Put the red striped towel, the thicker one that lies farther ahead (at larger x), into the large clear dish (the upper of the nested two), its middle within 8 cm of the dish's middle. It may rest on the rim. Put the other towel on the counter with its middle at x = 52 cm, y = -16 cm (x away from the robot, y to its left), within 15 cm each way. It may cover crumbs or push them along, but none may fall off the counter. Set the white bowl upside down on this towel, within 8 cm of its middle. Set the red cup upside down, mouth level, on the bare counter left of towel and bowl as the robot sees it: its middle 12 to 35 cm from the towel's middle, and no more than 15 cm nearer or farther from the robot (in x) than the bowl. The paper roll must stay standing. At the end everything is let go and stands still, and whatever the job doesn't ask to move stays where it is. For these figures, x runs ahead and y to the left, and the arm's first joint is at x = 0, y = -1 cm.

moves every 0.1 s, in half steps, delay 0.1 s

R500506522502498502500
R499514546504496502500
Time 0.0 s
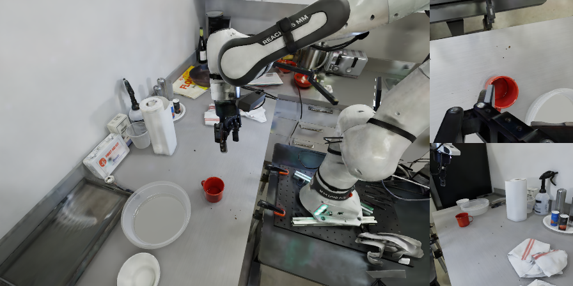C546 R513626363511592463449473418088e609517349

R501528594506490504500
R500540636510486505500
R499548669511484507500
R496554685513482507500
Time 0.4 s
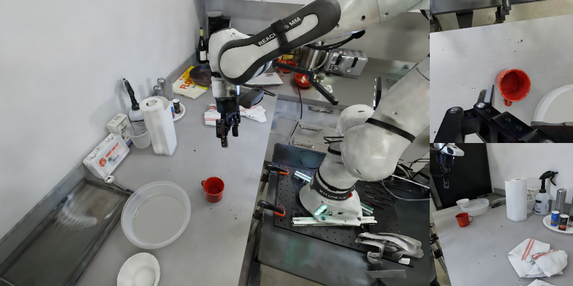C546 R514629374511594466453475415088e606516351

R494556691513482507500
R492558691514480505500
R492558691514480505500
R492558693514478505500
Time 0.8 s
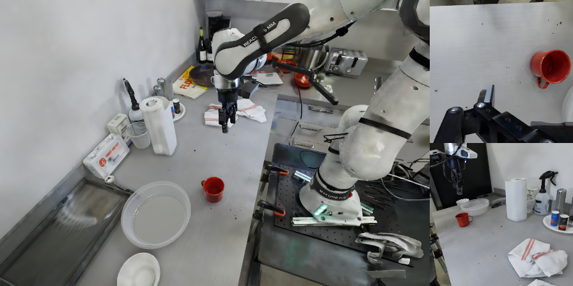C546 R515637401509596473461478411088e596517357

R492558693514478505500
R492558695514478505500
R493558697516478505500
R493558697516478505500
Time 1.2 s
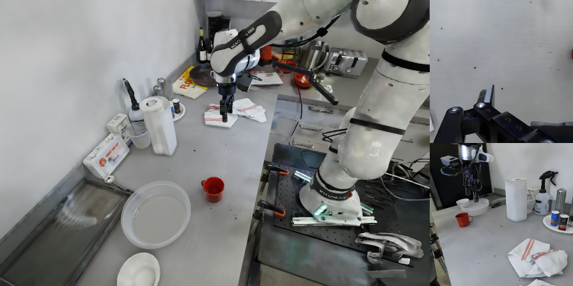C546 R515644428507598480470483406088e583521367

R493558697514478505500
R493560697514478505500
R489560697513480507500
R487562698513480507500
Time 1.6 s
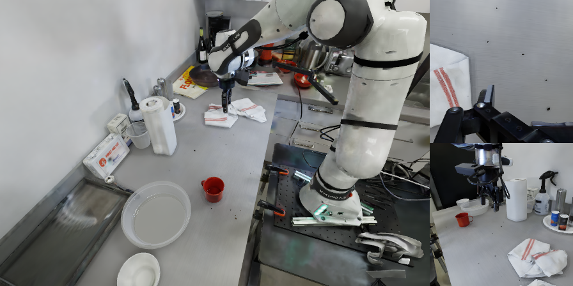C546 R516652455506599488480490403088e572528378

R486562696513480509500
R484562694513480509500
R483556676511482509500
R482550658511484507500
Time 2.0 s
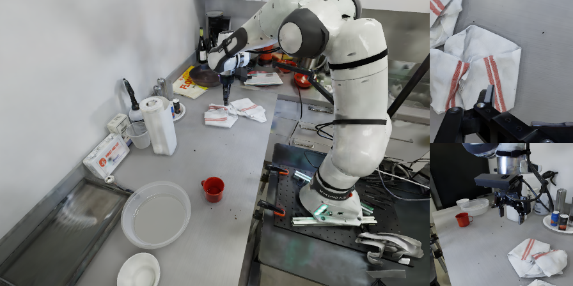C546 R517660482504600495488496401088e564540391

R479540622509486507500
R479530592505488508500
R478518558502492506500
R482508533500494506500
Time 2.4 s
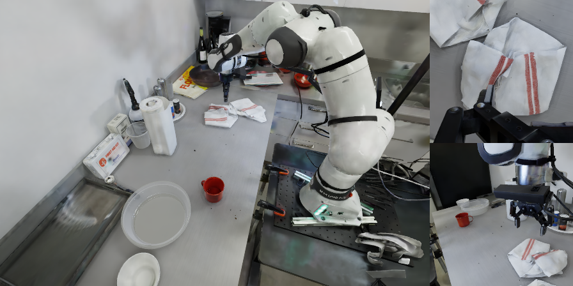C546 R516666499502600500494500400088e561550400

R485500517
R488498507
R490498505
R494498502
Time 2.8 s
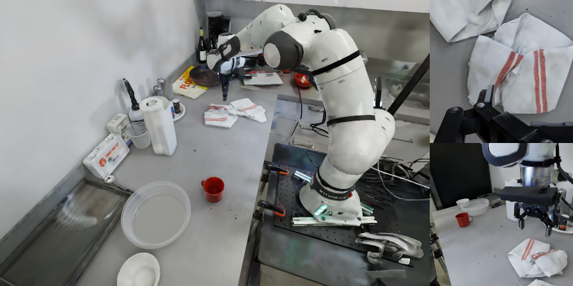C546 R515667501501600501496501400088e560553402

R496500502
hold
hold
hold
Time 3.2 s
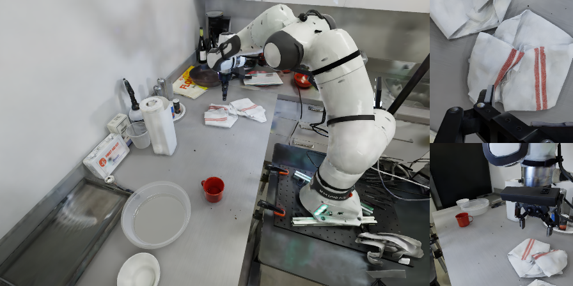C546 R514666502500600500496500400088e561553403

hold
hold
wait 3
R498526506
R497552510500502498500
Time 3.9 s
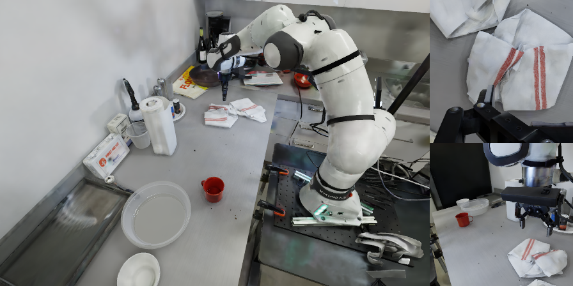C546 R514667502500600499497499400088e561554403

R494596521
R488632533502504500500
R489644535
R489642535506504502500
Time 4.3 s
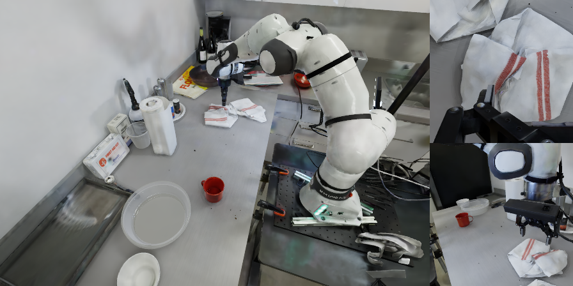C546 R514679502501600497496497400088e559561406

R490610529506504502500
R488580525506502502500
R488556521506502504500
R491552515504502504500
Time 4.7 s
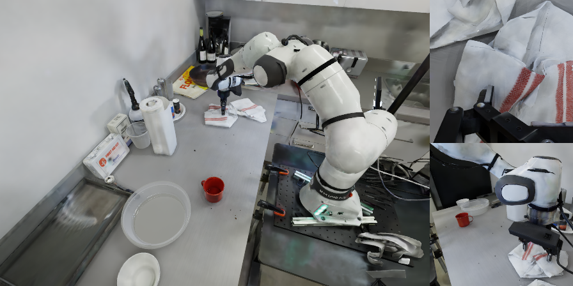C546 R514694504501600497496497400088e557572411

R493562511
R495570508
R496566506504502502460
R496562502504502500460
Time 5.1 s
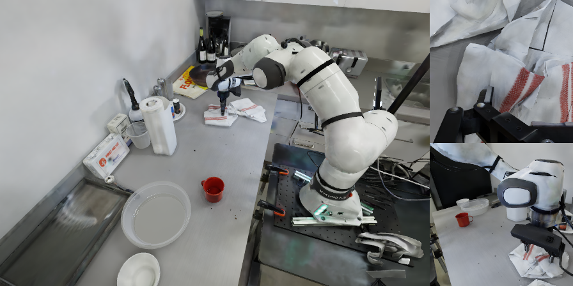C546 R513696506500600498495498400087e557575412

R498560500504502500460
R499566490502502500460
R499572482500502498460
R500576478500502498460
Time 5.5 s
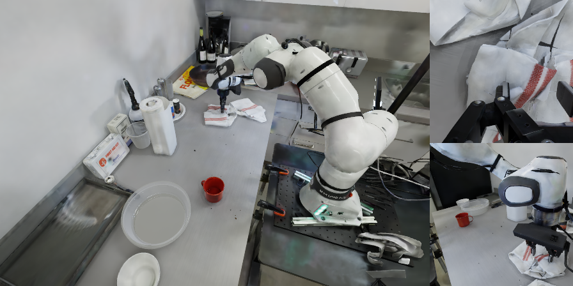C546 R513694509499600500495500400052e558575412

R502578474498500498460
R502578470498500496460
R502578470498500496460
R502578470498500496460
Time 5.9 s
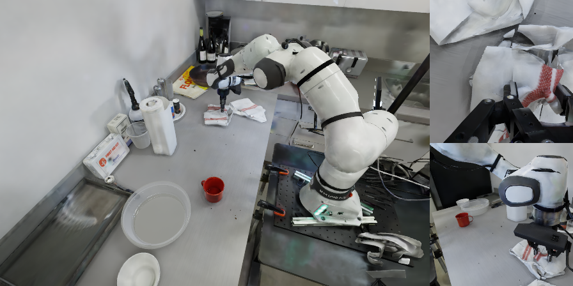C546 R513694510499600501495501400042e558575412

R502578470
R502578470
R502578470
R502578470
R502556470
R502534470
R502494470
R502456470
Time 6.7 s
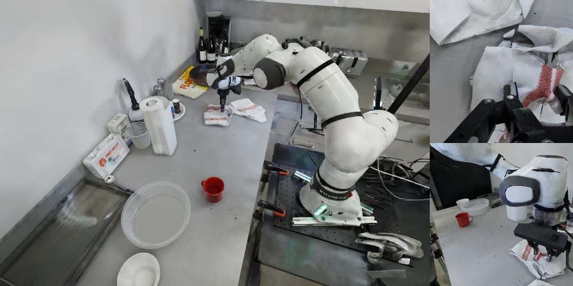C546 R513694510499600501495501400042e558575412

R502416470
R504378472
R510358475
R518356477
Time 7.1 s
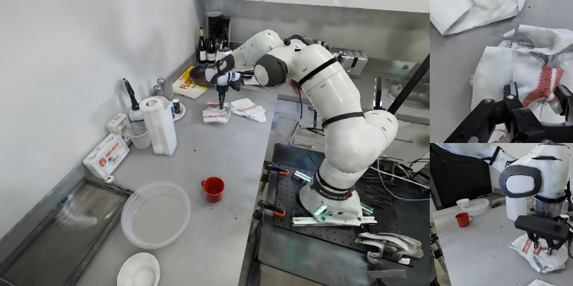C546 R510683509498600499496499400042e558570411

R522384474500502494490
R524416474500504494490
R524454474501504492490
R522480476501504492490
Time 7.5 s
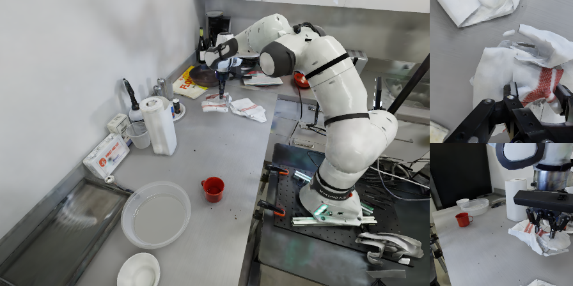C546 R510668509497600499496499400042e560562408

R520492476501502492490
R518494479501504492490
R519492483501504492490
R517490485503504492490
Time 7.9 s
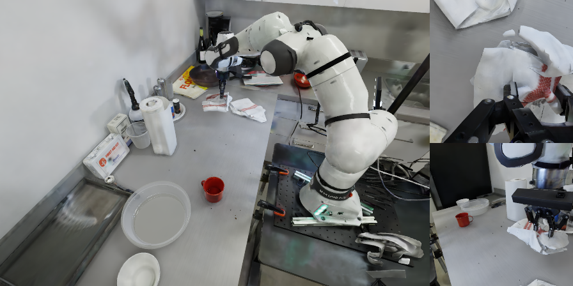C546 R511668508497600498496498400042e561561407

R515490485502504494490
R511494485
R509500489
R506504496
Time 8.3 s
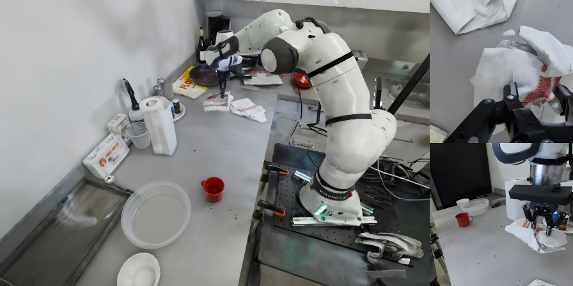C546 R512666506500600499495499400042e560558406

R504506502
R498506506
R497504508
R495502508
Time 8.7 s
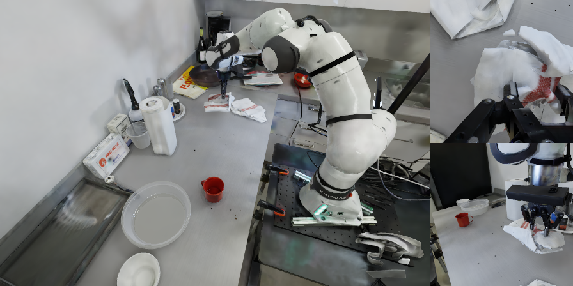C546 R513666505501600498494498400042e561557405

R494502506
R496502504
R496502504
R496502504
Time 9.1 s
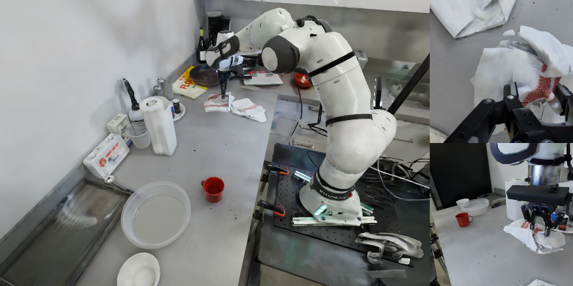C546 R513666506500600499494499400042e561557405

R496502504
R496502504
R496502504
R496502504
R496502504
R496502504
R496502504
R498502502
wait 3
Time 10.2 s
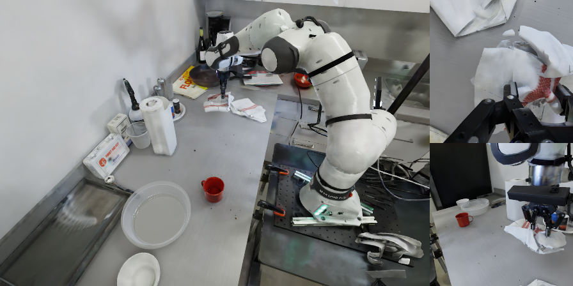C546 R513666506500600499494499400042e560558405

hold
hold
hold
hold
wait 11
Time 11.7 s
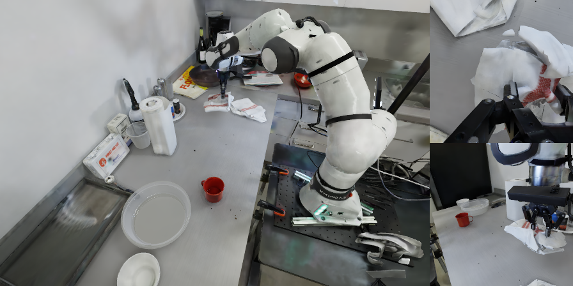C546 R513666506500600499494499400042e560558406

hold
hold
hold
hold
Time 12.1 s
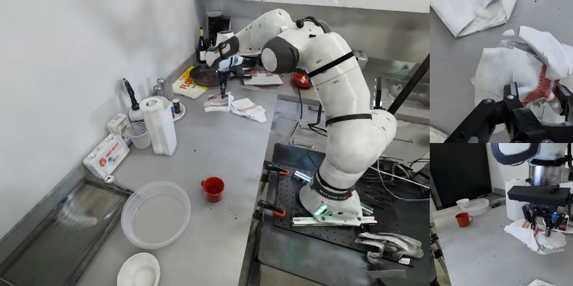C546 R513666506500600499494499400042e560558406

hold
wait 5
R494494476
R486488453
R475478404
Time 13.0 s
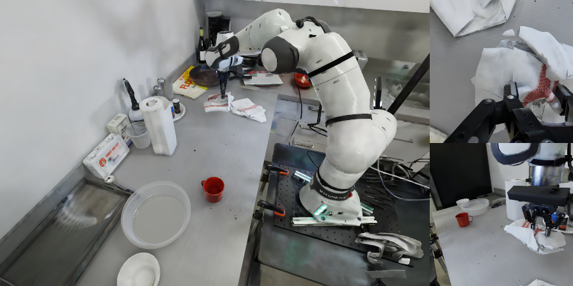C546 R512666505500600499494499400042e560556404

R468468360
R461458324
R461452304
R467452296506500500490
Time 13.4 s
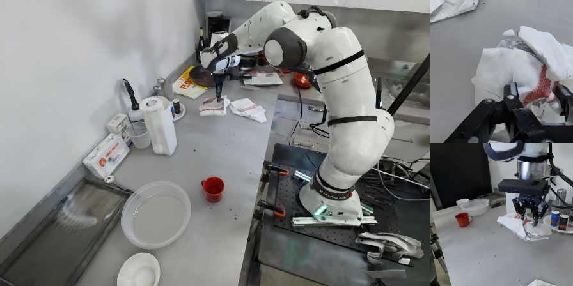C546 R505663489500600497495497400042e560549397

R473454293506500502490
R475460297506500504490
R475464301506502504490
R472468308506502506490
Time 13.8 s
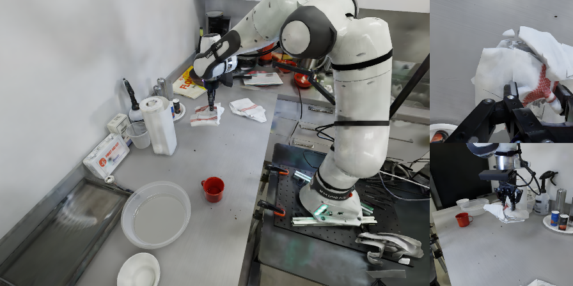C546 R495656460501600497497497400042e563535382

R466470312507500508490
R460474316507500510490
R457476321507498510490
R453480323507498510490
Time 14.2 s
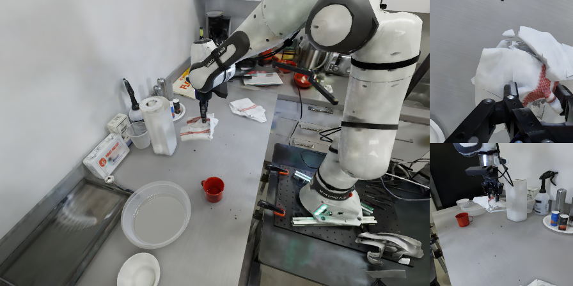C546 R487652431499600497498497400042e568527370

R449484327507498512490
R443488330505498514490
R442492334505496514490
R438494336505496514490
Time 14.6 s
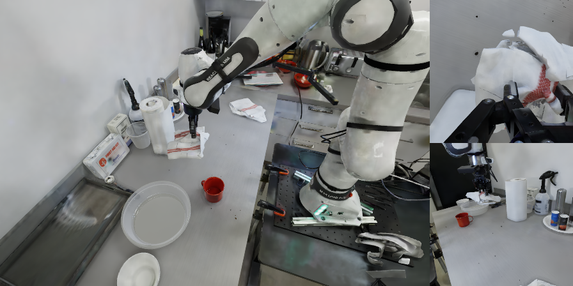C546 R476650404495600497502497400042e571524362

R432498339505496516490
R428498339503496516490
R426500341503494516490
R422504343503494516490
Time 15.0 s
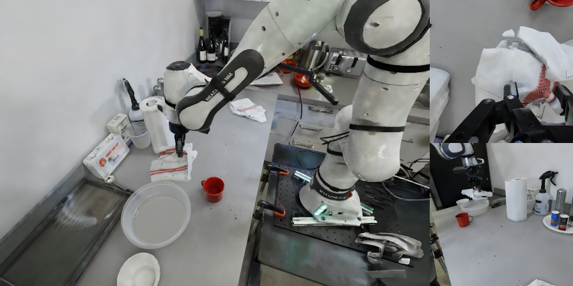C546 R465648377490599497507497400042e570523356

R416508344503494516490
R410514348503496516490
R405518351503496516490
R417536382503498512490
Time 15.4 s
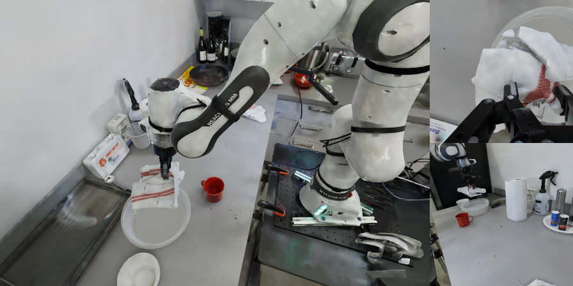C546 R455647351483599496512498401042e567524351

R429554413505498510490
R446580452506500506490
R458600479508502503490
R468616496510504503490
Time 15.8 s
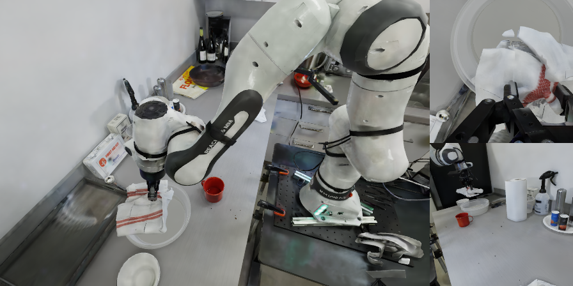C546 R448653336481598497515500401042e559529348

R474624504510504501490
R476628506510504501490
R478626504510502501490
R476606504510502503490
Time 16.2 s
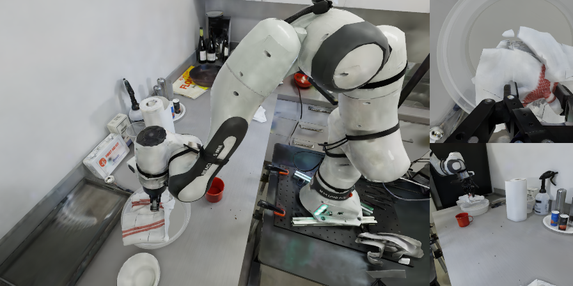C546 R447670335483599501514504401042e550536346

R478586504510502503490
R478554504506502506514
R482530503506502506509
R486516505504500506509
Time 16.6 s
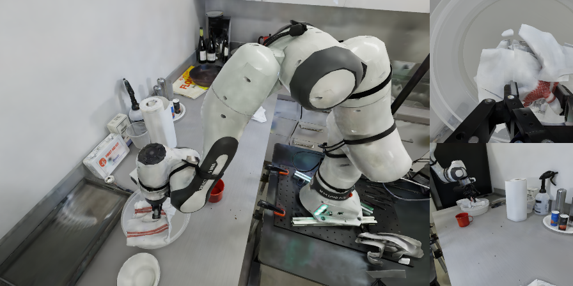C546 R446681335484599504514506401043e543542344

R488512505504500506500
R490512505
R490512505
R492512505
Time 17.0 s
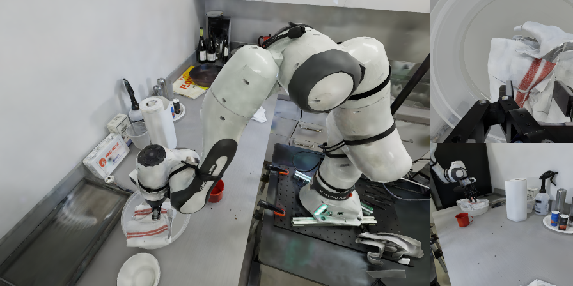C546 R445682335483598505514507401050e542543343

R496510502
R498506502
hold
hold
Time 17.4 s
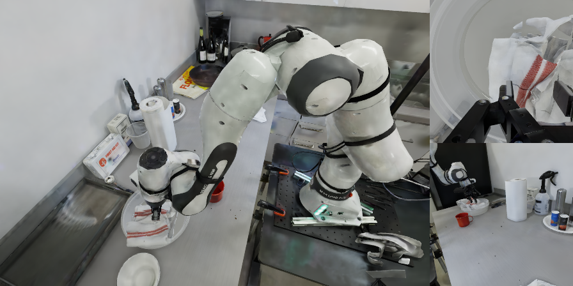C546 R445683335481598506514509401050e542543342

R508474499
R516448497
R528410494
R542376493
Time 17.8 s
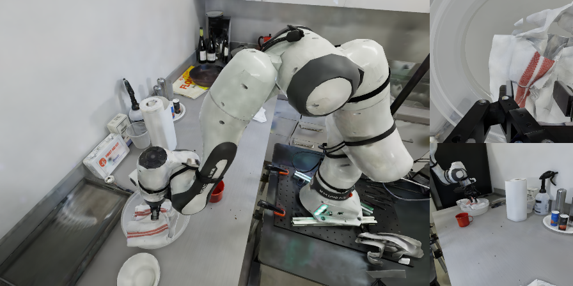C546 R443681335480598506514509401050e543542342

R554378494
R560392496500502494500
R558430498499502492500
R552462498499500492500
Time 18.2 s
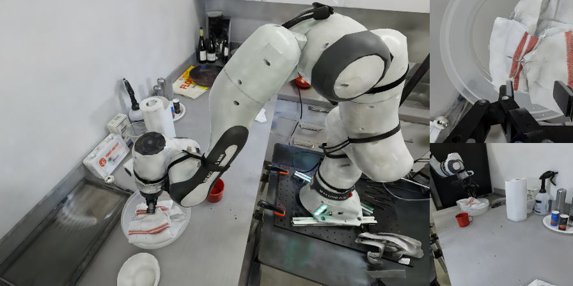C546 R444666335479597506513509401050e550535342

R544482499499500492500
R538492497500500494500
R534492497500500494500
R530488498
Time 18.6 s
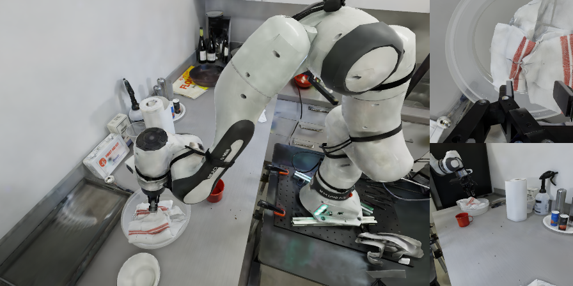C546 R447664335480598506513509401050e553533343

R526486498
R520486497
R512490497
R506496498
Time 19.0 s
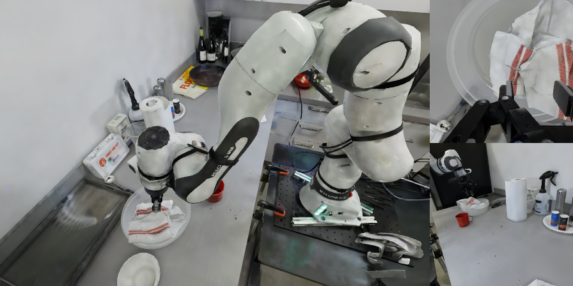C546 R450663335482598507513509401050e555532343

hold
R496504500
R496506500
R494504500
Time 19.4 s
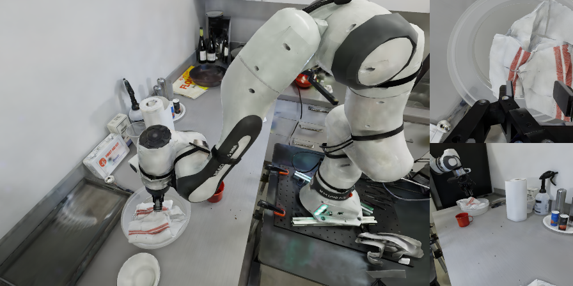C546 R451662335482598506513509401050e556531343

R494504500
R494504500
R494504500
R494504500
R494504500
R494504498
R494504498
R494502498
R494502498
R492500501
R494500500
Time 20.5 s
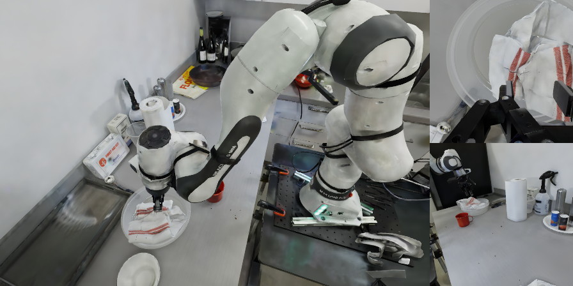C546 R451663334482598506513509401050e555531343

R496500500
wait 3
R516500503506490494500
R530500504513482485500
R563502511526462470513
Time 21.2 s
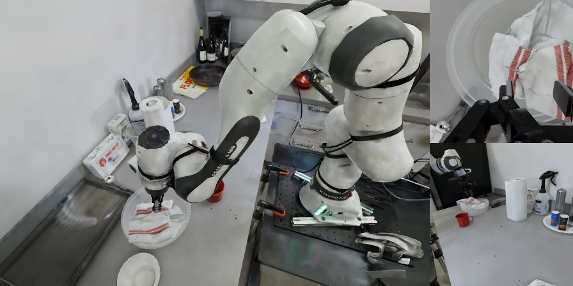C546 R451663334483598507514509401050e555531343

R587498516539446457513
R606494520548434448521
R616488519554428444512
R618488521558426444520
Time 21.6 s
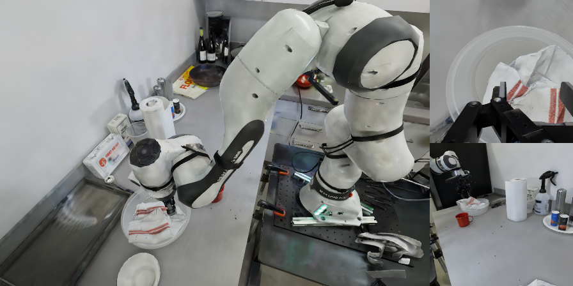C546 R463666336501598522541519411067e555531341

R616492525560424445512
R608502528562424449514
R604514528564424449507
R598530529569424453500
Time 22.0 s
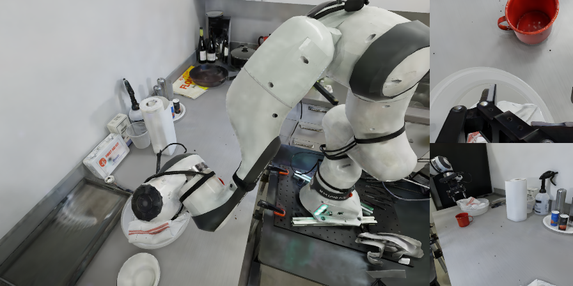C546 R479666338513585552576525440086e556532335

R590540529571424455500
R582548528571422459500
R574552527573422460500
R562546523566430467500
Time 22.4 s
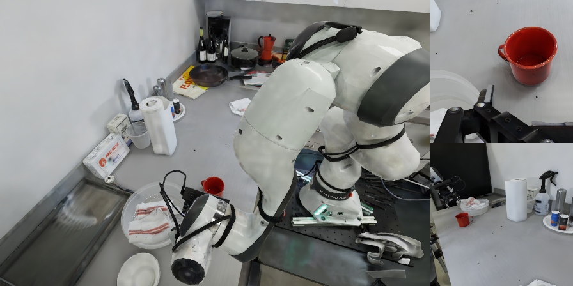C546 R495675341502556583598516487088e552539323

R552538520560438471500
R533522516547452480500
R519510515535464487500
R503494512522476494500
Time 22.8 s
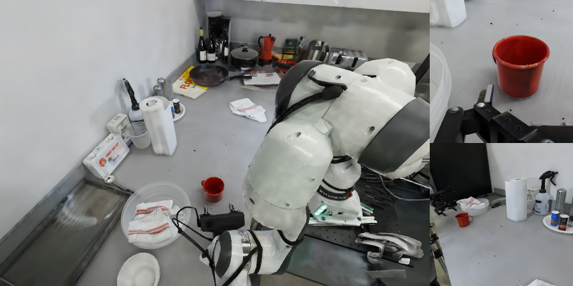C546 R504683342485535592599501516088e549548312

R495484510514486499500
R491478511508490503500
R489476509506492504500
R491476509506494504500
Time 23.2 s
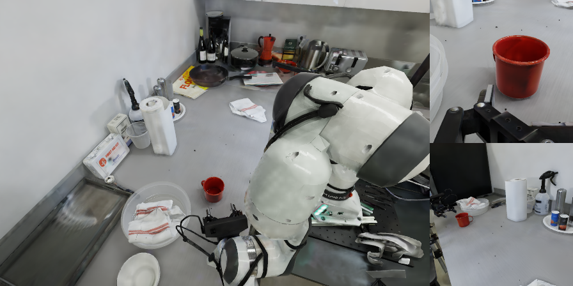C546 R504683343482532593598499519088e548550310

R493478509506494504500
R494480506504496504500
R496484504
R500488502
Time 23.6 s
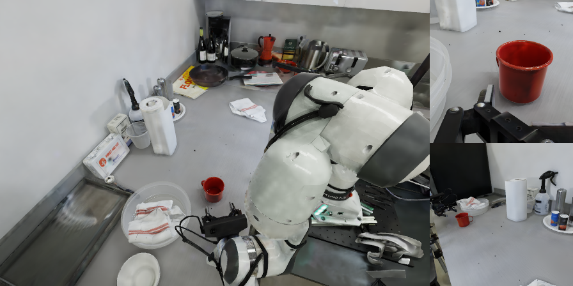C546 R503682343480530593598499521088e548550310

R502490502
R502494502
hold
hold
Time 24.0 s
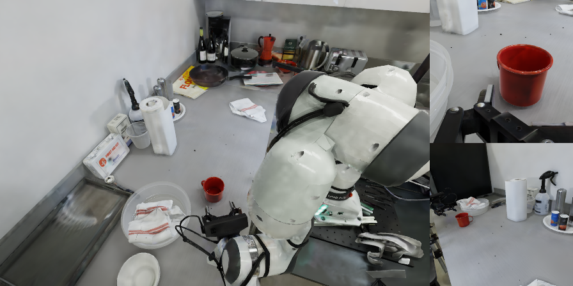C546 R503680344479529593598499522088e549549309

hold
R500504500
R500504498
R500504498
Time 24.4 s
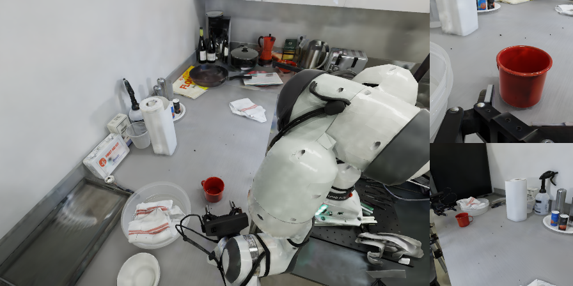C546 R503680344479529593598500522088e549549310

R500504498
R500504498
R500504498
R500504498
R500504498
R500504498
R500504498
R500504498
R495518516
R492530533
R487550561
R486566585
R485568595
R485562597
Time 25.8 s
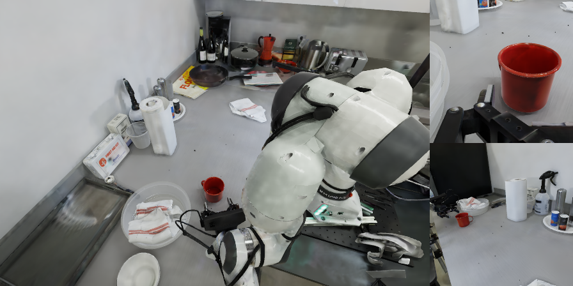C546 R501685351478529593597501523088e546552310

R486548581
R487534563
R487526547
R487520537
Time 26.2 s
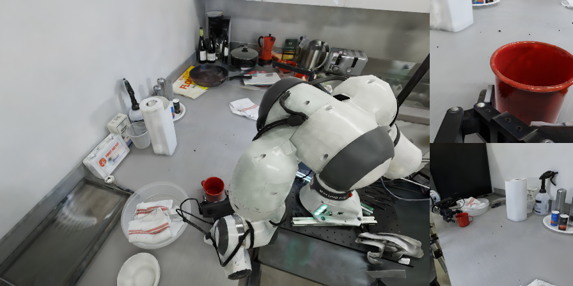C546 R499691363479529593598500522088e541556313

R490516525
R493514517
R495512510500500498460
R495512508500500498460
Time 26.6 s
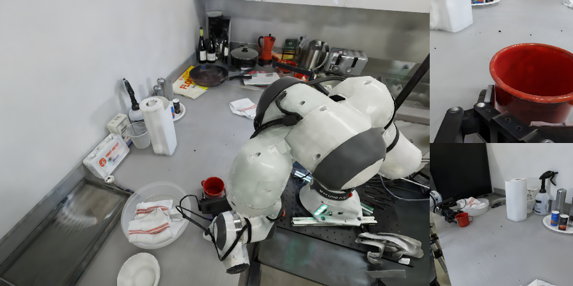C546 R498692366479529593598500522086e540557314

R497510508500500500460
R496510506500500500460
R498510504500500500460
R498510502498500500460
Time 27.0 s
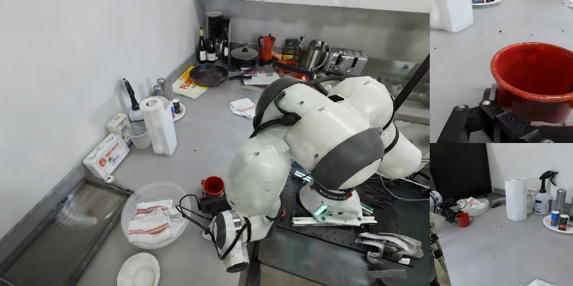C546 R498692367479529593597500522080e540557314

R500510500
R500510500
R500510500
R500510498
R500492498
R500474498
R500446498
R500420498
R502412498
R506408500
R512424501
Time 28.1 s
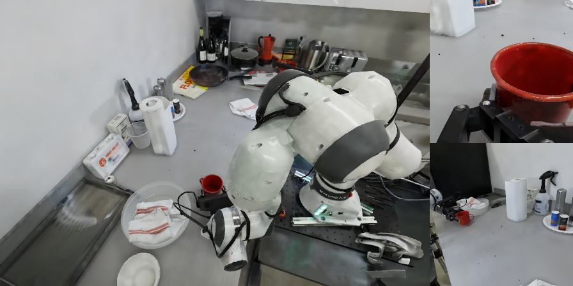C546 R496688367479530593598502522080e542554316

R514440503504500494490
R514452503504500494490
R514460503504500494490
R514462501504500496490
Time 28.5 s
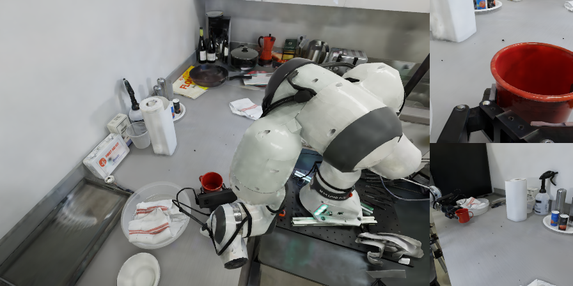C546 R496685367479531593598502522080e544550317

R512462501504500496490
R510462501
R508468497
R506480496
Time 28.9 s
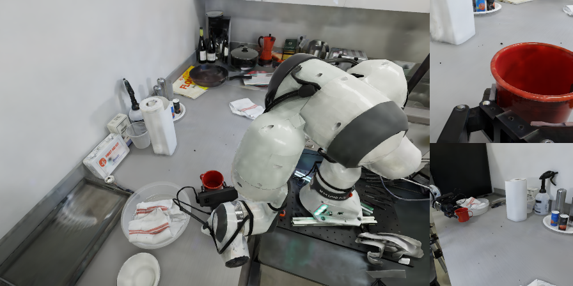C546 R497682367479530593598500522080e545548318

R506490496
R504500496
R502504496
R500506496
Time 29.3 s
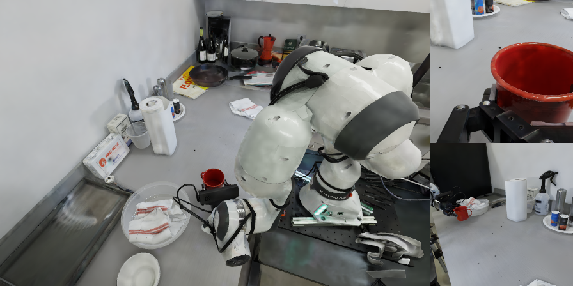C546 R498679367479530593598500522080e547545319

R498506498
R496506498
R496506500
R496506500
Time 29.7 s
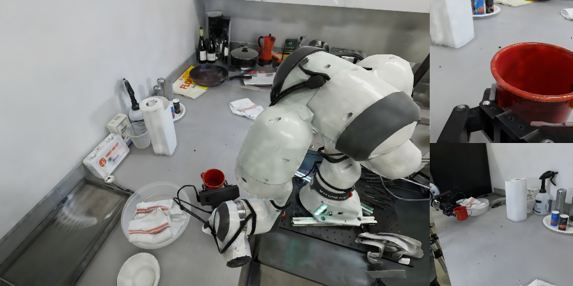C546 R498679367479530593598499522080e547545319

R496506500
R496506500
R496504500
R494504500
R496502500
hold
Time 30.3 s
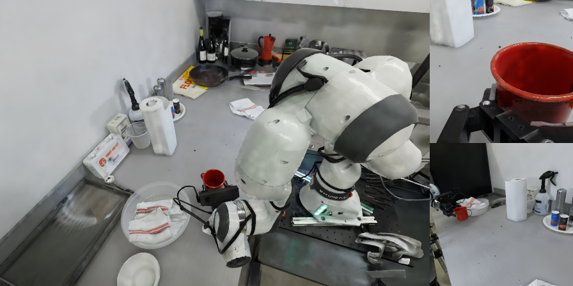C546 R498680367479530593598499522080e546546318

hold
hold
hold
R496496504488506495490
R493494509475512490490
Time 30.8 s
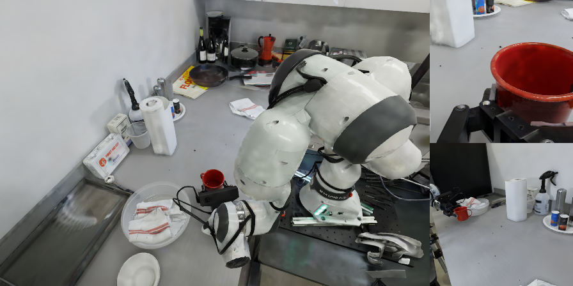C546 R498680367479530593598499522080e546546319

R485488515448524478490
R478478522425534465490
R468466528407538463490
R462458531397538464490
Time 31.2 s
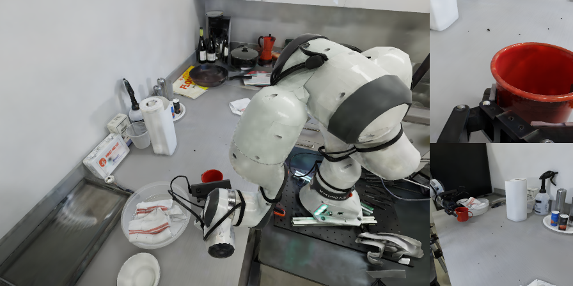C546 R497681368497550587599492508080e548541327

R460460529390534472490
R462468523388528478490
R459478515389524488490
R457486513389522496490
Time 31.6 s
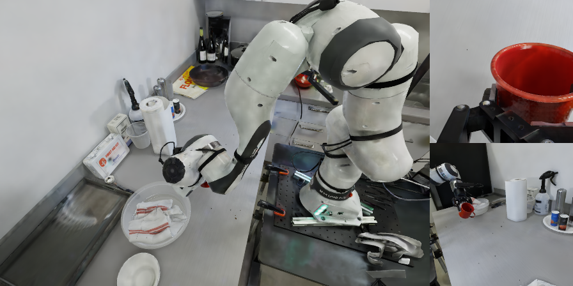C546 R493677374526585546596474493080e554532347

R451494514390520504490
R447496518391520512490
R449504522393520518490
R447512522393522524490
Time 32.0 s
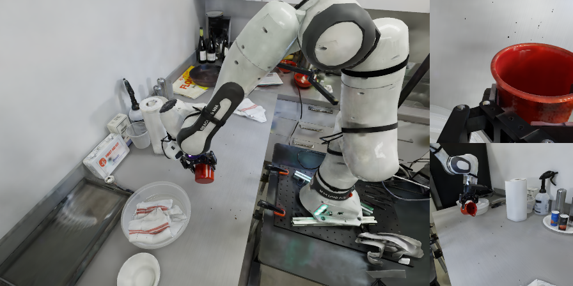C546 R489675375529595488595470494080e556533363

R447520522396524532490
R447526522399526540490
R448530524401530547490
R450532526402534551490
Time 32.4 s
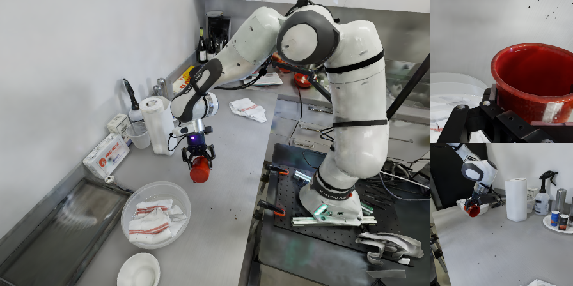C546 R485677377511577437597479492080e554542381

R454542526415530548490
R458552525429526543490
R463560519456516531490
R469560510476508522490
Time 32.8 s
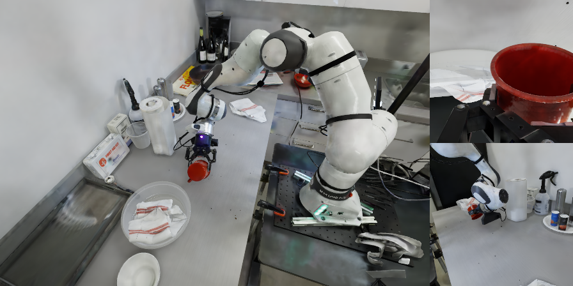C546 R482684379486544411598493481080e554559401

R475548510493502515490e503568540
R479534514501500510490e508542527
R488526525511500507490
R499534536518500505490
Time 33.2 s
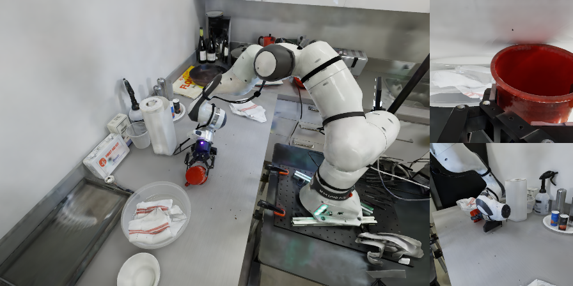C546 R478690379481535408598496479080e553570407

R505544542524500500490
R509554545528500500490
R512560553534500497490e511500509
R515568561538500497490e511498507
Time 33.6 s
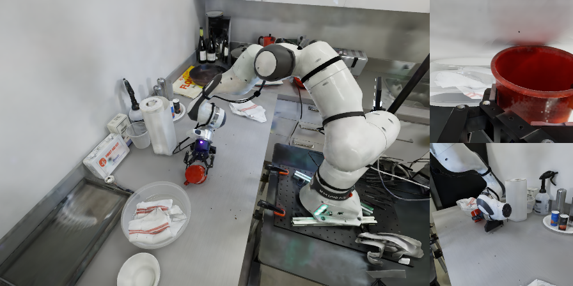C546 R478691381481537409598498479080e554570407

R517570561538500495490
R518568555536500493490
R519558545532500494490
R521554539528500494490
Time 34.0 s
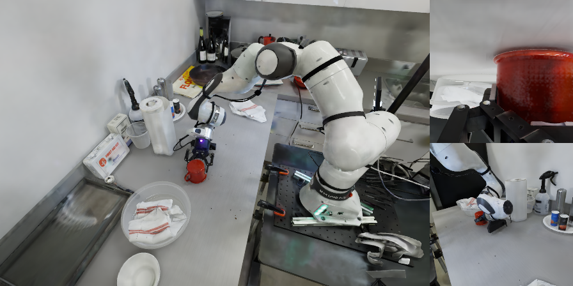C546 R478695386481547414598500479080e555569408

R521554537527500492490e508498505
R523554534525500492490e509498507
R523554534523502492490
R522552532522504494490
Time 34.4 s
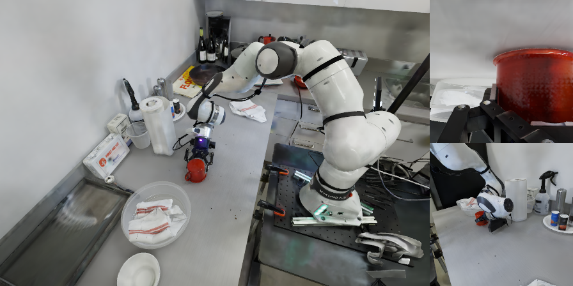C546 R478696388483551415598500481079e555569408

R522532530514504495490
R522510528504504498490
R522510528504504498514
R520512527506504498509
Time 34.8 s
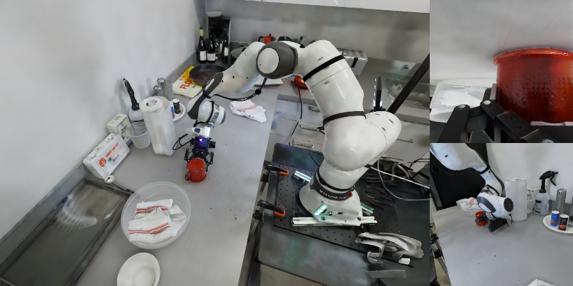C546 R478696389482551416598500480079e555569408

R517512519506502498509
R515512513506500498505
R513510509
R513510509
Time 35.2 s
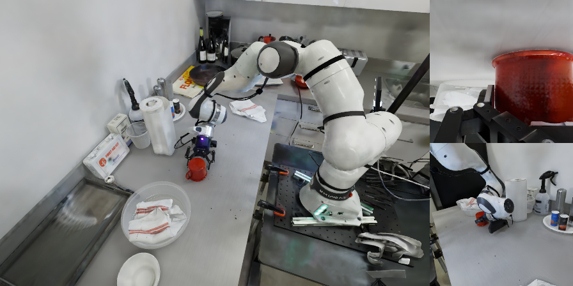C546 R479696390482551416598499479088e556569409

R509508509
R507506508
R504502504
hold
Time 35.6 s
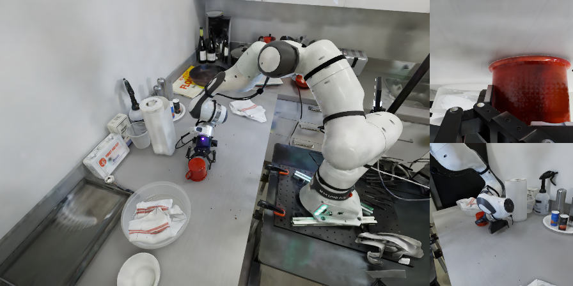C546 R480697391483552417598499479088e557569409

hold
R505480514
R508460529
R514424559
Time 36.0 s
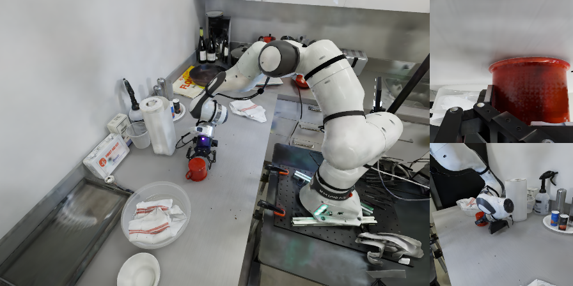C546 R480697392482553417598499479088e558568410

R518390583e542450503
R521376589e546446501
R520376585
R514412555
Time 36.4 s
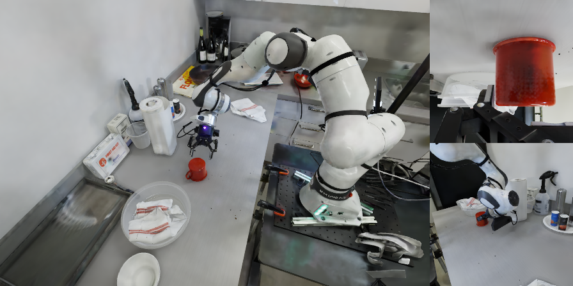C546 R483684405481554418597500478088e563563410

R508448523
R500474502496496498500
R497486492494496498500
R499488492494496500500
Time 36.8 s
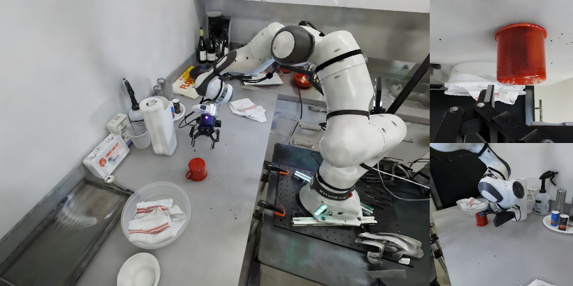C546 R484678408481554418597500477088e566559410

R500490494496496500500
R498492498
R496494502
R496496504
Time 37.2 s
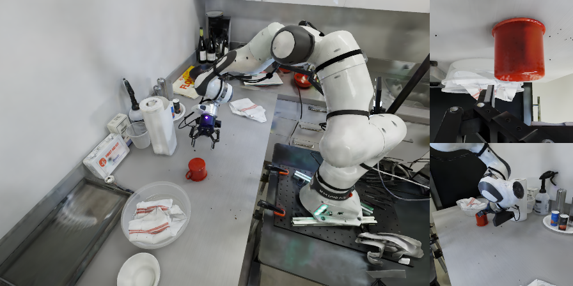C546 R484677407482553417598499478088e566559410

R496500504
R498502504
R500504502
hold
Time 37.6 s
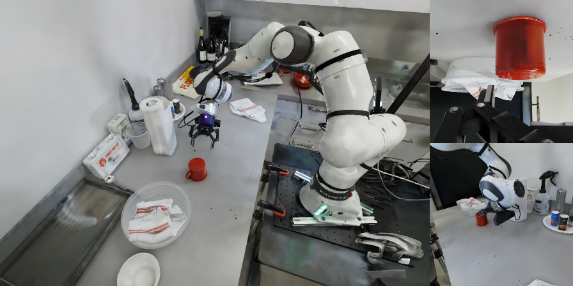C546 R484677408483553417598499479088e565559410

hold
hold
hold
R512498521504502498500
R527496542508506495500
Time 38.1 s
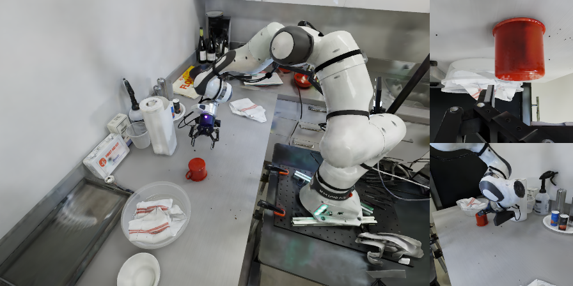C546 R484677408483553417598499479088e565559410

R557492586517510491500
R583486620527512488500
R605478649535514483500
R616472662539518481500
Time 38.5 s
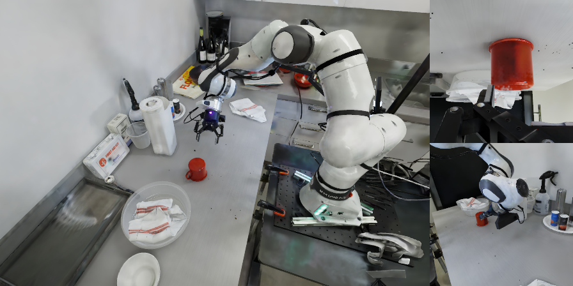C546 R491678420482560422597497475088e567558410

R618472664543520481500
R616476662543520481500
R614480658543520479500
R614484656543520479500
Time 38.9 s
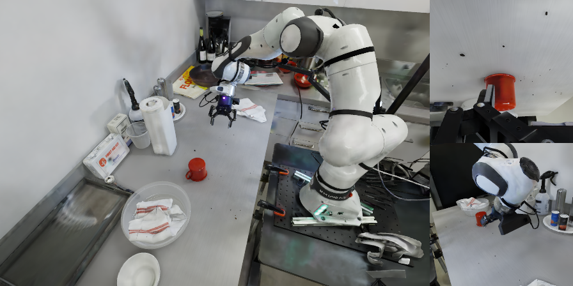C546 R511674449481577439593494465088e574551409

R612484658543520479500
R610484660543520479500
R610484662543520481500
R610484662541520481500
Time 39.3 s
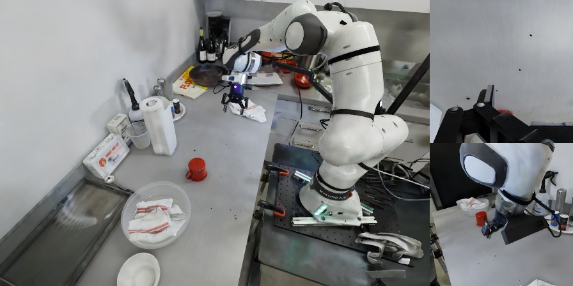C546 R526672470485588455590493456088e578549408

R610484664541520481500
R611486666541520481500
R609490668541520481500
R607496671541520481500
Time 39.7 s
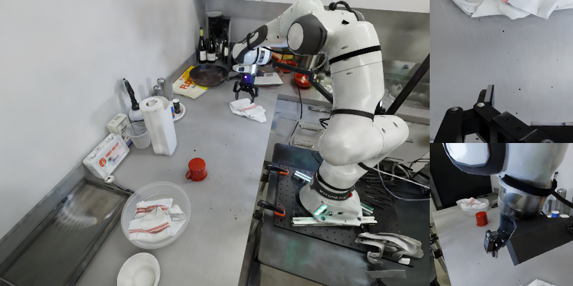C546 R546668498492597477584494446088e581550410

R596502657537518483500
R585506646533516486500
R563508614527514490500
R545510589521510492500
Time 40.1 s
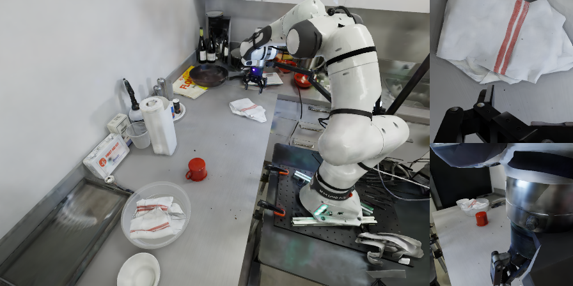C546 R559666516498600492580497440088e582553413

R524510558514508495500
R511510537510506497500
R504510524508504497500
R503510518506504500500
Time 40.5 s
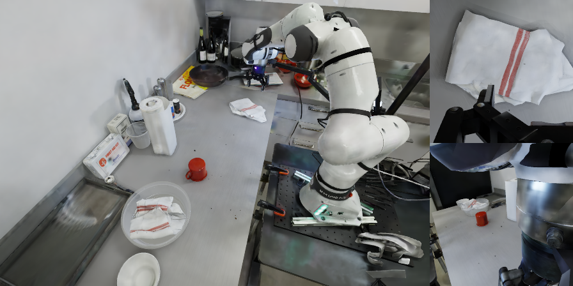C546 R563666523500600497578498438088e582557415

R505510516506504500500
R503508514506504500500
R503508512
R502506506
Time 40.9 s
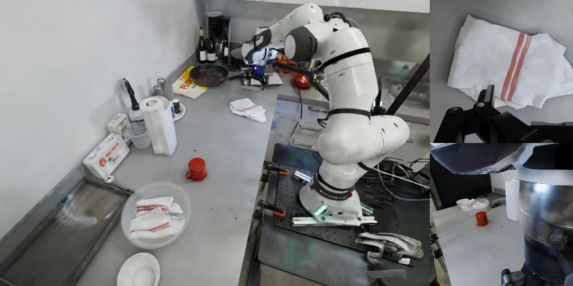C546 R563667524501600499578499437088e582557416

R500504502
hold
hold
hold
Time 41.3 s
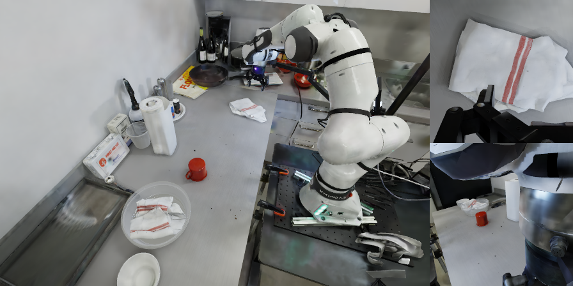C546 R564668525500600500577499436088e583558416

hold
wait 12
R500518498500506500494
R498540500500512500494
R494578500500522500485
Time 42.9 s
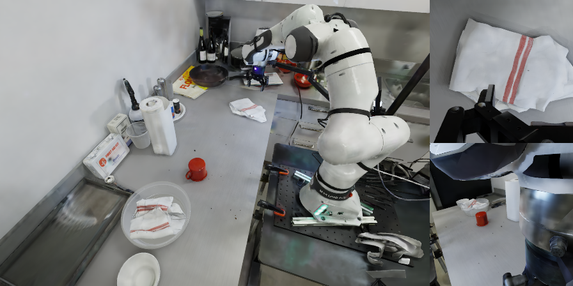C546 R563668525500600500576500436084e583558416

R492612503500528500490
R488624505500528500485
R486622507500524502494
R487602511500516502495
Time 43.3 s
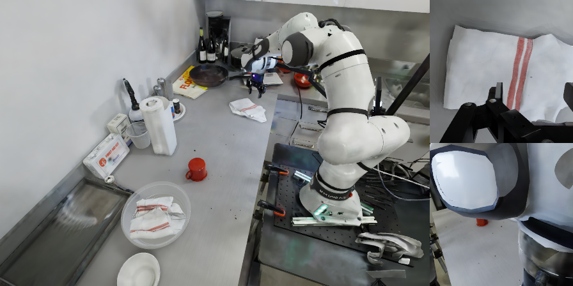C546 R564681524501600499568498427068e582563419

R487584515502512502500
R487572519502508502500
R487568519
R487562517
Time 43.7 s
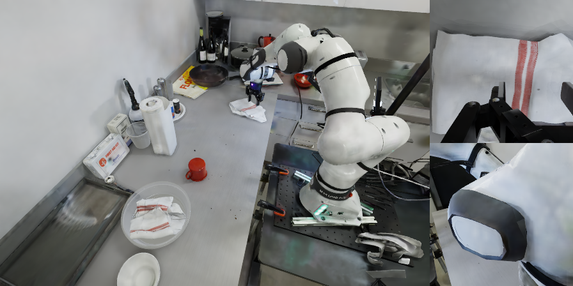C546 R563694523501600499564498423065e580571422

R487558517
R489544517
R489530515
R478518496
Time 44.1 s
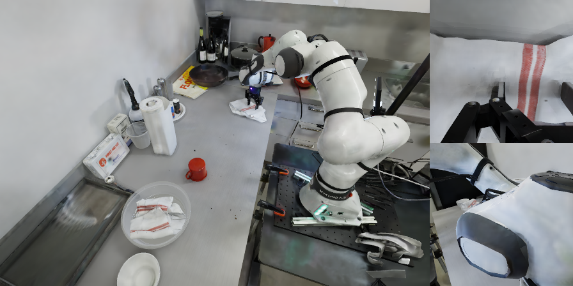C546 R563700524502600499564498423065e580575423

R464514475502506504500
R443514438500508502500
R429512403500510502500
R420510374498512502500
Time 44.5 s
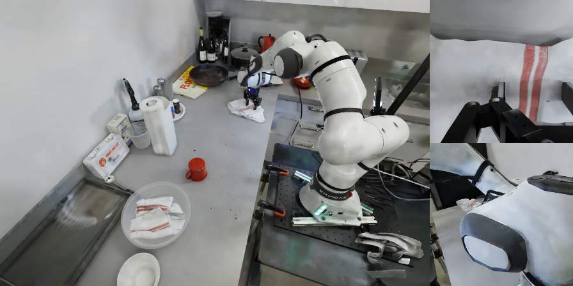C546 R559700522501600501562500422065e578574422

R419510356496512502500
R426510347494514500500
R434508346494514500500
R441508348496514498500
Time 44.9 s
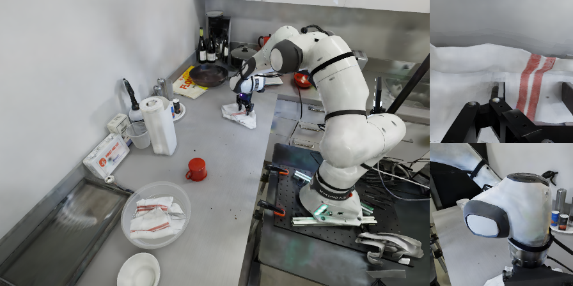C546 R544701505500600501558501418065e571564415

R445506350496514498500
R445506352496516498500e468442442
R445506354498516498500
R445504358498514498500
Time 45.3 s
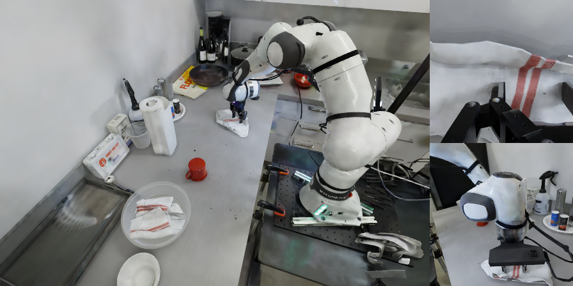C546 R534701489500600501553500415065e565557408

R445504360498514498500
R443504360498514498500
R444504362498514500500
R442504364498514500500
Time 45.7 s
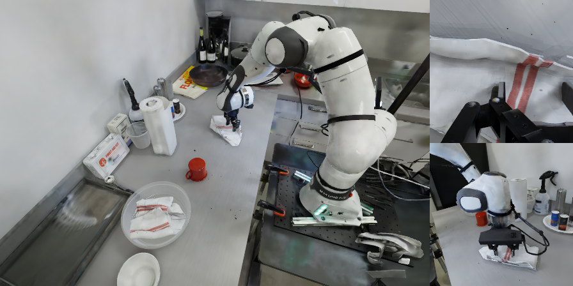C546 R523701470500600501548500412065e560552400

R444504368498514500500
R444504374498514500500
R449504381498514500500
R463504404498512498500
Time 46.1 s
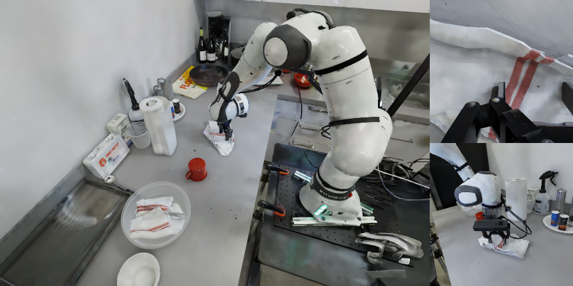C546 R512701452500600501544501410066e555548392

R474504426498510498500
R493504456498508498500
R504504480498506500500
R512476493500506500500
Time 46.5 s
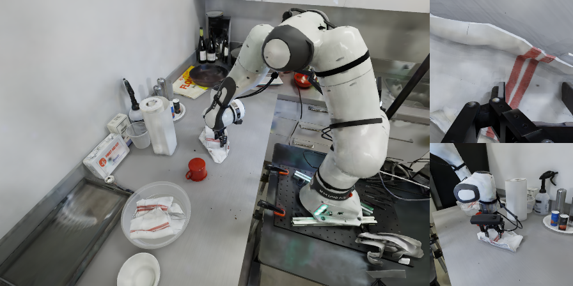C546 R506701441500600500541500409066e553546387

R514450497
R512398493500504498507
R509354489498504498507
R509328481498504498516
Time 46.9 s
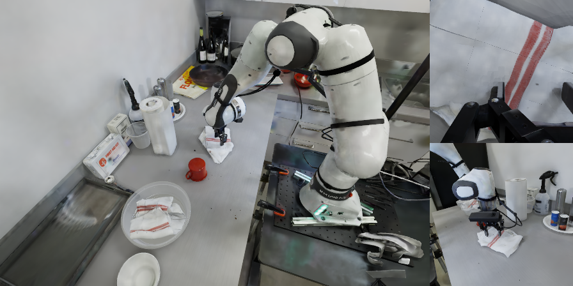C546 R506695442500600501540501408070e555543385

R508322475498502498511
R514354475498502498513
R518392475
R521440480
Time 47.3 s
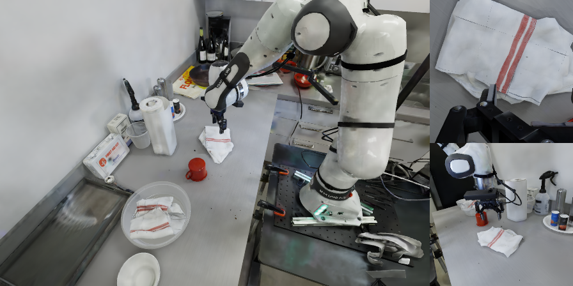C546 R504672441499600501540501408086e565531376

R521474486
R518492493
R514498497
R510496499
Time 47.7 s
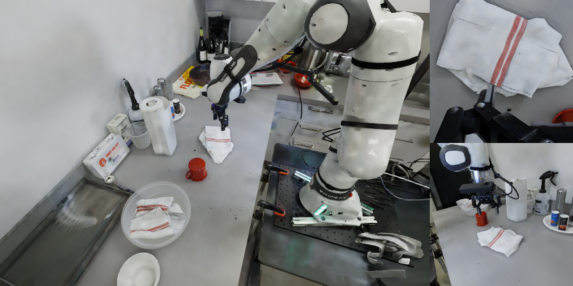C546 R506667439499600501540501408088e569528373

R508494499
R506494500
R504494500
R500494500
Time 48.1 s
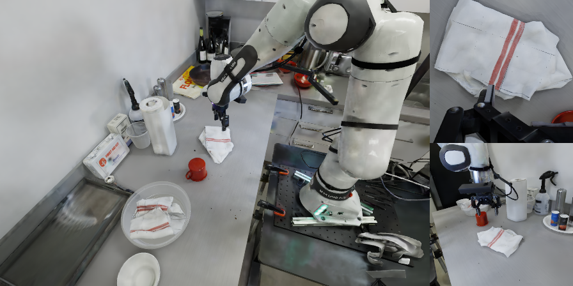C546 R507667439500600500539500408088e569528373

R498494502
R498496502
hold
hold
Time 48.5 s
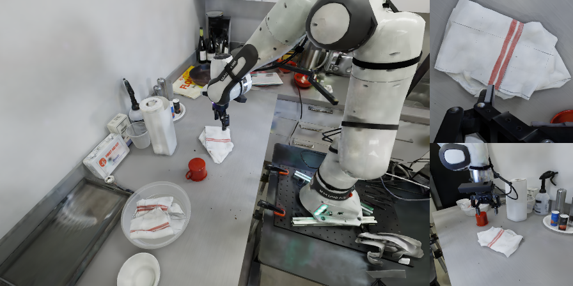C546 R507666439500600500539500408088e570527372

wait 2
R492498479504506498500
R485496457508510495500
R471490408516520493500
R464486366521528490500
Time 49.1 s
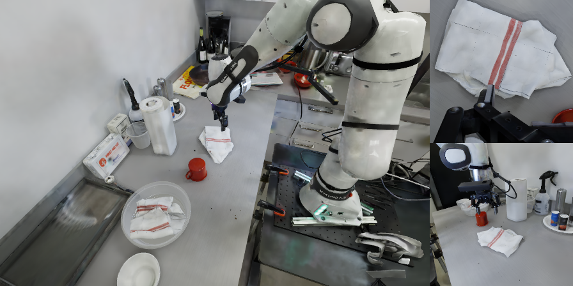C546 R505666436503600502536501407088e569527371

R459482333527534490500
R472486366522526496500
R475484359524528494500
R477482355526534498500
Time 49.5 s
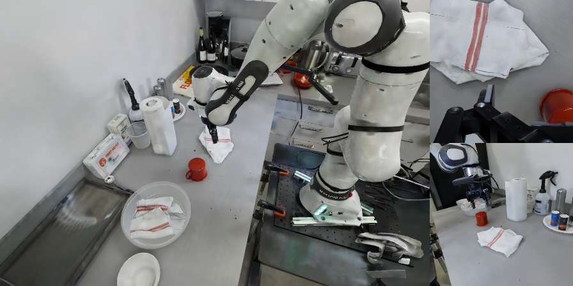C546 R498664415510598515523512403088e570524362

R468482336530540500500
R458484313533540508500
R453488305533540514500
R454494307536538523500
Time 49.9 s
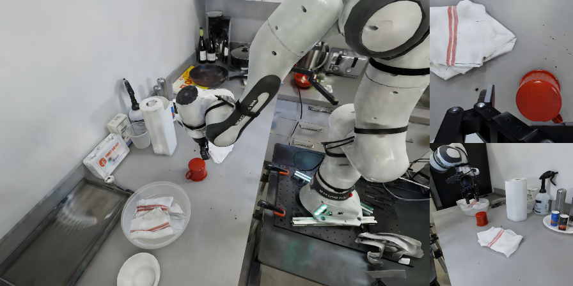C546 R490661387514594530501530405088e571523353

R452496313536536531500
R448500317537534541500
R442504318540534547500
R438516318534532556500
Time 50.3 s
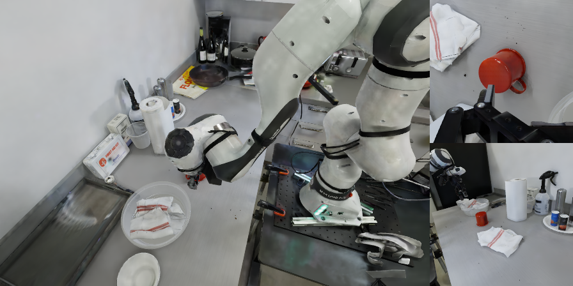C546 R484658361504589545480545413088e570523345

R436530316531530560500
R434544320523526564500
R435554324517524565500
R437564330507520570500
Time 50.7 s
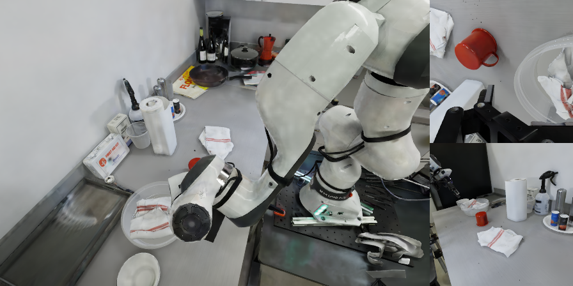C546 R476659333483579559452546425088e566526333

R437572332501516572500
R442580336492510577500
R444586338488508579500
R451586357485504573500
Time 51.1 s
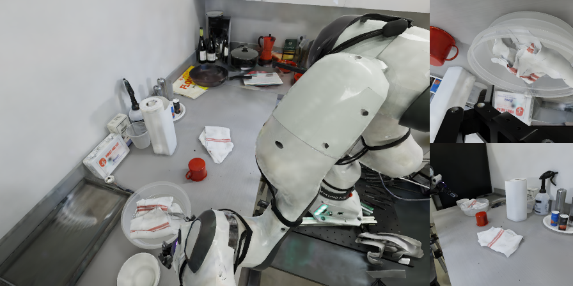C546 R467664308457567561432521430088e560535318

R457582375487502565500
R465572406489502547500
R473562432493500535500
R483548461495500518500
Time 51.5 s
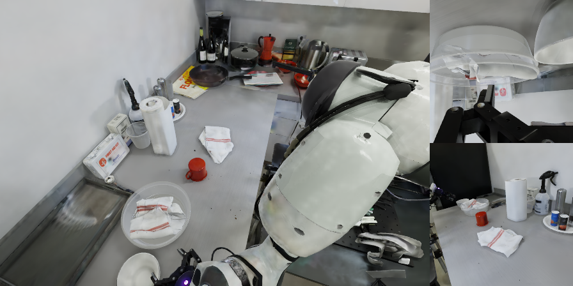C546 R460672288436551557429490430088e558545304

R491538483498500506500
R500532494
R504530500
R508530499502500494500
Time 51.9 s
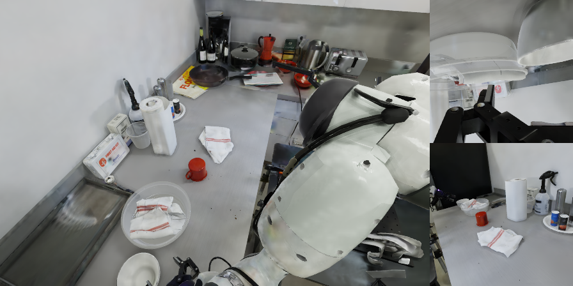C546 R458673286433548557430485431088e557549301

R510532499502498494500
R510532499502498494500
R508526497
R506516494
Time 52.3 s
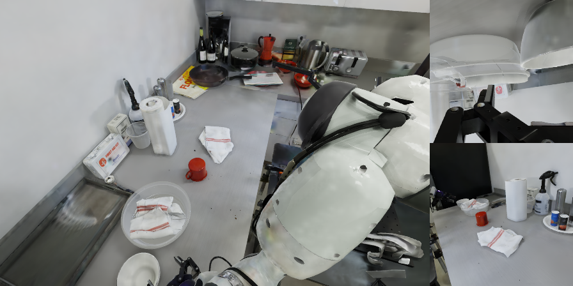C546 R459675287434548557430486430088e556550300

R504508494
R502502494
hold
hold
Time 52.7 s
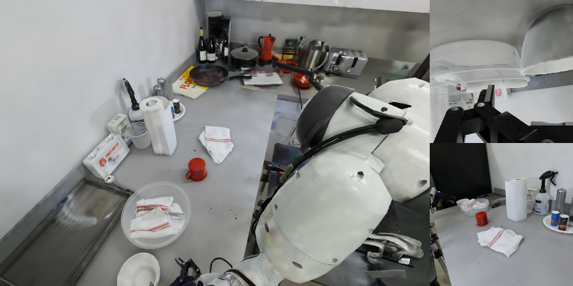C546 R459677286434549557430487430088e556551299

hold
R502498504
R502498504
R502498504
R502498504
R502498504
R502498504
R502498504
R502498504
R502498502
R502496502
R502498502
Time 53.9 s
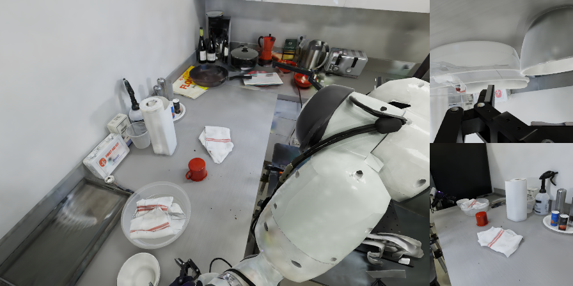C546 R459677286434549557430487430088e556551299

hold
hold
hold
hold
hold
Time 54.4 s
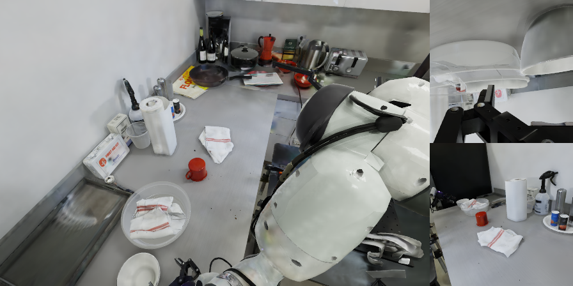C546 R459677286434550557430487430088e556551300

hold
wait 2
R485506513500500500460
R472514526500500500460
R459524537500500500460
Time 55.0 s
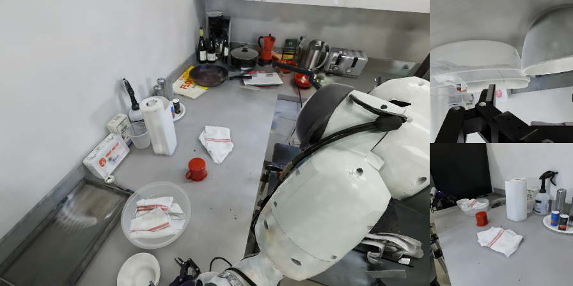C546 R459677287435550557430487430081e556551300

R449532542502500500467
R443542538502498502477
R440548533502496504486
R442550522502496504500
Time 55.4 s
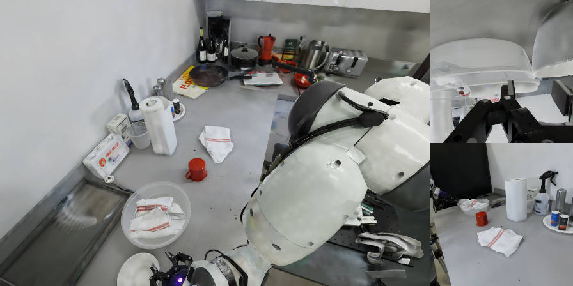C546 R455680294437552558428488432045e553552302

R443548516502496506500
R452536506502496506460
R462526497503496508460
R469518490503496508460e494532478
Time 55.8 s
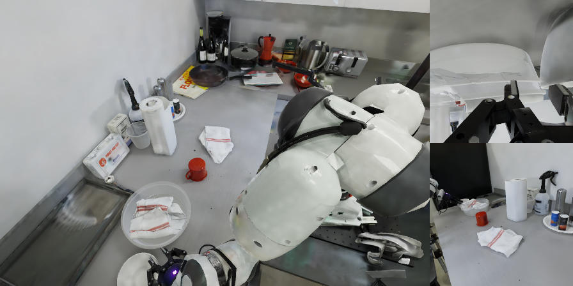C546 R451685299437552558428489432036e549555302

R473512488503496508469
R477512490502496506478
R481514491502496506488
R483514493502496506494
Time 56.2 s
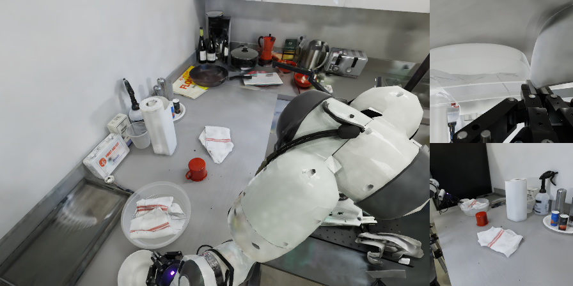C546 R448685298436551557428488431005e549557302

R487514493502498504495
R494514494500498502495
R498516494
R500514496
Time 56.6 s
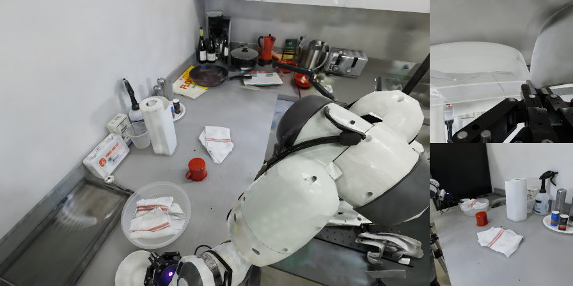C546 R447685298435550557429488430005e549558301

R500514496
R500514496
R502490496
R502466496
R502430496
R502394496
R502382498
R508382503
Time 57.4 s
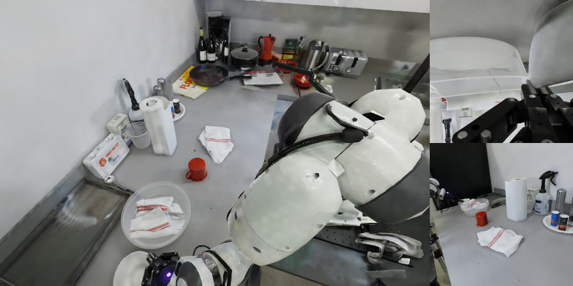C546 R445681296434550556430487430005e550556301

R517406511
R521432514
R523452516
R521460514
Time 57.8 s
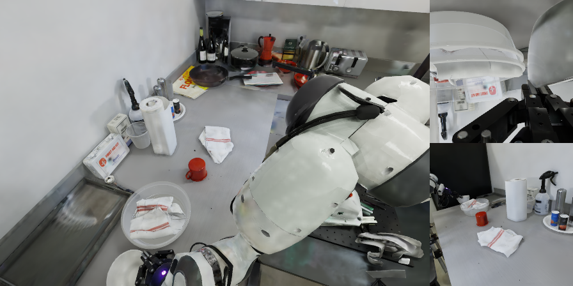C546 R444673295433550555431486429004e552551304

R519462513
R517460511
R513458509
R508462505
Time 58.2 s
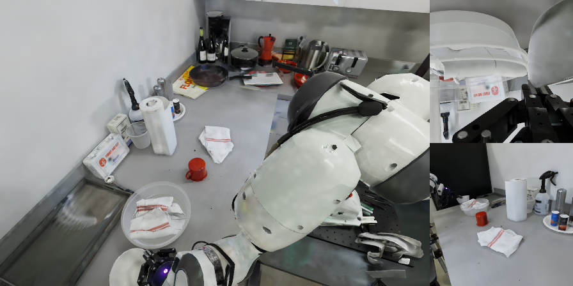C546 R446671297435551556430488430004e553549305

R504472506
R502486504
hold
R498506500
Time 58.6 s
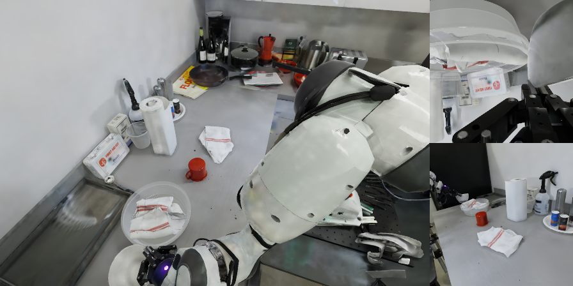C546 R447667297435550557430487430004e555546306

R496506498
R496506496
R494506496
R494506496
R494506496
R494506496
R494504496
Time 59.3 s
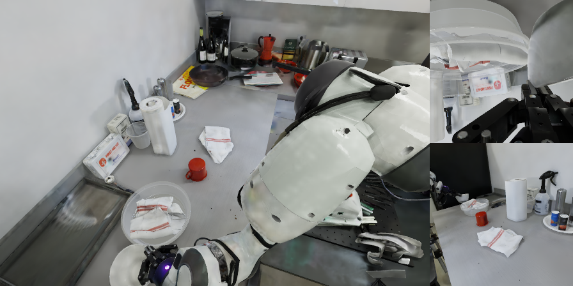C546 R448667298435550557430488430004e555546306

R494502494
R494500494
R496500496
hold
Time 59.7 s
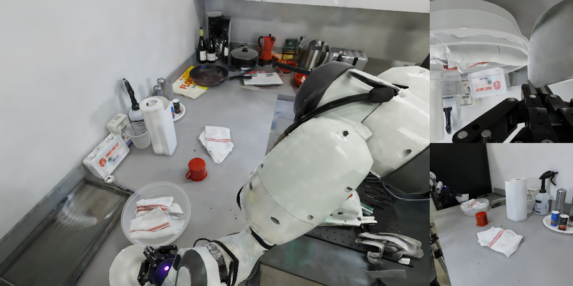C546 R447668297435550557430488430004e555547306

hold
hold
hold
R512486505496510494495
R523472510491520487495
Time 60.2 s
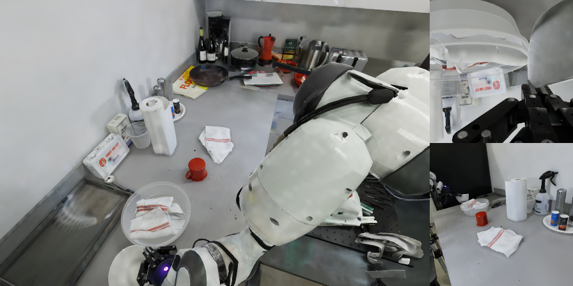C546 R447668297435550557429488431004e555546306

R544444523482538469495
R563418531475552456495
R574404555466562444495
R580402574458568441495
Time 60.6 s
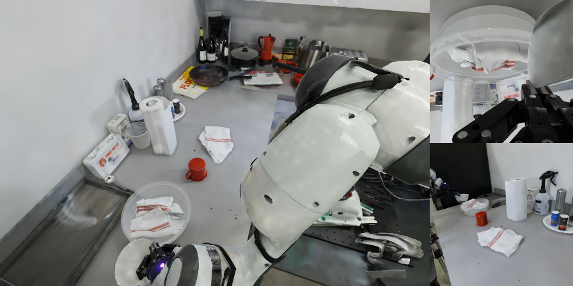C546 R454663300457562565414494450004e555543310

R580422600453572437495
R579442618449574438495
R574468637447574440495
R569486645448574442495
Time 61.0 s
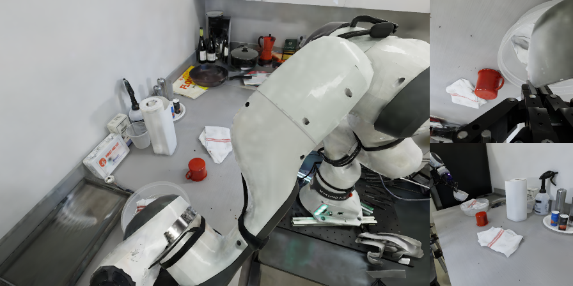C546 R467652315507582556402517488004e555536323

R565494648446574444495
R563496648446574446495
R557500644443574456495
R551504643443574466495
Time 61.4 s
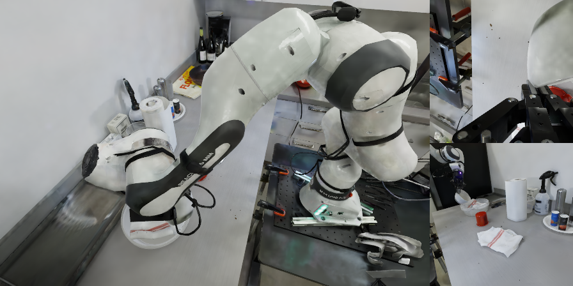C546 R479651339550584521413546519004e550536337

R547510643442574480495
R545510643443574492495
R545512641444574508495
R548512639447576520495
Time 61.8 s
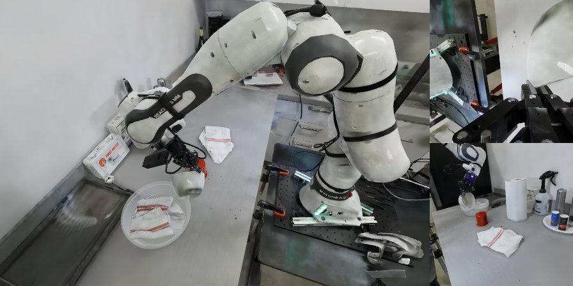C546 R487653361559577475431564534004e547538353

R554516636449578536495
R554518634454580550495
R554518632458584561495
R556514632463586565495
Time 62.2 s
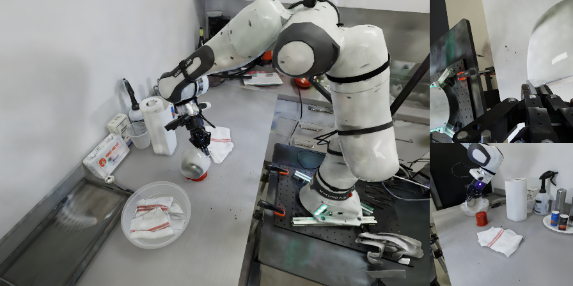C546 R493657384529571436437565543004e551538369

R553516624465588567495
R549520621469588566495
R545530613473588566495
R540540607475586564495
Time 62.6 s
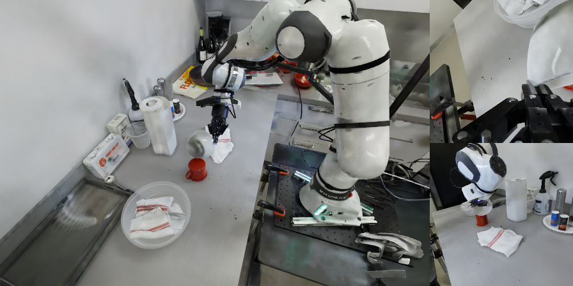C546 R499659403475556421440555558004e560538384

R537550599477584562495
R537556592475584562495
R534556584476578558495
R532556578478574556495
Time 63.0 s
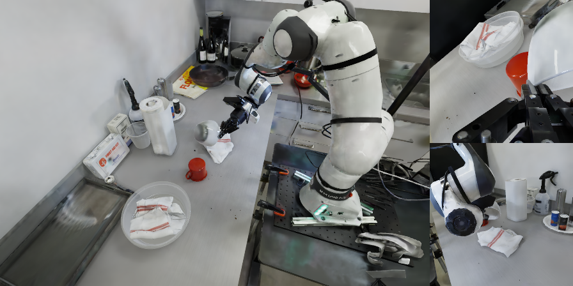C546 R504666419428530437453546575004e565545397

R524560558483554541495
R517564541488538529495
R510572521493520517495
R501576514497510510495
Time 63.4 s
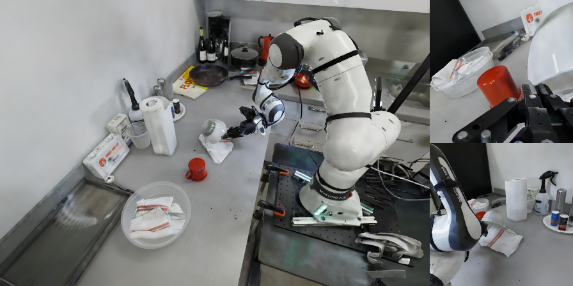C546 R508676427409509459467545583004e568559410

R499566510498504506495
R501556508
R507542508
R509536507
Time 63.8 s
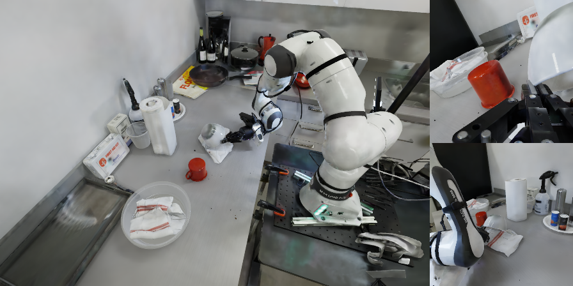C546 R507683428408504460465544583004e567567415

R511532507500504494495
R513530507500504494495
R513528507500504494495
R510526505502504494495
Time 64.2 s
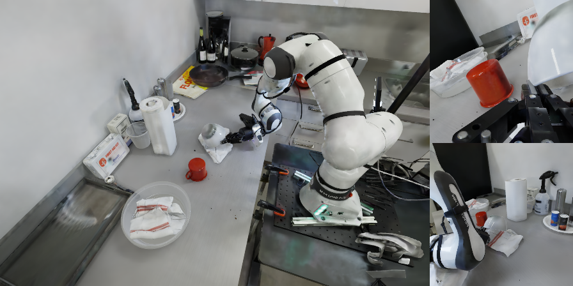C546 R507684428408503460465544583004e567569416

R506518506502502494495
R506516506502502494495
R504514506502500494495
R504514506502500494495
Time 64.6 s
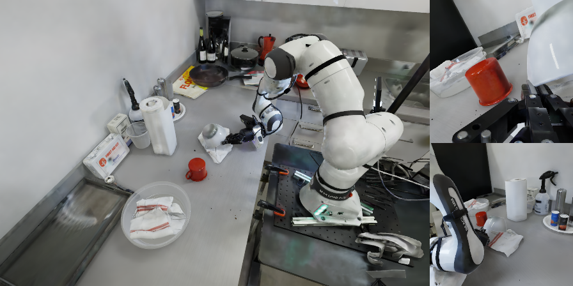C546 R508685428408502461466544583004e568570417

R504514506502500494523
R504514506502500494523
R504512504502500494522
R500492498498500500513
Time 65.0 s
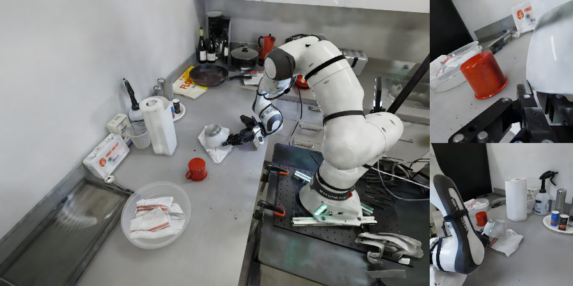C546 R508689429408507462468544584018e568571417

R496482496
R496480496
R496480494
R496480494
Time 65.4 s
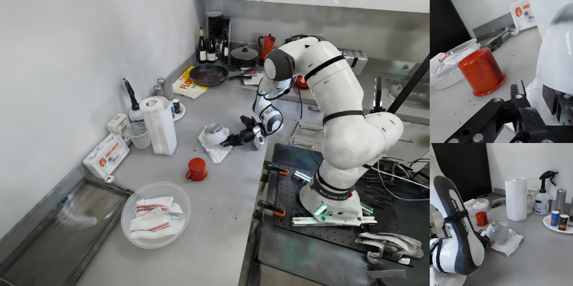C546 R509690429408507462469544584027e568571417

R496480494
R498484496
R500488496
R502494494
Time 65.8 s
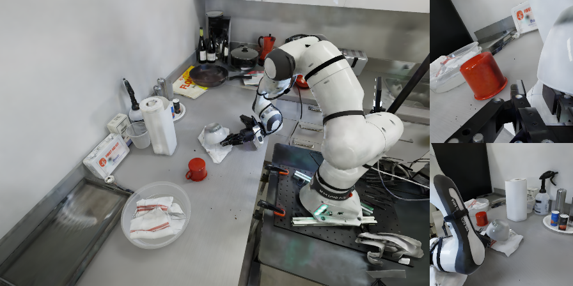C546 R508688429408506462468544584027e568571417

R504504494508498495500
R503514492517498491500
R506524494529496484500
R510532495537496479500
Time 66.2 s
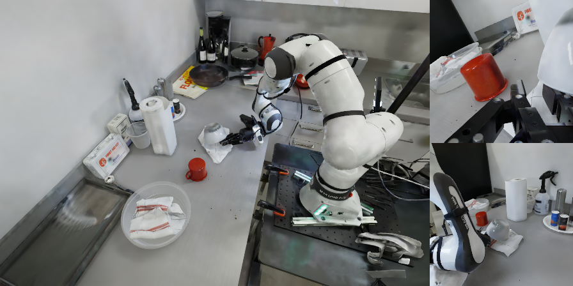C546 R508688429408507461468543584027e568569416

R516530501542496477500
R524526504544494475500
R537520509544494475500
R549516510544494475500
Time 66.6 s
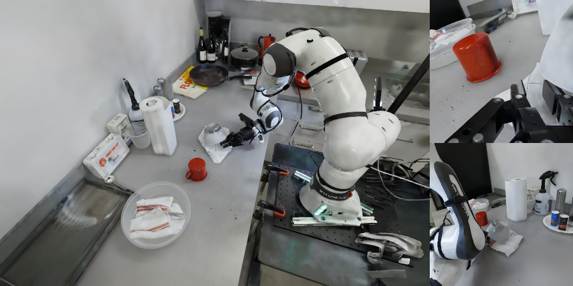C546 R509691429411523461469532590027e565564412

R567510511542492475500
R581506510540490477500
R599496507533490482500
R611490504525492486500
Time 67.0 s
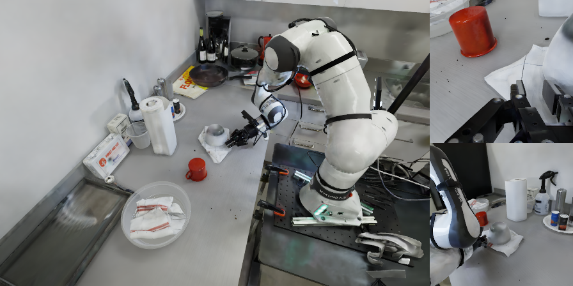C546 R517692431415538464470520593027e565557407

R610464502523490490525
R604440502526488494525
R588416503528486496540
R575400504530486498539
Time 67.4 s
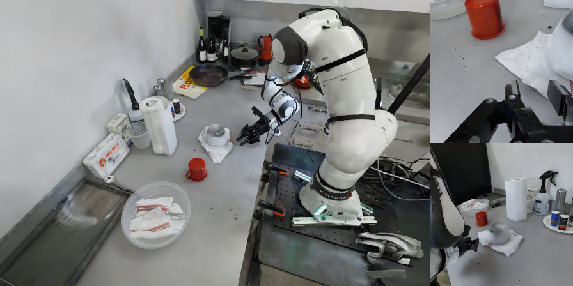C546 R533685432418545465466512593047e570548403

R556412504526488498540
R544432501524490496531
R528464498518492495522
R520490497514494495513
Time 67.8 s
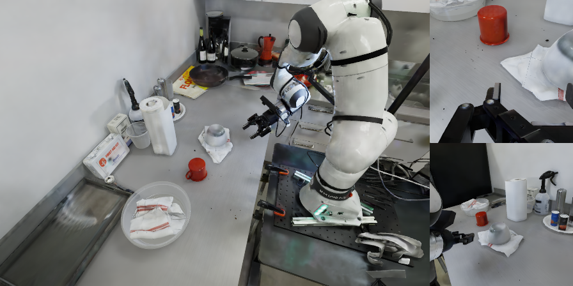C546 R539672432418546466464505593079e577538397

R516508499512494493500
R516516501510494493500
R516518505510494493500
R517516507510494493500
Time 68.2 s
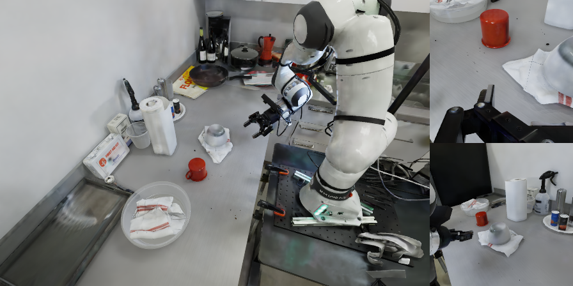C546 R539671431418547467464503593087e578536395

R513512507508494493500
R508508505506496496500
R504504506
R500500504
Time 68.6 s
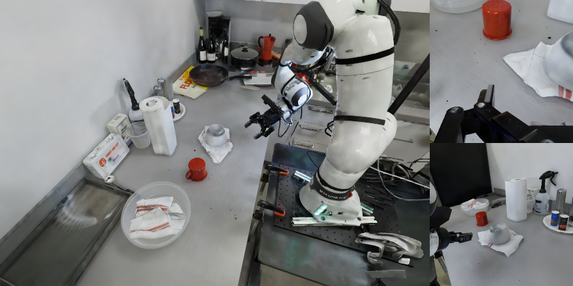C546 R541672432420550467462501592087e578536395

R500498504
R498498504
R498498504
hold
hold
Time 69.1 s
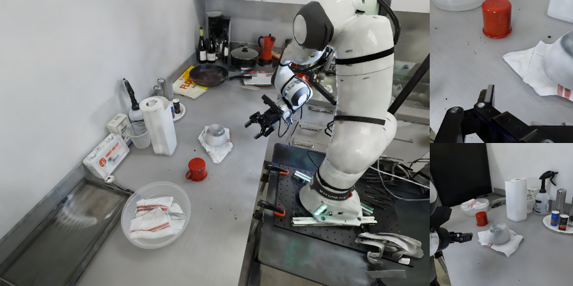C546 R541672432420551467461500592087e578536395

hold
hold
hold
hold
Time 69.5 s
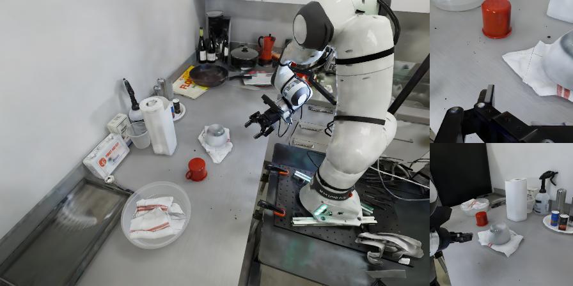C546 R541672432420551467461500592087e578536395

hold
hold
hold
hold
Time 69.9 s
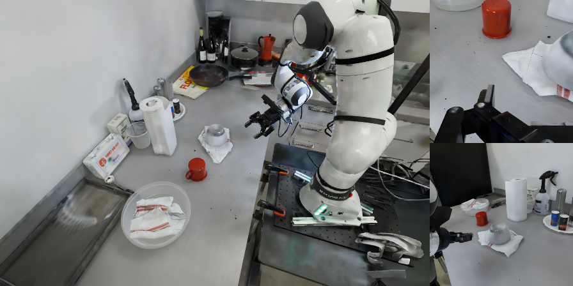C546 R541672432420551467461500592087e578536395

hold
hold
hold
hold
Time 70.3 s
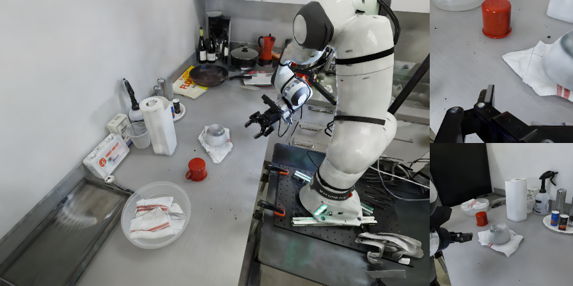C546 R541672432420551467461500592087e578536395

done
